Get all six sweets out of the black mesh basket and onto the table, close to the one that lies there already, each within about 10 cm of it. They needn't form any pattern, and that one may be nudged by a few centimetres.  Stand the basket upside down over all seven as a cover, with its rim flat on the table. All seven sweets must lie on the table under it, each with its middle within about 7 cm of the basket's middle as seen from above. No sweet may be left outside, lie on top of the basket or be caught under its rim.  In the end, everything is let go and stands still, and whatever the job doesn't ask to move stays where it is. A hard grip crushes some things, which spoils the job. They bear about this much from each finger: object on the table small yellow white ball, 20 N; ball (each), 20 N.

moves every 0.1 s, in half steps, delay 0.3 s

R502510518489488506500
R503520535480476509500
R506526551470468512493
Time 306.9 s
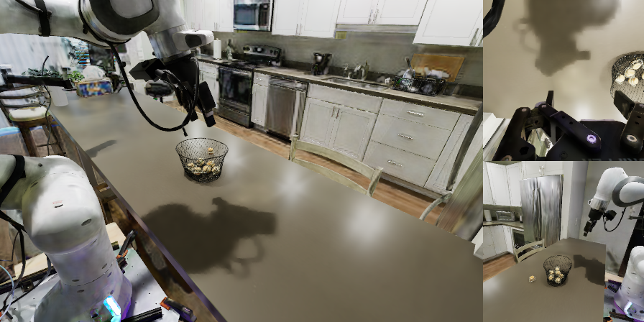C530 R479558392530595504441516579088e375514306

R513526559463462515493
R517524562459460516492
R519522563458460518500
R519522563458460518494
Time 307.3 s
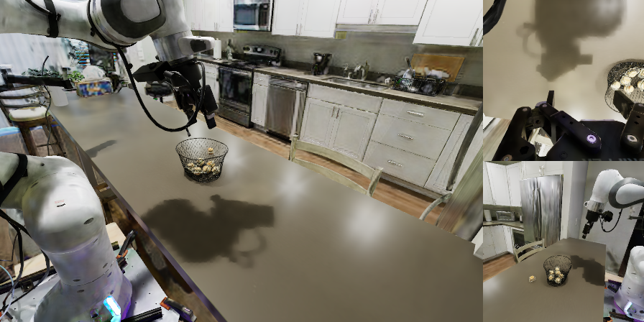C530 R478562397527596500432519571084e380511308

R519520563460460518500
R518518561460460518493
R518518561460460518500
R518516561460460518494
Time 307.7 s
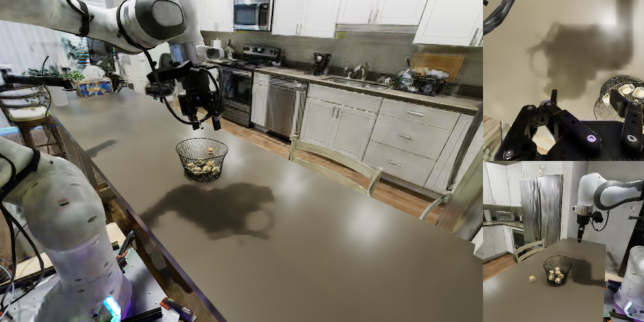C530 R479568405521597487418525552077e392502319

R519516563459460516500
R519516563459460516494
R520518565460460518500
R520518565460460518495
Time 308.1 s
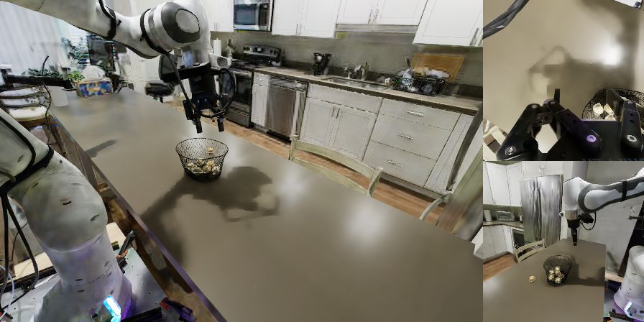C530 R481573414517595474408525530070e404497332

R520518565460460518500
R520518567461460517494
R520516567461460517500
R520516567461460517493
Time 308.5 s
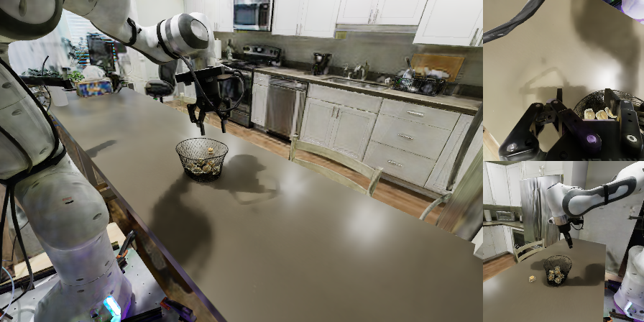C530 R482577422517590460403522506064e415496346

R520516567461460517500
R519518570461462517494
R519518570461462517500
R519518570461462517495
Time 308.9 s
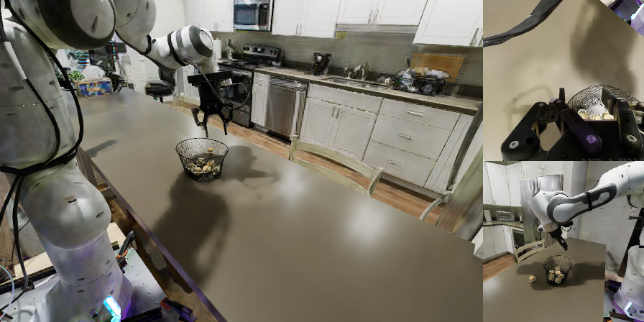C530 R483582431520583448402513483057e425499360

R520518571461462517500
R520518571461462517494
R518518572461462517500
R514510554473474513500
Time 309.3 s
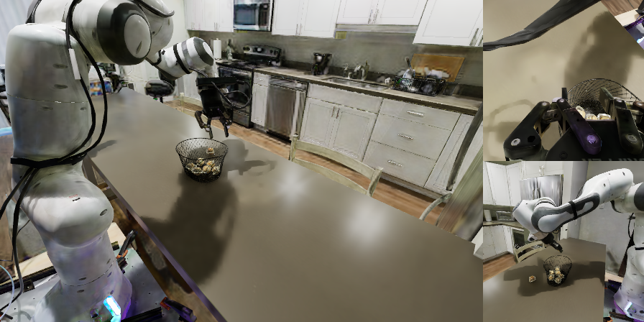C530 R485587439526574438408500462051e433506373

R512508549477478512500
R513504544479480511500
R514500542478478510500
R511498532484484508500
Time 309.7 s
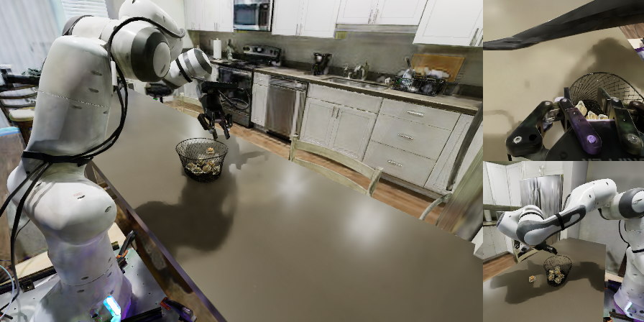C530 R486591448533565431416487447046e437514386

R508498529485486505494
R508496525485488505494
R508494523485488505495
R508496523487490506500
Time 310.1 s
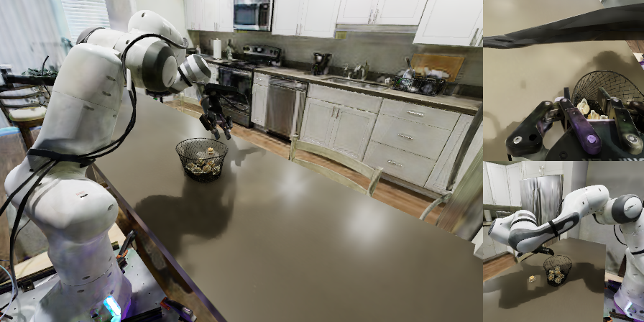C530 R487593453538560429423478440045e438520392

R508496523487490506500
R508496523487490504500
R506494519489492504500
R505492515492494503500
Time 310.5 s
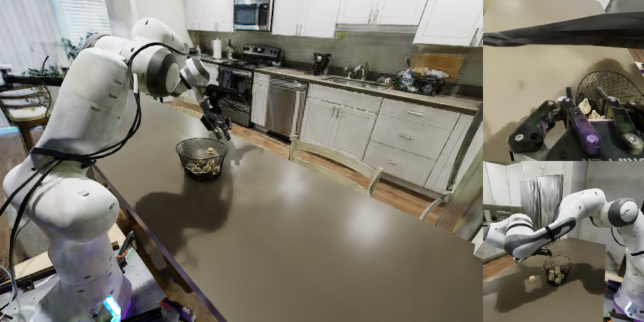C530 R488595456540557428427472437039e438524395

R505490509
R506488504
R505486503
R505486503
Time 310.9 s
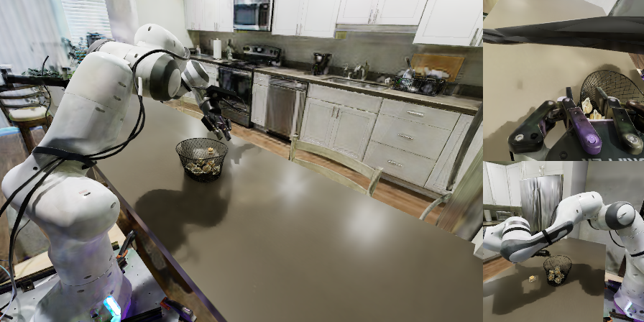C530 R488596458542555428431468435039e438526398

R503488503
R501494504
hold
hold
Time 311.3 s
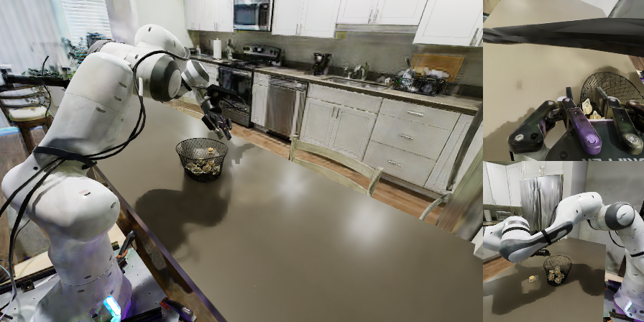C530 R489595458543554428431468435039e438527398

hold
hold
hold
hold
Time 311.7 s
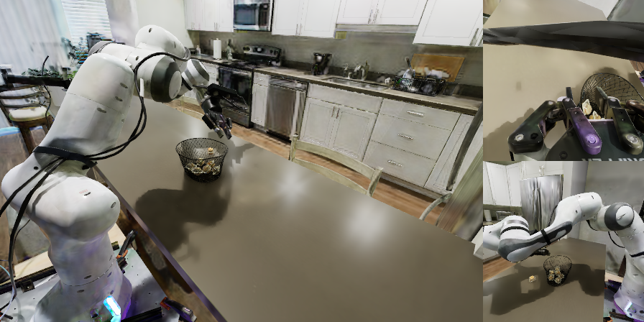C530 R489594458543554427431467435039e438527399

hold
R494524489
R489548480
R486562477
R486568477
R490556482
R491540486506504500500
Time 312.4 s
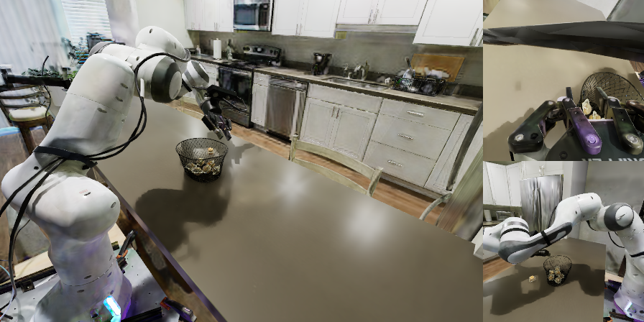C530 R488596458543553427431466436039e438528399

R494524489509504501484
R496516493509504501484
R496516495509504501463
R496514495509504501473
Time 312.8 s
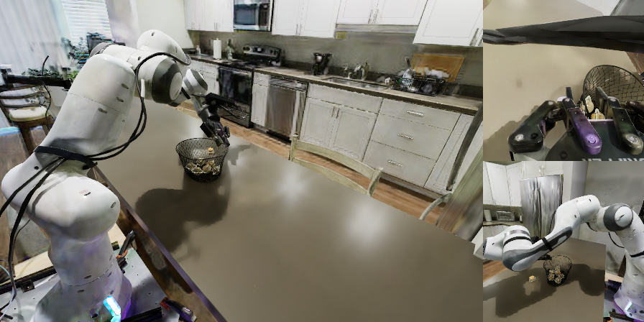C530 R487602456544551426432465436038e438528399

R494514496509504501477
R494514496509504501482
R496512493507502502492
R496512495507502502494
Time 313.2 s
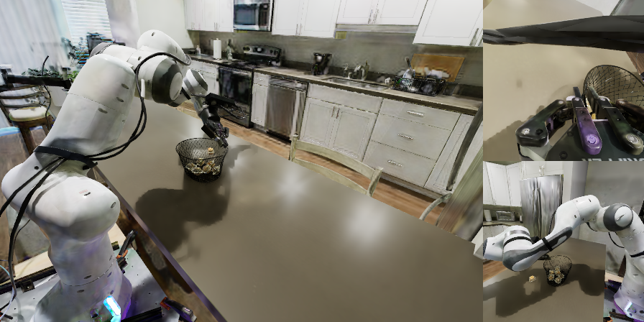C530 R487602456544551426431466436013e438528399

R496512495504500501494
R497512497503500501494
R497512497
R497512497
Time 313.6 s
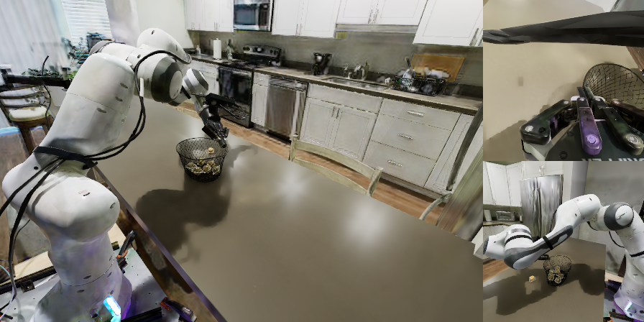C530 R487602456543553427431467436006e438527398

R497512499
R497512499
R506468504515508501494
R513422508530512502494
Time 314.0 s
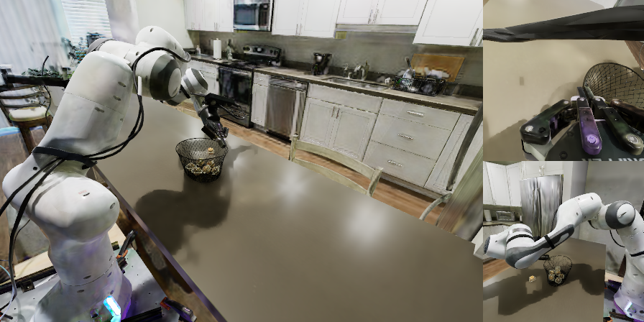C530 R487602455543554427431468435006e438526397

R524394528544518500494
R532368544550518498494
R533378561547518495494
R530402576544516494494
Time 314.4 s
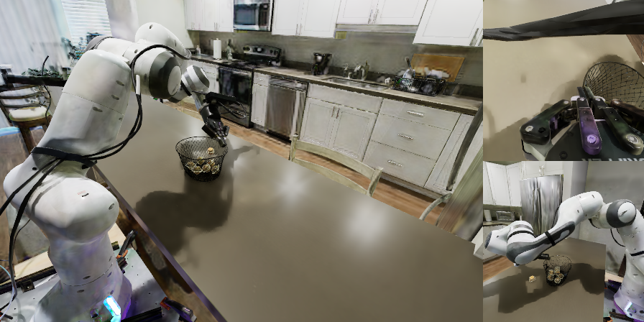C530 R487601456540560430428473436006e439524395

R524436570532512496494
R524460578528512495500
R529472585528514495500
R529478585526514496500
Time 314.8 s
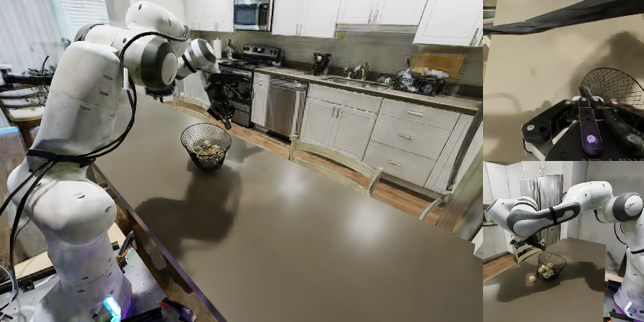C530 R491585464535576445422491438001e439518389

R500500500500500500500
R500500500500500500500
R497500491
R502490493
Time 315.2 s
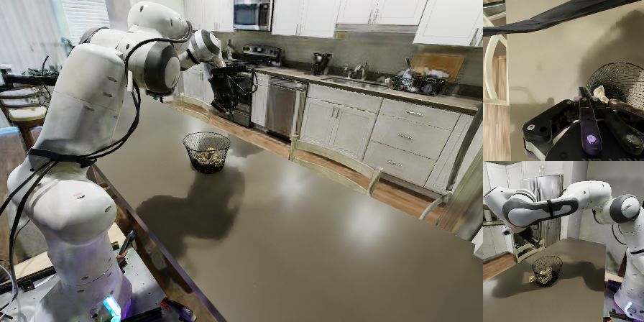C530 R494582474534583455419502442000e440520391

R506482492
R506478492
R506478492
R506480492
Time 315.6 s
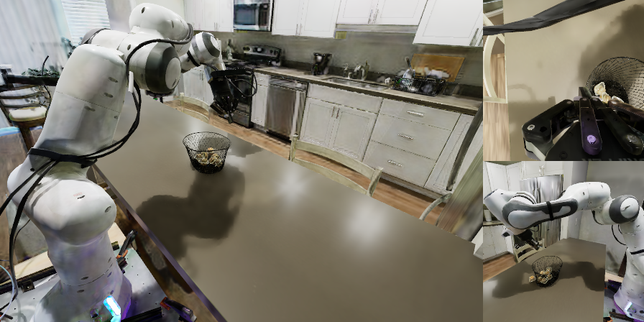C530 R493585474533583455418501442000e440520391

R506482492
R506486492
R506490492
R506494492494498500500
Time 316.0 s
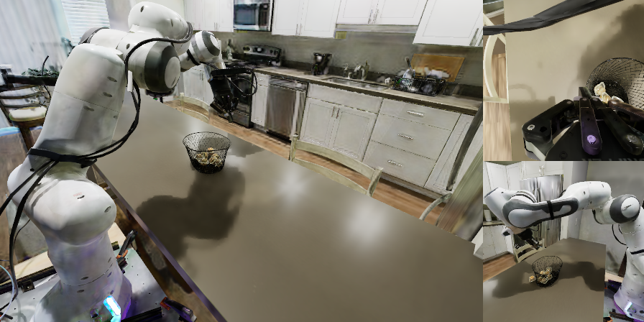C530 R493583474533583456418502443000e440519390

R506496494
R506498498
R503498503
R502500506
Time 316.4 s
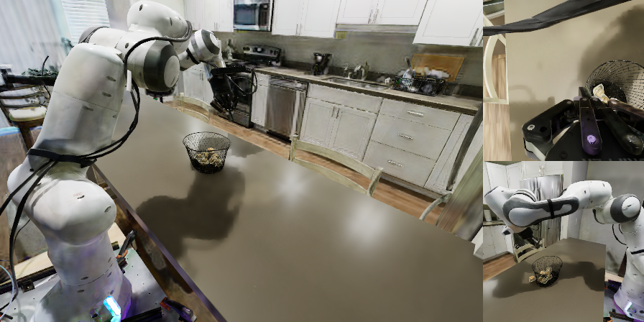C530 R493582473533583455418501442000e440519390

R500500506
R498500507
R498502507
R500504506
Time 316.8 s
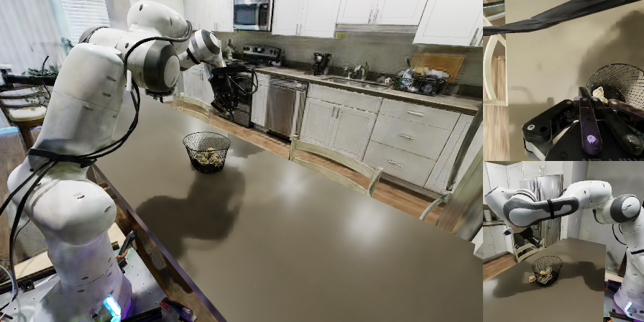C530 R494582472534582454419501442000e440519390

R501504504
R501504504
hold
hold
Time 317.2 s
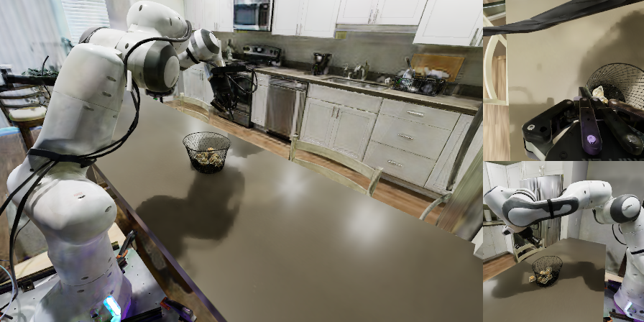C530 R494582473534582454419501442000e440519390

hold
hold
hold
hold
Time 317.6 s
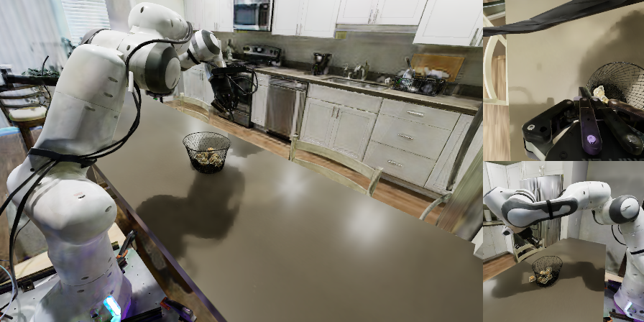C530 R494582473534582454419501442000e440520391

hold
R496504501510500511514
R492508503519500525500
R487512506529498537506
R487512506536498545500
R485512505539498546500
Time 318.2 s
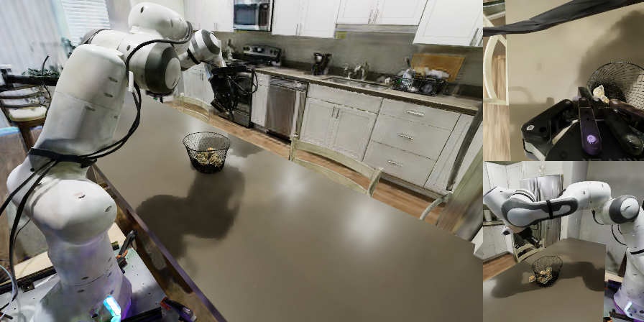C530 R493582473532583455419500442007e440520391

R480512503539498546500
R475514502538498544508
R471516501537498542508
R471516501537500542510
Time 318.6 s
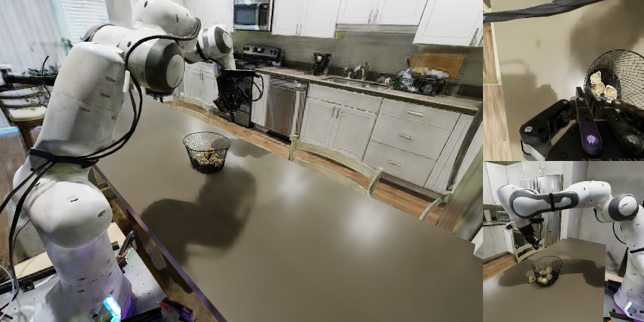C530 R493584475514594468420491441008e444518386

R471516501537500542500
R473514501537500542507
R473514501537500542500
R473512501537502542508
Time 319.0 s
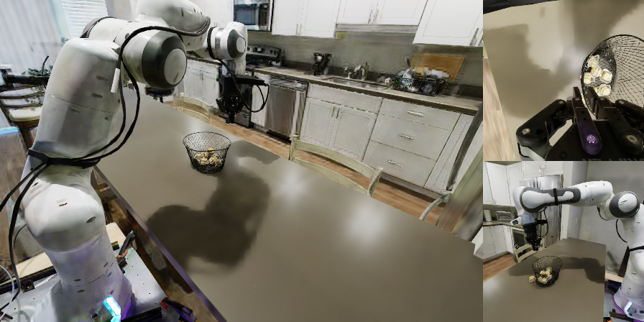C530 R491586477492598484423484438018e447514379

R473512503537502542500
R475510502537502542507
R476510504535504543500
R479510505535504543507
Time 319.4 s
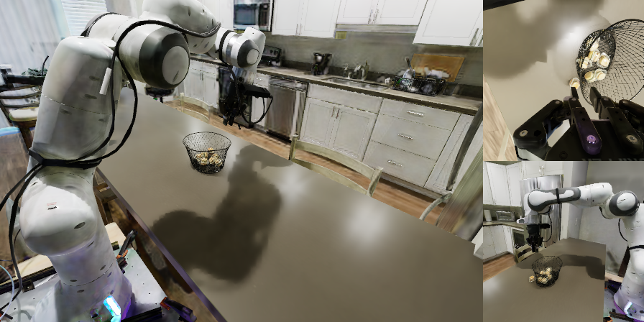C530 R488588478470595500428477434026e451513374

R480512509537504542500
R481514513537504542507
R482514515538506544500
R487512513527506531500
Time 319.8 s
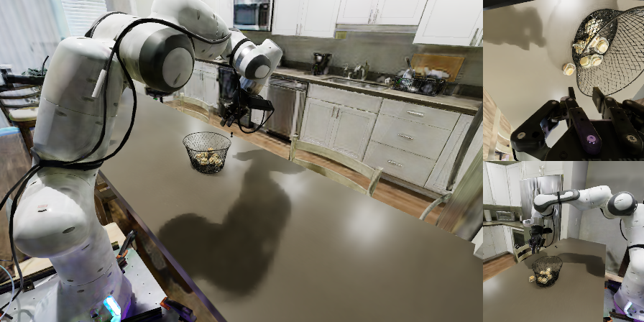C530 R486589478449585514435472429034e455513370

R491506511517506520500
R492500509510506509500
R491494510506506504500
R492492509505506503500
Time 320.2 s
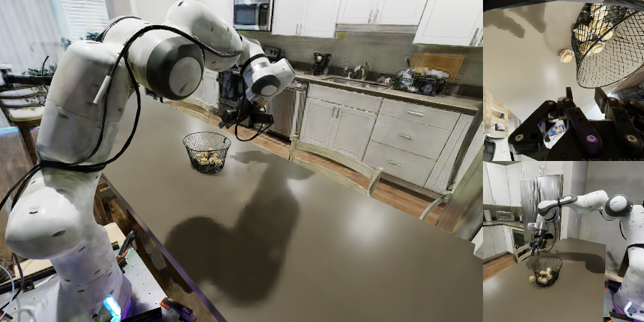C530 R484591479434571525440471425039e459515368

R496494506504506501500
R499496503504506501500
hold
R500500494
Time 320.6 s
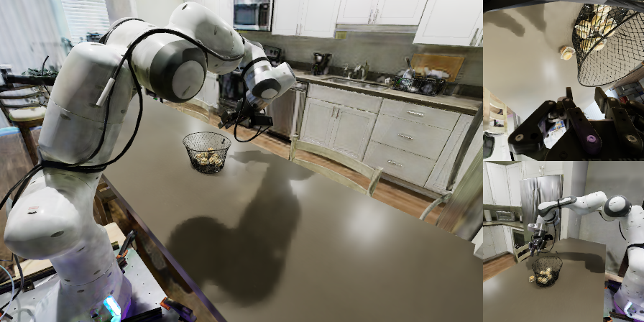C530 R483591480432568527441471424039e461516368

R498500494
R496500495
R497498499
hold
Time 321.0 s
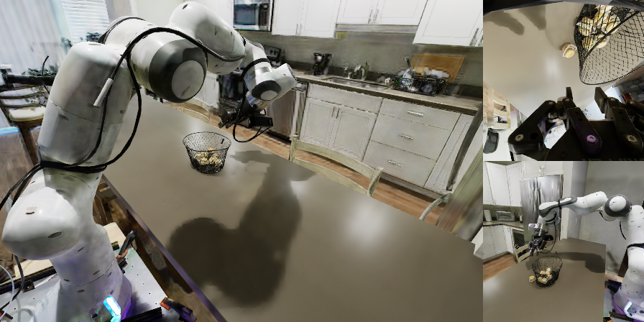C530 R484591480432567529440472426039e461515367

hold
hold
hold
hold
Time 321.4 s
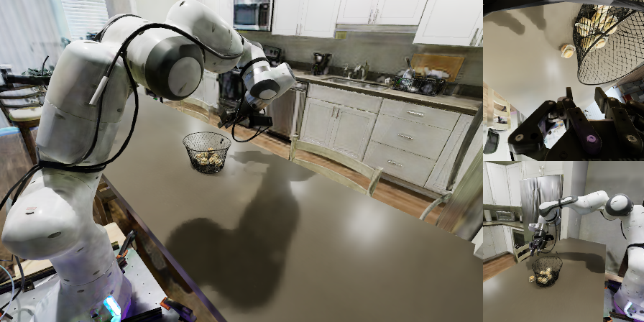C530 R483591480433568529439472426039e460514367

R497532499
R492562496501500502500
R487576494
R489576493
R491566492
R495544497
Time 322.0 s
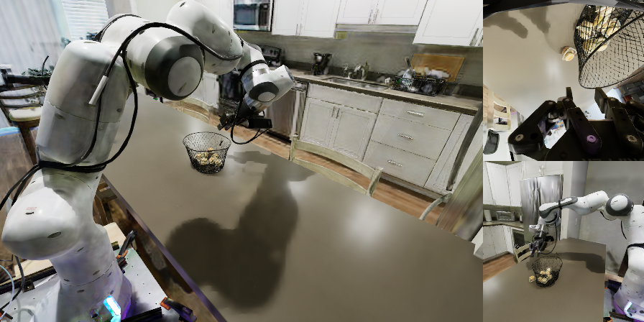C530 R482595480433568530439473425039e460515367

R498526501
R501510504501500502484
R504502505501500502484
R504500505501500502463
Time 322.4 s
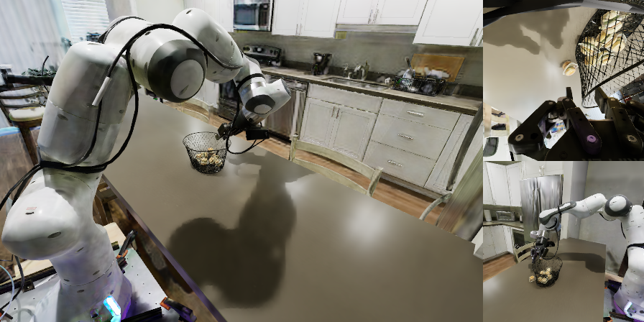C530 R481604478433568529439472426039e461515367

R504500505501500502473
R504500505501500502477
R504500505501500502484
R502500506501500502493
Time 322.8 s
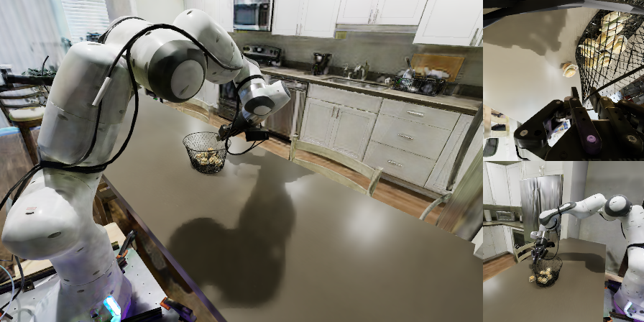C530 R480605478433568529439472426020e461515367

R502500506501500502495
R501500504501500502495
R501500504501498502495
hold
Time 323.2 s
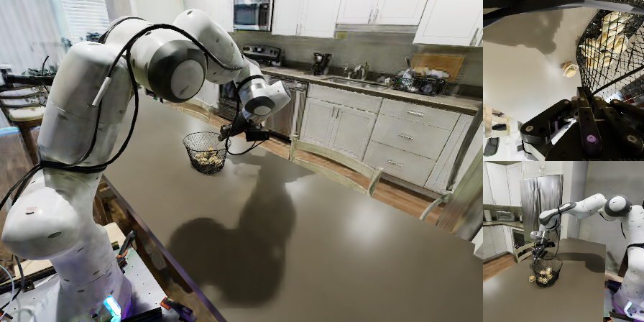C530 R481604478433568530439472426005e461516367

hold
hold
R497500497
R502454499504500486495
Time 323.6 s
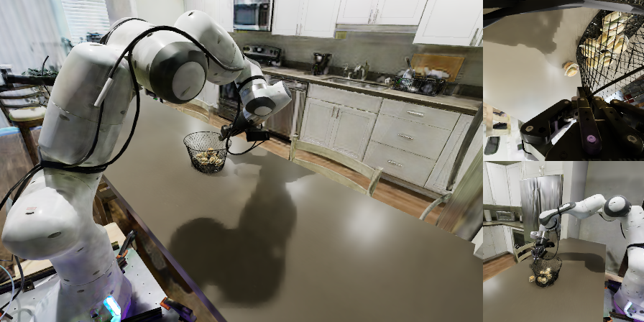C530 R481604479432567530439472426005e461516367

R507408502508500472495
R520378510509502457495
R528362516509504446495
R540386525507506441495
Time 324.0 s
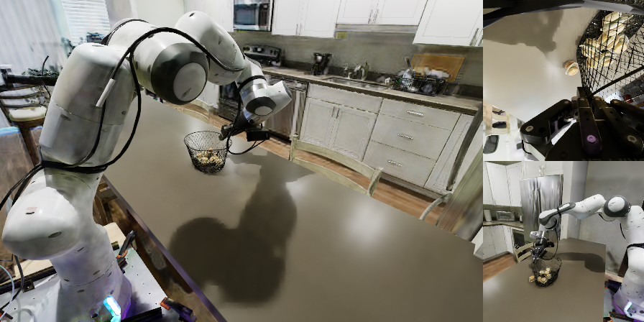C530 R482603479433567531439474425005e461515367

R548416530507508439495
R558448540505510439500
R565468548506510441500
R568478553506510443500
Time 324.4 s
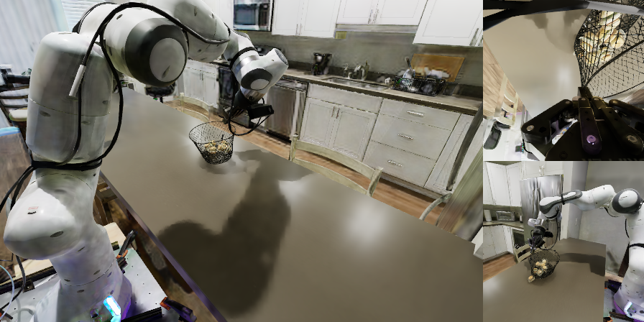C530 R486585484449578536436493423001e452509365

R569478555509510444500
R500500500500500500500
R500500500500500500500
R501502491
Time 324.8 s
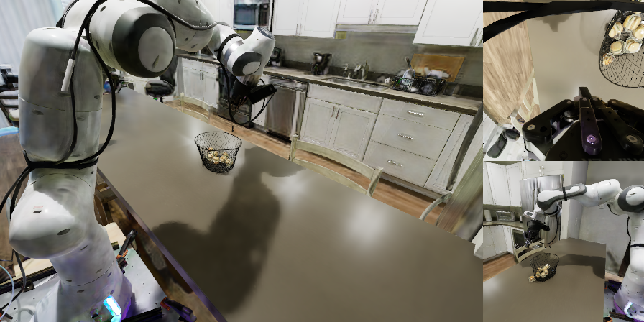C530 R494580492473588540436515424000e447507365

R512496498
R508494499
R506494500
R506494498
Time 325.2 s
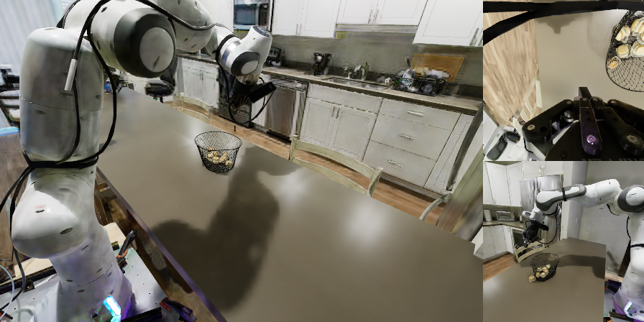C530 R495580493475588540437517424000e447507366

R506496498
R506496498
R504498499
R504498499
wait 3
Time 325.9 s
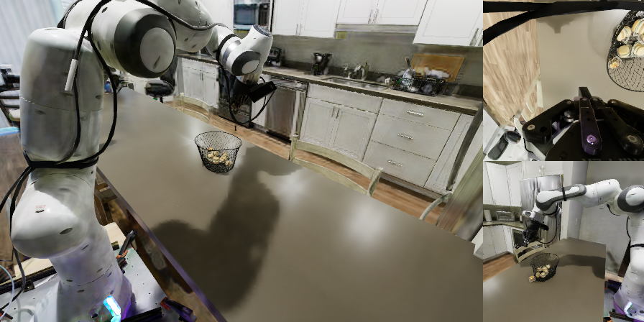C530 R495580493475588541437517424000e447507366

hold
hold
hold
hold
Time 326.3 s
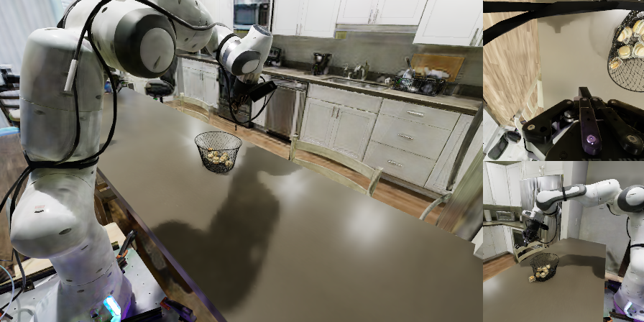C530 R496579493476588541437518424000e447507366

R497516486497504516514
R496532476492504532510
R495544466491506547518
R493550466489508556508
R496544474490508558518
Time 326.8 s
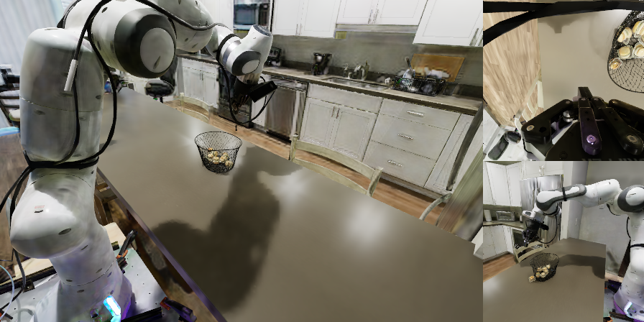C530 R496580492475588540437517425007e448507366

R492534484491506554510
R490524491493504549508
R491510499497504535500
R490504501498502530509
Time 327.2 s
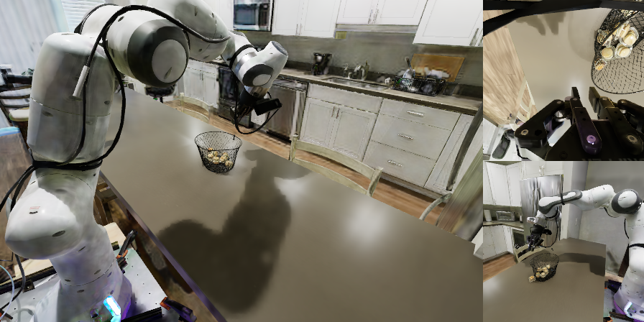C530 R496589485458583537432498427026e454511366

R490498501497502528509
R489498499497502528509
R491500499497502528500
R492504496496502527500
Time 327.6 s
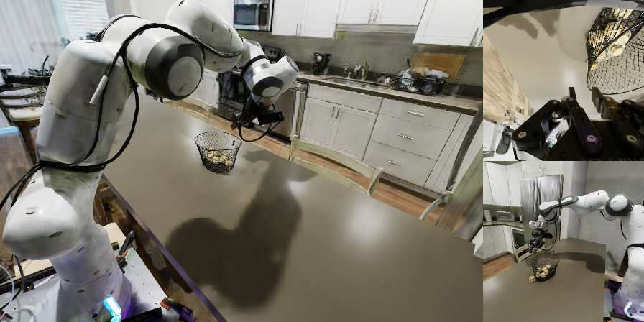C530 R496593483447577536432486428034e460515367

R492504496496502527500
R494500500497502522500
R493494504498502518500
R494488506499500515500
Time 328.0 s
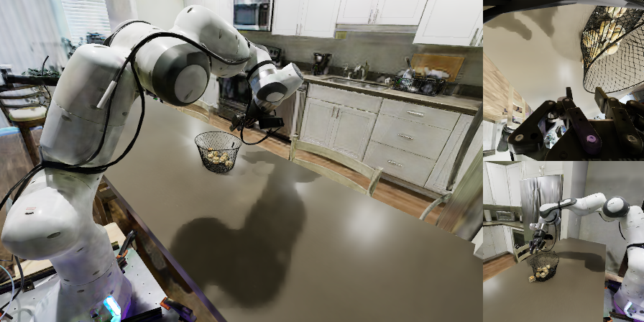C530 R496595482441572535433479429039e463517367

R492486507500500513500
R491486505499500511500
R491488505499500511500
R495492504499500509500
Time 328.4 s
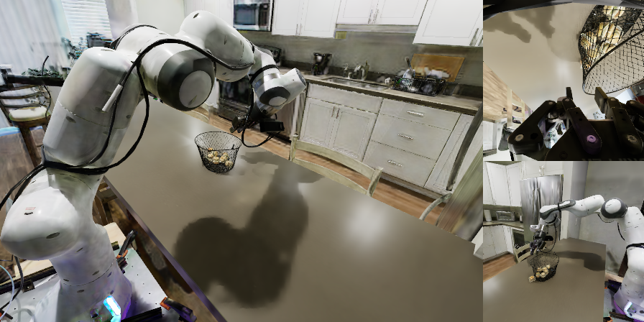C530 R496596481438570535433476430039e465519367

R497496505
hold
hold
hold
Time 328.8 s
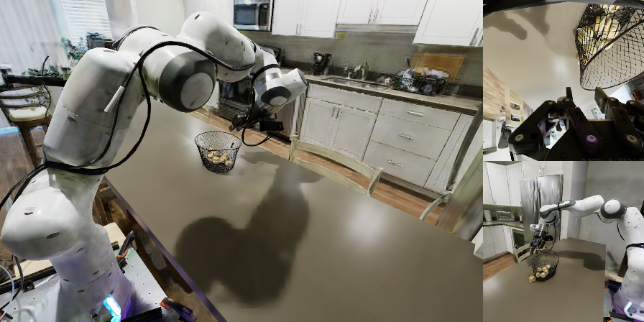C530 R495594481435567535434473430039e465519368

hold
hold
hold
R501500496
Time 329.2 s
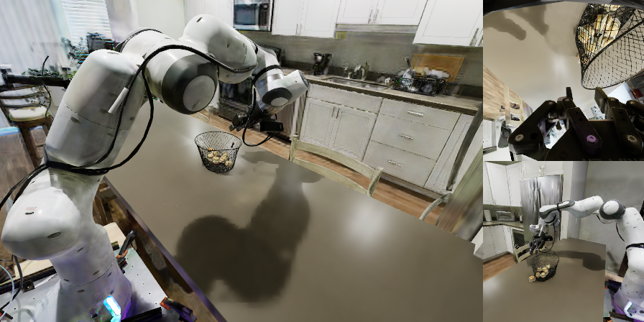C530 R495594482434567535435472430039e466520368

R501500496
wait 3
R496518493
R492532490
R489542487
R490546489
R494540494503500495500
R497536497504500494500
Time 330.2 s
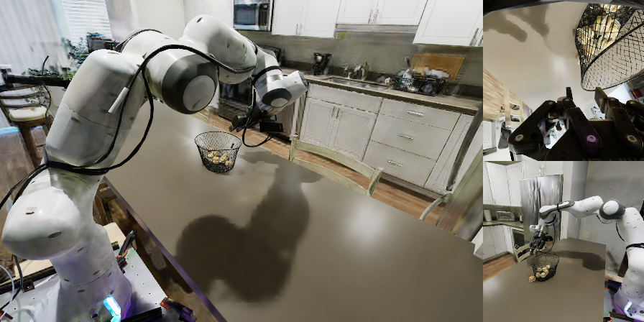C530 R494596482434567534435471430039e466520368

R499532498506500494500
R499530498506500494500
R499530498506500494500
R499528498504500494500
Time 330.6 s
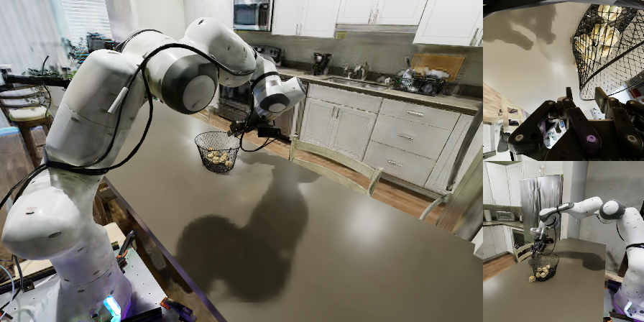C530 R493600480433567533435469430039e466521368

R499524498504500494500
R502520499504502494500
R503514501506502494484
R503510501506500494484
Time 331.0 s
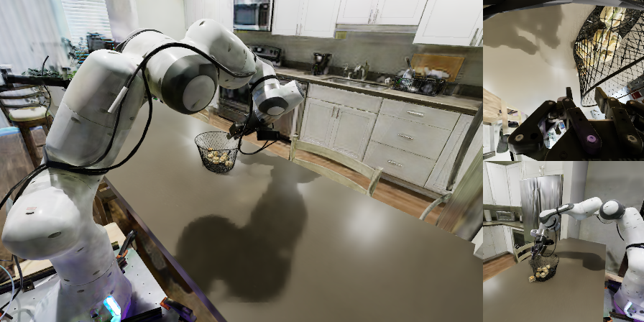C530 R492603479433567533435470430039e466521368

R503508501507500496463
R503508501505500496473
R503508501505500496477
R503508501504500494484
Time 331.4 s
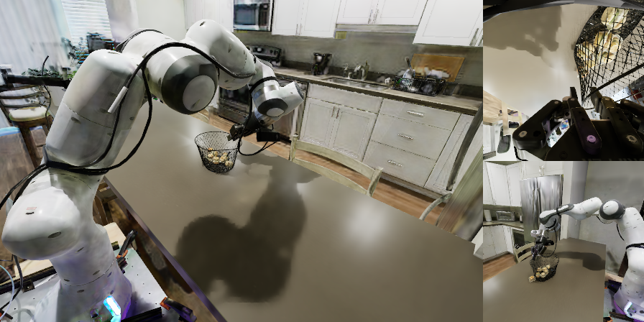C530 R492604479434567533435470430025e466521368

R502506499505500496493
R502506499503500497495
R501506497503500497495
R499506498501500497495
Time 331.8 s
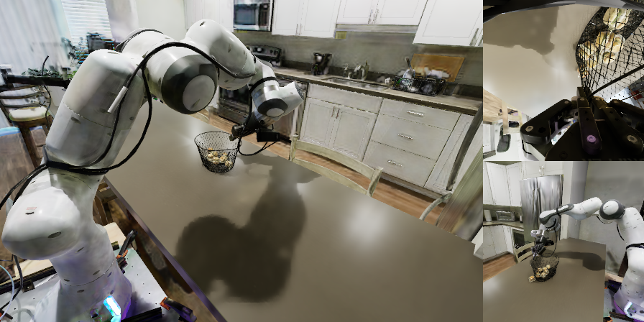C530 R493604480434567534435471430005e466520368

R499506498
R499506498
R499506498
R499506498
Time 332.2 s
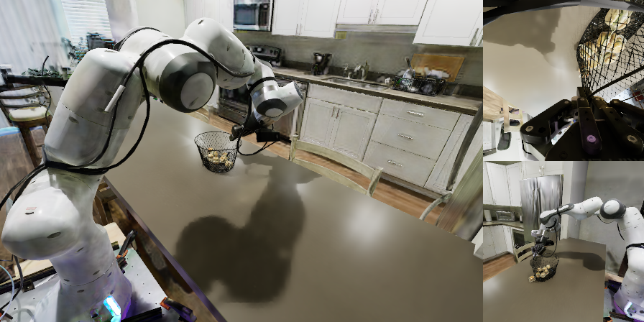C530 R493604480435567535434473430005e466520368

R499506498
R499506498
R499506498
R499506498
R499506498
R499506498
R499506498
R499506498
R499506498
R499506498
R499506498
R499506498
R499506498
R499498498
R499492498
R502476499499500496495
R503460501500500494495
R505438503501500483495
R507418502502500474495
R512392511504500463495
R514374516504502454495
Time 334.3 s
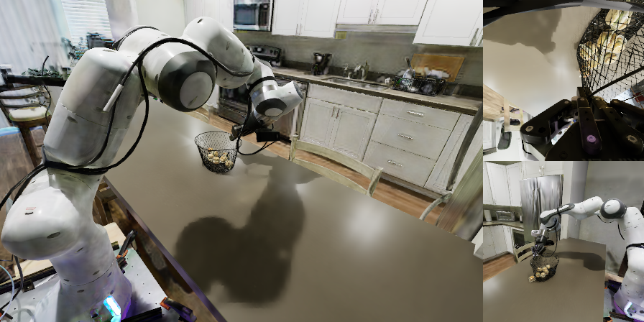C530 R493604480436568536434475430005e465519367

R520386527504502448495
R524404534505502446495
R527426544503504446495
R530442551504506448495
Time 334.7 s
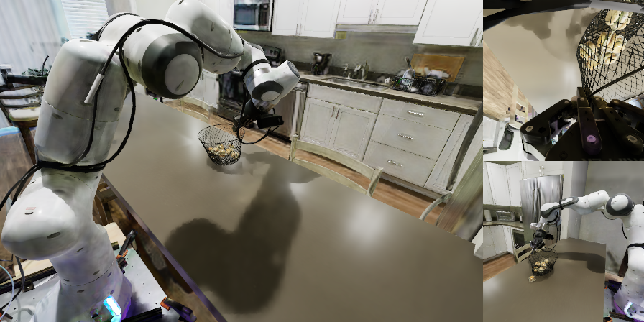C530 R497592482449577538431490429005e458513366

R531452555504506450495
R532456557505508452495
R527458554505508452495
R523460551507508451495
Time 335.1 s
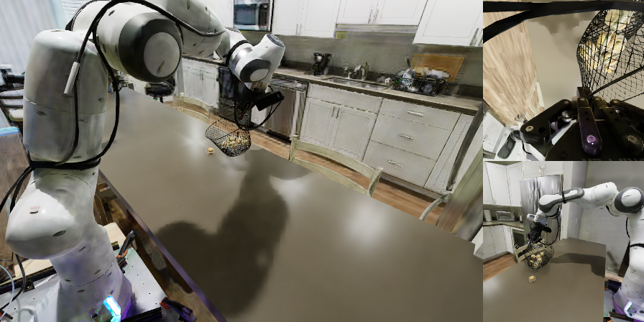C530 R501584489472587541432513428005e450508365

R513470544506510449495
R503480539506510449495
R490502527506510454495
R482514515506510460495
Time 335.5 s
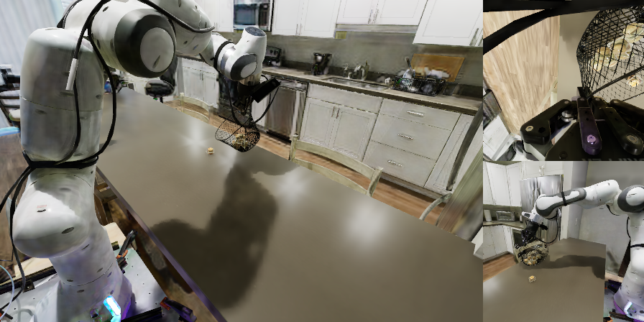C530 R505581497496589545438533429005e446507367

R480520504506510468495
R487508500506510479495
R490498495506510481495
R492488496505510484495
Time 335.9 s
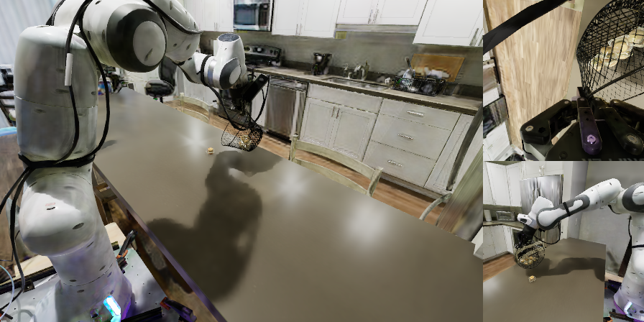C530 R504585502518586547448549430005e441506368

R491486497505510484495
R487488498504510488495
R489490499505510490495
R491494499505512490495
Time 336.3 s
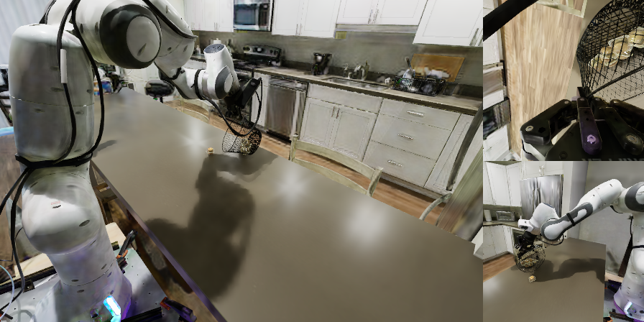C530 R501590501527583549454556431005e439505368

R491496499505512490495
R494498500504512492495
R498496501503510497495
R503494501503510501495
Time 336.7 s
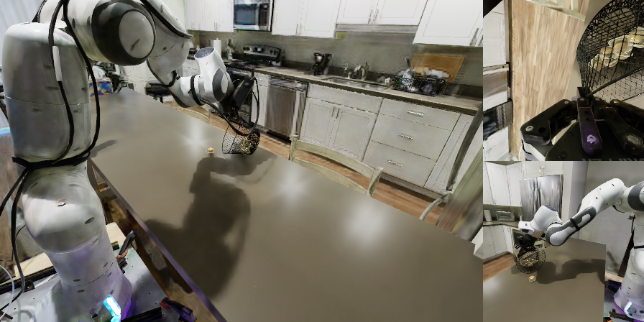C530 R499590501533580550459560432005e437504367

R505494503503510501495
R506494504503510503495
R506494504501510504495
R508494504501510504495
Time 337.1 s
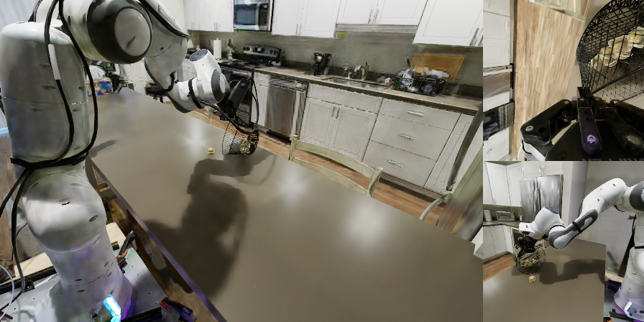C530 R498591501536578551461562432005e435504367

R506494504501508502495
R504494505
R504494505
R504494505
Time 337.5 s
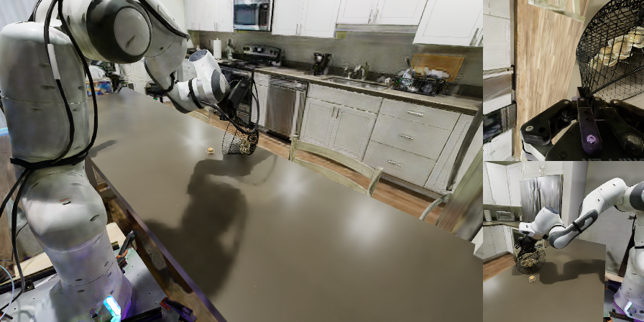C530 R498590500536578551458562434005e435503367

R504494505
R504494505
R502494506
R502496506
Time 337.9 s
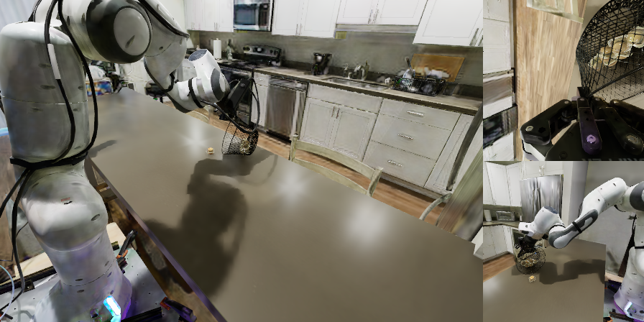C530 R498590500537579549456562435005e435503367

R501498504
hold
hold
hold
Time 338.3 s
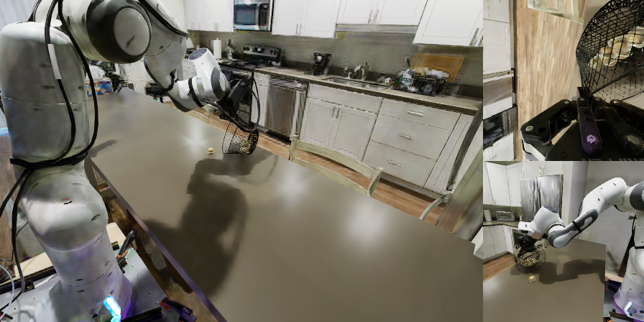C530 R498590501537579549456562435005e435504367

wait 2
R475496496507502489495
R473496494508502487495
R454494490515504482495
R453494484516504486495
R448488477515502480495
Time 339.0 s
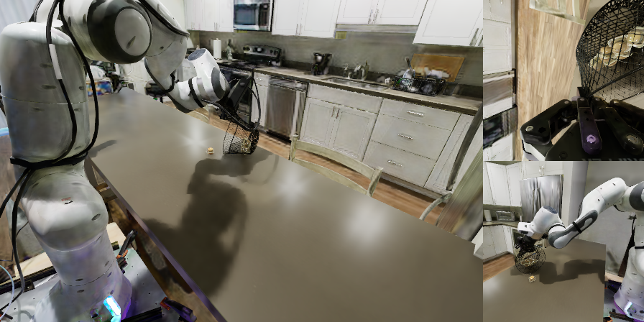C530 R498590501540577549458563435005e435504368

R444484472513502475495
R447482474511500475495
R454486471508502478495
R465488472505504484495
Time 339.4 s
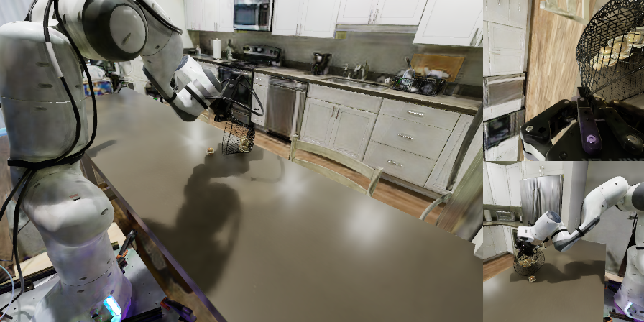C530 R493590502549569553466571438005e432503368

R473490471504504486495
R476492472502504487495
R478494472503504489495
R476494472503504489495
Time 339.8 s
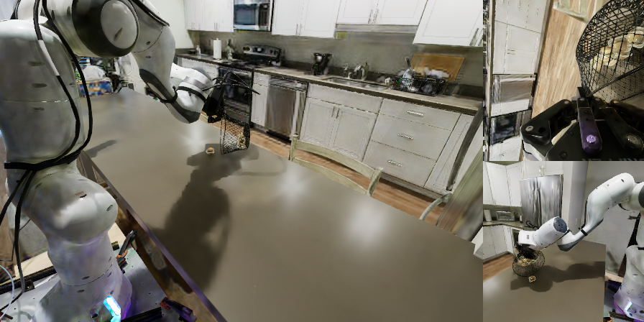C530 R487589502556561556476577441005e429502366

R474496473503504489495
R476496472502504487495
R478496473502502487495
R481496475502502487495
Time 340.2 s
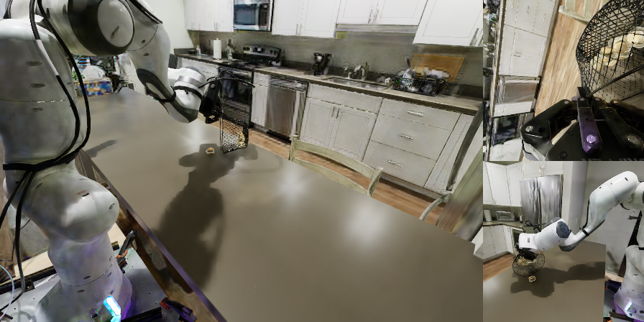C530 R484588501560556557481579442005e427501366

R483496474503502489495
R483496474503502489495
R483498474502502487495
R483498474502502487495
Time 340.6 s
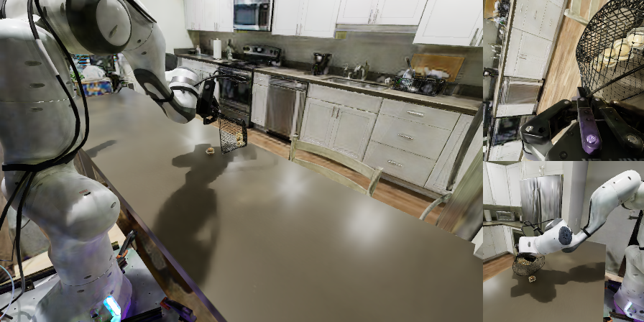C530 R482588501564552557486581443005e426501365

R481500475502502487495
R481500475503502489495
R481500475504502488495
R483500474504502486495
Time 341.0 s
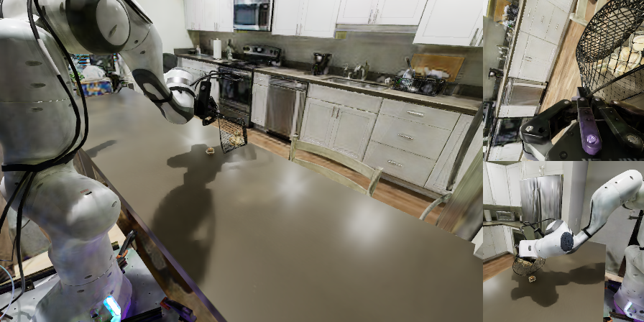C530 R481588501567547557492582443005e425501365

R482502472502502487495
R482504472502502487495
R483504474503502489495
R483506474503502489495
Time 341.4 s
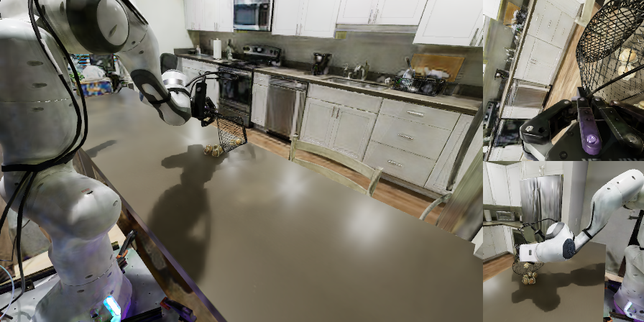C530 R480587501571541558497583444005e424501366

R484506476503502489495
R484508476502500487495
R484510476502500487495
R486514477501500485495
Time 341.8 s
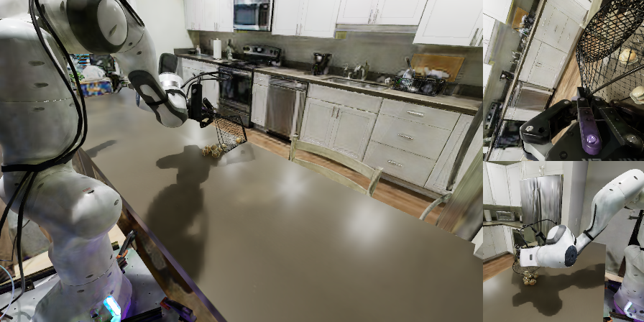C530 R478587500573535558503584445005e423501366

R489516479501502483495
R489520480502502480495
R489524480503502478495
R488528483502500476495
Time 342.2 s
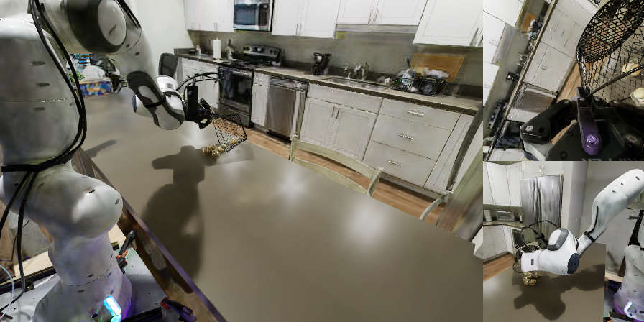C530 R477587500576529559510584446005e422501366

R488532483504500473495
R487528475515492476495
R489524468525486481495
R492520456534478489495
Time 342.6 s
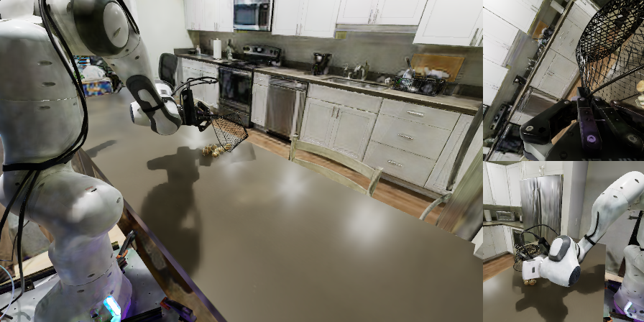C530 R476588499579518559520583448005e422502369

R493514448539472495495
R495510442539472502495
R501508441535474505495
R502506444530478507495
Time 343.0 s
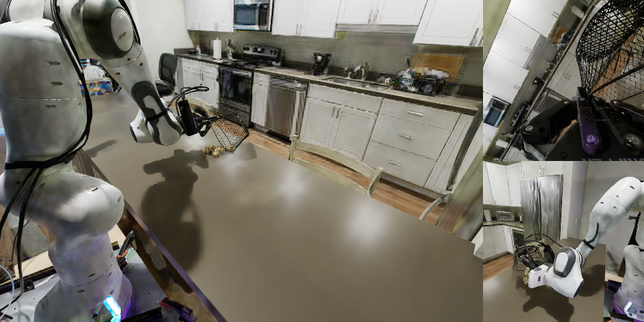C530 R475589498575501566533586462005e423503372

R501504453518486504495
R502504455516488505495
R502502455516488505495
R503504453518484504495
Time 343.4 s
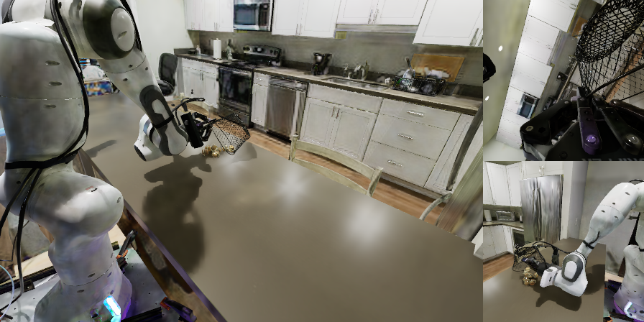C530 R475590494566488575536592483005e424503372

R507506451518484504495
R506510456512490504495
R507512464506496504495
R503512472
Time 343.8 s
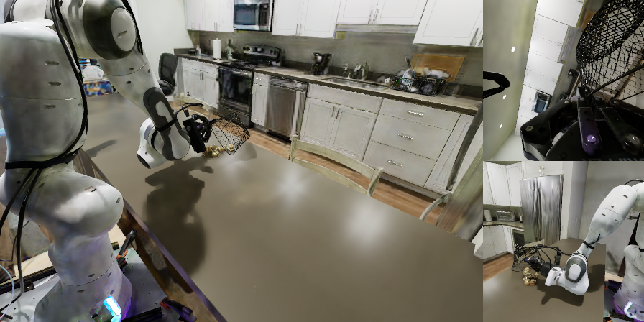C530 R474589492560481578536593495005e424503372

R504510475
R504510475
R502512476
R503510478
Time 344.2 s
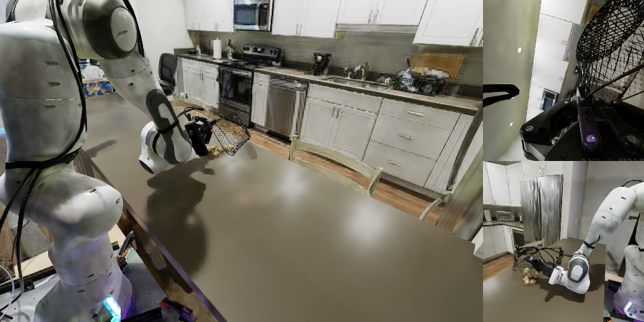C530 R474589490558478579535594500005e425503371

R505506484
R503500489
R502496493
R499494498
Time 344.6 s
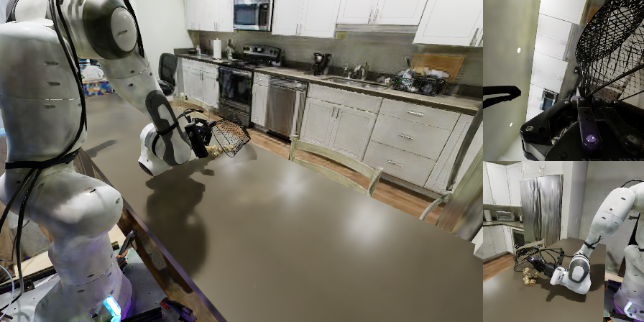C530 R474591488558479579535594500005e425503371

R498494501
R499496503
hold
R499502504
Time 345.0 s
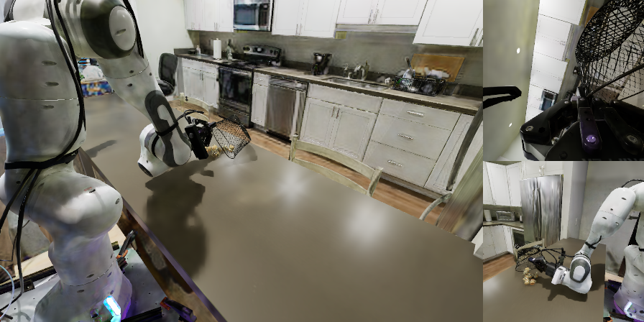C530 R475591487558479579534594500005e425503371

R499504503
R499504503
R499504503
R499504503
R499504503
R501504502
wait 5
R501500516490500495495
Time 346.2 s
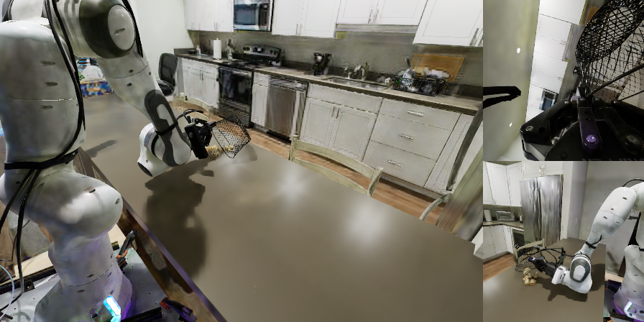C530 R475590487558479579534594500005e425503370

R502500531480500492495
R496504544473498484495
R489504550471498478495
R482508548470498474495
R476518548471500472495
R468516532480500479495
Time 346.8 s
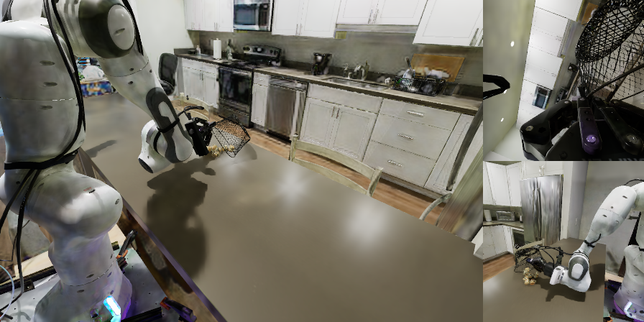C530 R474591490556484581538592492005e425503370

R462516519487500485495
R461514505493500492495
R463510496496502495495
R463508489
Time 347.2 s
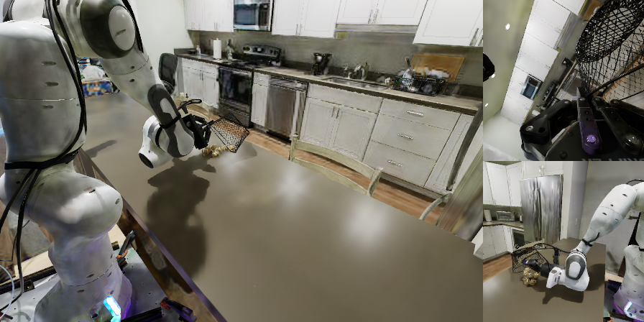C530 R471592495554488583548586481005e424503371

R463506483
R461500479
R461496477501506497495
R461496473503506497495
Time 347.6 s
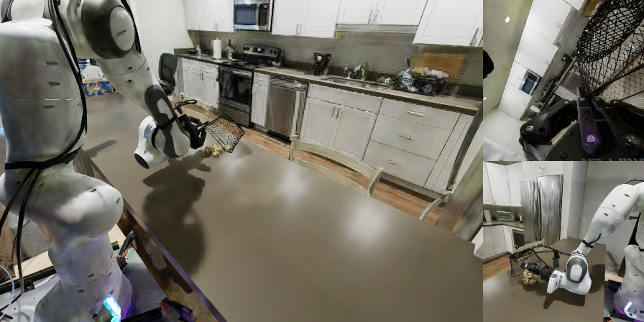C530 R465594496552490585549585480005e424503371

R460494469503504497495
R470494474503504495495
R484492476503504495495
R506490485503506495495
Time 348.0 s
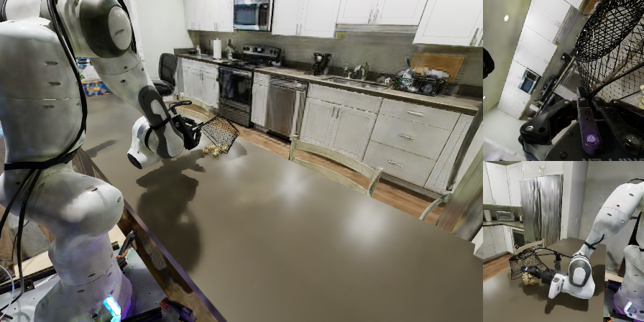C530 R460595495552491585549585479005e422503371

R523488494503506497495
R538488500503506497495
R548486505503506497495
R550478504512504504495
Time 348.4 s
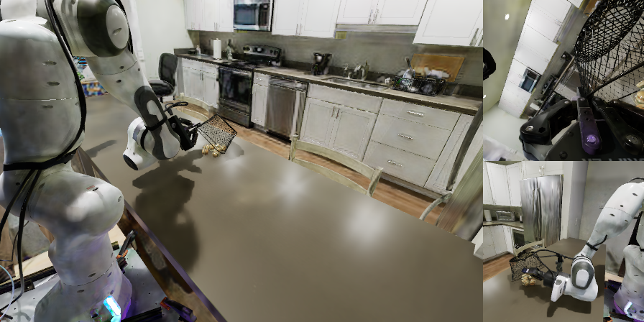C530 R457595494552491585549585479005e421502370

R548474499519504513495
R540478495523502518495
R532480489523502518495
R525480487524502515495
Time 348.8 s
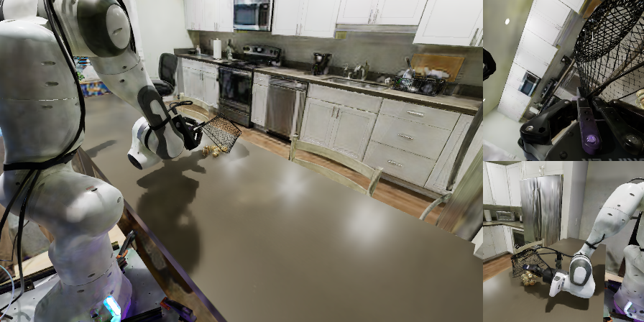C530 R463593493554489583548585480005e422502370

R518480490520502510495
R515484487520502510495
R515488482522502509495
R516490478524504509495
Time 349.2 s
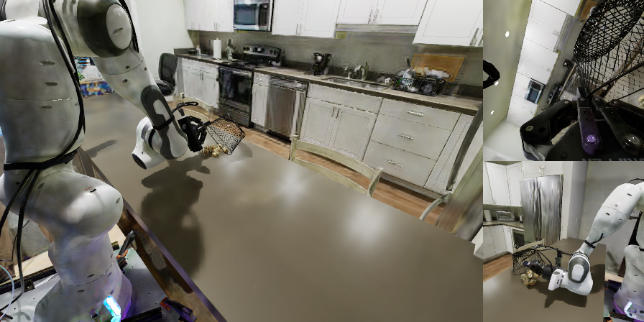C530 R468592493556487582540591487005e423502370

R516494478522504508495
R511498484516504505495
R510500486511504503495
R507500489509504501495
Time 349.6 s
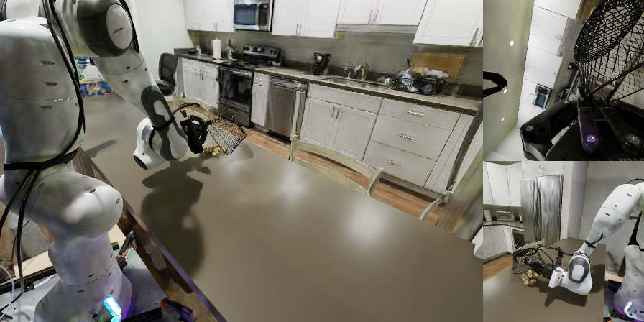C530 R469590491557484581535594494005e423502370

R508498491506504500495
R508498491506504500495
R508498491506504500495
R506500492506504498495
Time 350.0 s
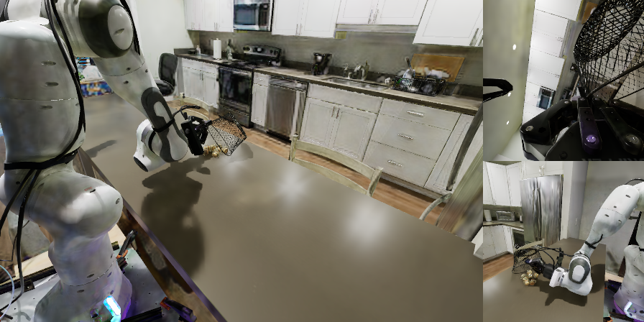C530 R470590491557483580533594497005e424503370

R504502494
R501502497
hold
hold
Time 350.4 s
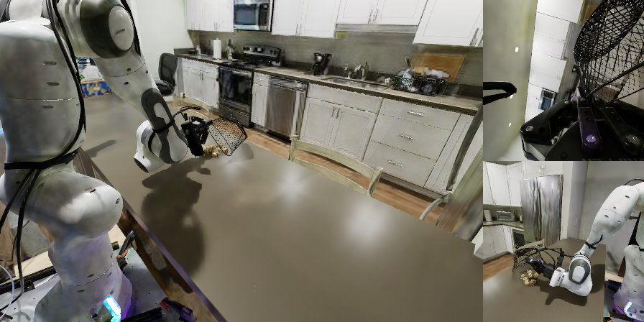C530 R471590490558480579533594499005e424503371

R496498501
R496498501
hold
hold
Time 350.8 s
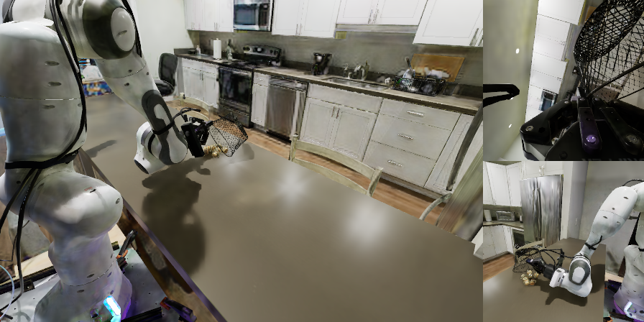C530 R471590489559480578533594499005e424503371

hold
hold
R499502517
R496508533
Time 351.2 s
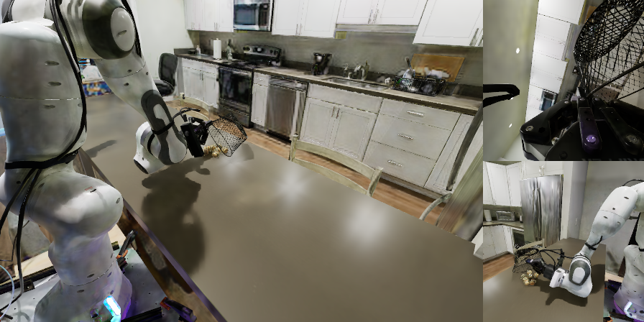C530 R471590489559480578533594499005e424503372

R496512546
R496516552499500498495
R499518547
R500518538
R501514527
R500510519
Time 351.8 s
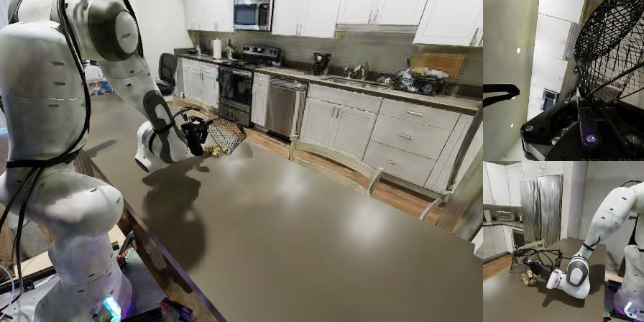C530 R470590494558479579533594501005e424505374

R500506513496502495514
R499504511496502495506
R501504508497500497506
R499506504
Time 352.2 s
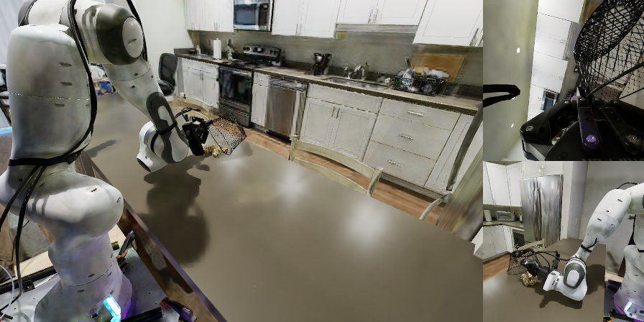C530 R470592497558479579533594501005e425506377

R499506503
R498504501
hold
hold
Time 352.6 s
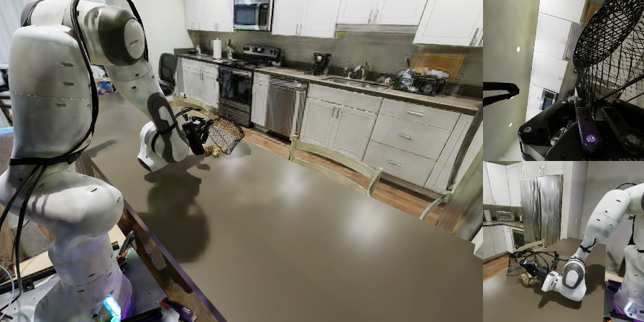C530 R470592498558479578534594500011e425507378

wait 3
R492508496494508500509
R485516494486514503509
R478526492479520505515
R473532494473522509508
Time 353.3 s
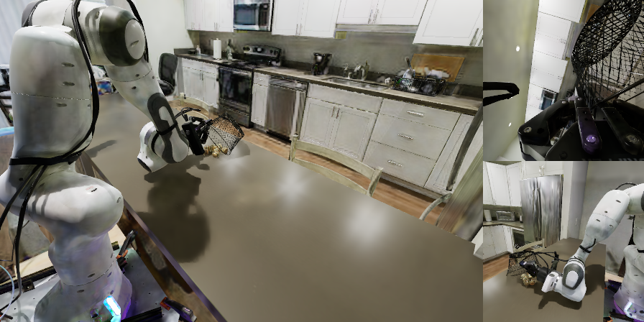C530 R470592498558479579535594499012e425507378

R472532497472522511514
R473532496470520512508
R476532498469518515514
R480532496468518517507
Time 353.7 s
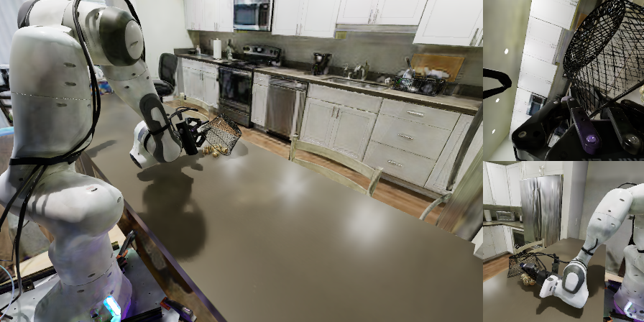C530 R467597497566487574532594487029e424507378

R482532498468516517513
R482532498468514519507
R483534499468512519514
R485538499469512521509
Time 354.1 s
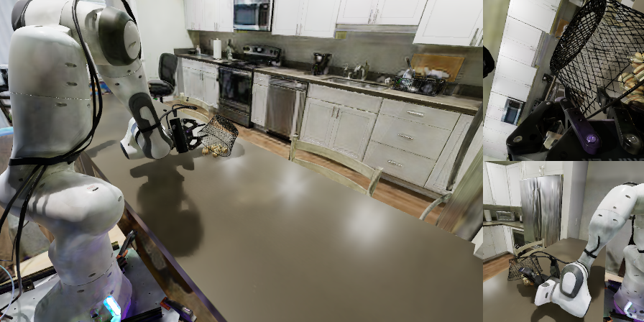C530 R463603497573503568524592470044e422507378

R487536500471510520512
R490534501473508520506
R492532501477506518505
R496522501484504514500
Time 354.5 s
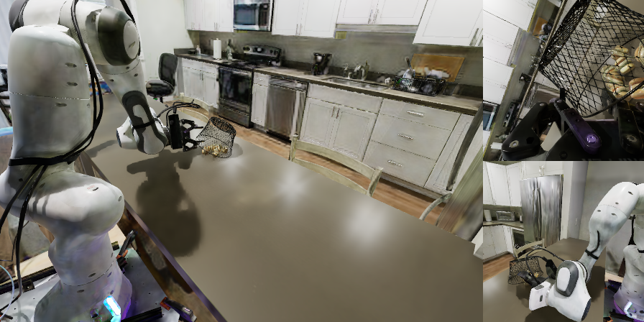C530 R461609497577520561514588455058e422506378

R500522500487502513505
R500524500487502513505
R500528500485502513500
R500528500485502513500
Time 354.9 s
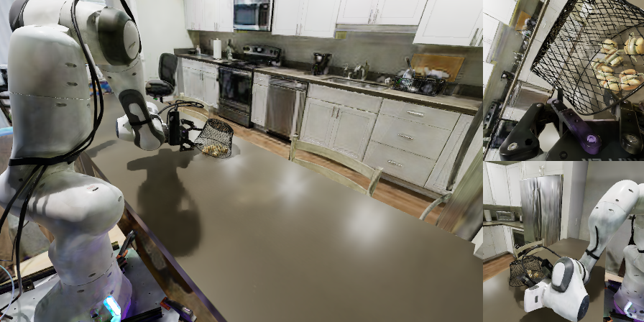C530 R459612497577531557506584446064e422507378

R499528503485500513500
R501522502489500510500
R503516501492500509500
R503510501496502506500
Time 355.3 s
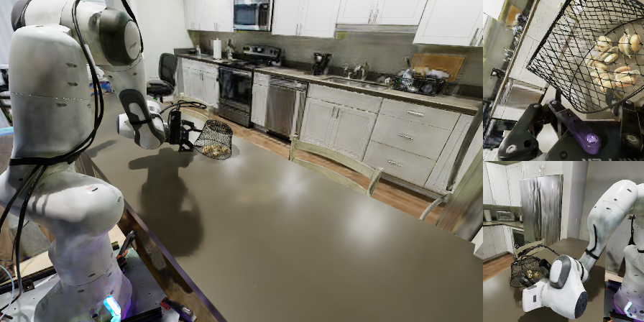C530 R459615497575537554502581441068e423507378

R502508499497502505500
R500508500
R500508500
R500506500
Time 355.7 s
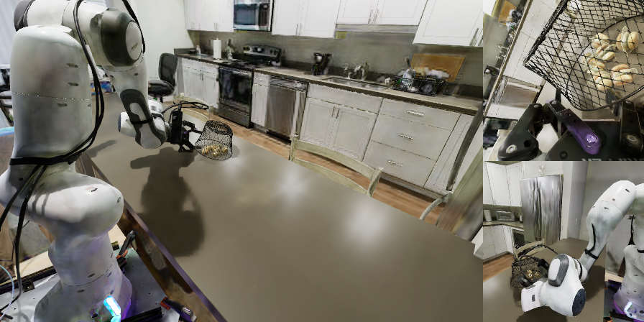C530 R459616497574541553501579439068e423507379

R502504499
hold
hold
hold
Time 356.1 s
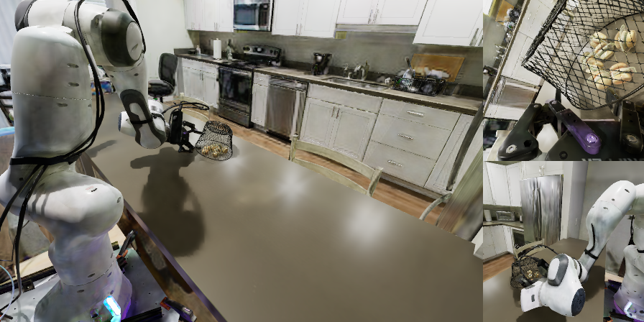C530 R458617497574542553499579438068e423507379

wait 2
R493500498497500503500
R486502496496500506500
R479500494494500508500
R476498491492498509500
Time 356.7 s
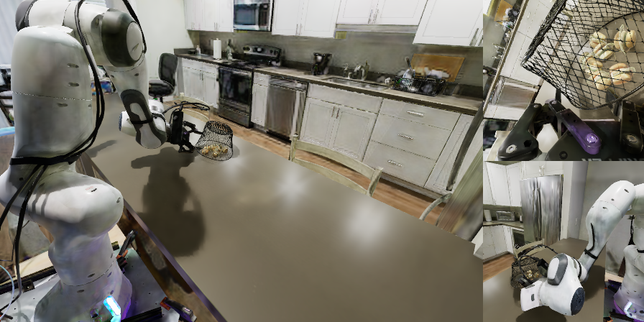C530 R459617497574543552499578438068e423507379

R473494488493498511500
R472492486493500511500
R466486482493500511500
R463482479491500511500
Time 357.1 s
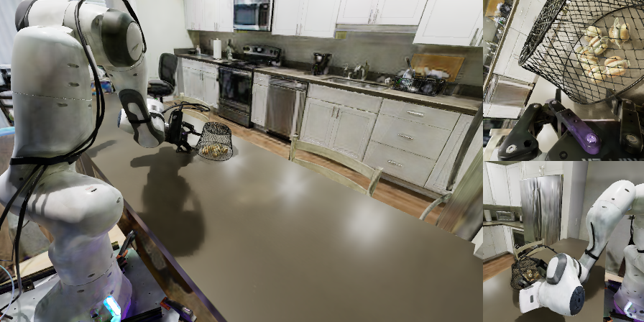C530 R456619497572548551495576435068e423507379

R461462477490498514500
R462442475490498514500
R471416478490498514511
R482398477489500512511
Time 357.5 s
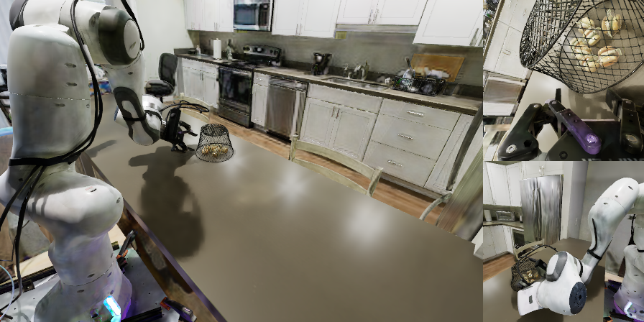C530 R450619496568555548489572431068e422506376

R490398478491500511518
R496406480492500509509
R500438481496498506508
R501468483
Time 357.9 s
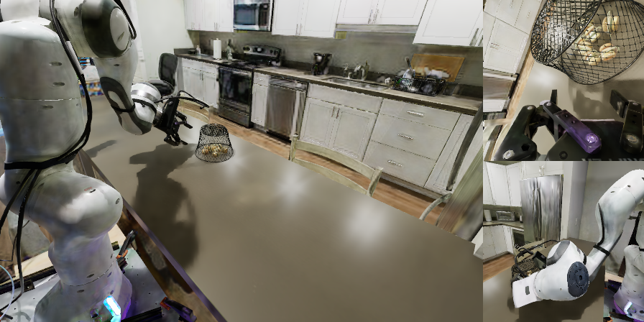C530 R446609495563564544483567427079e420502370

R501492483
R502504482
R501506483
R501506483
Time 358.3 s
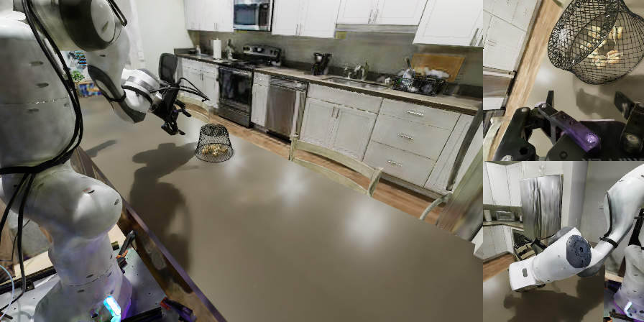C530 R445598495560567544482565426088e418500363

R501504483
R500500487
R501496491
R500494494
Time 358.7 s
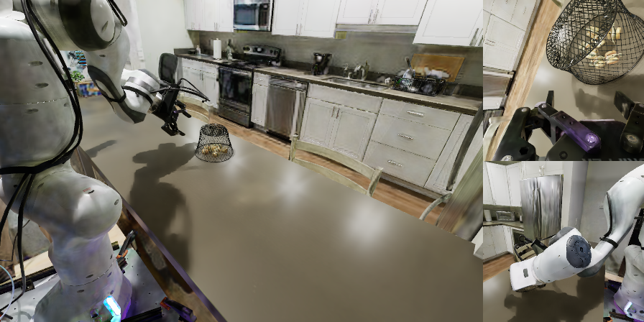C530 R445599494560568543482564425088e418500363

R501494497
hold
hold
hold
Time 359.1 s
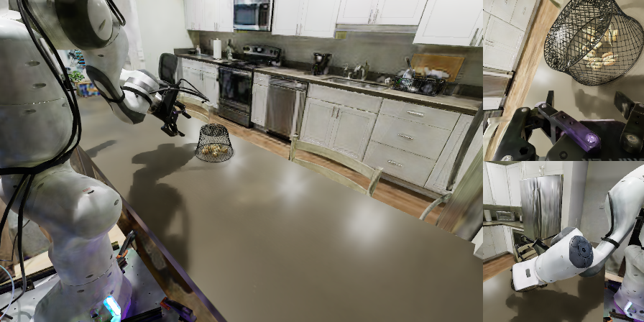C530 R445599492560567543482564425088e418499362

hold
hold
hold
hold
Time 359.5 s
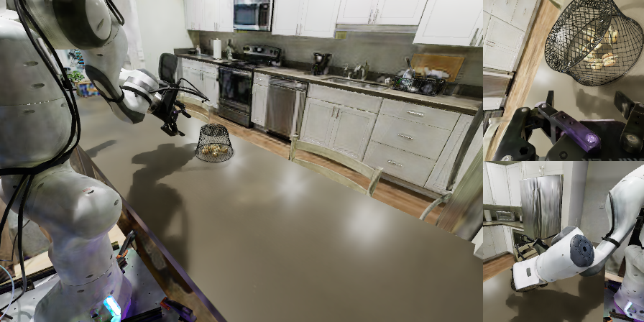C530 R445599492560567543482564426088e417499361

hold
hold
hold
hold
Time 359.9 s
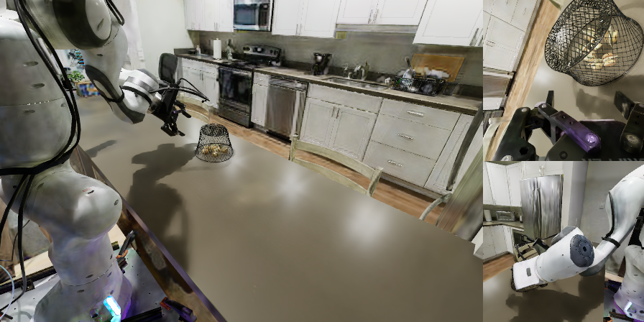C530 R445599492560567543482564426088e417499361

hold
hold
hold
hold
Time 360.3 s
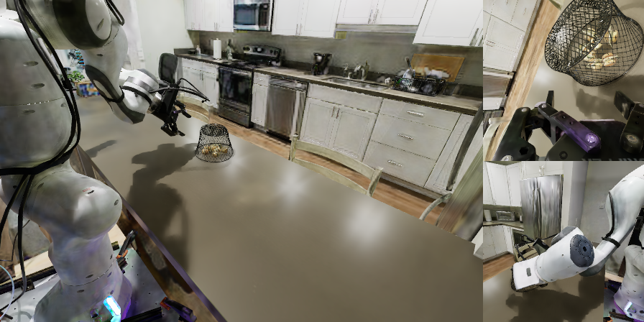C530 R445599492560567543482564426088e417499361

hold
hold
hold
hold
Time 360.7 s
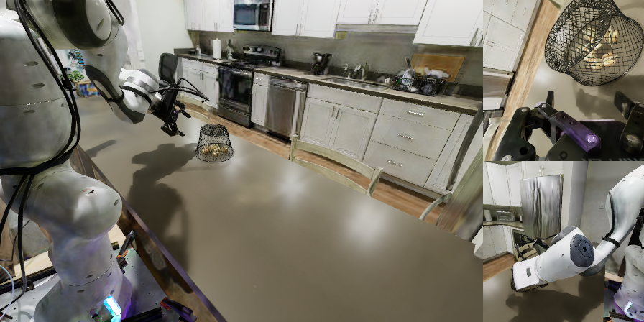C530 R445599492560567543482564426088e417499361

done
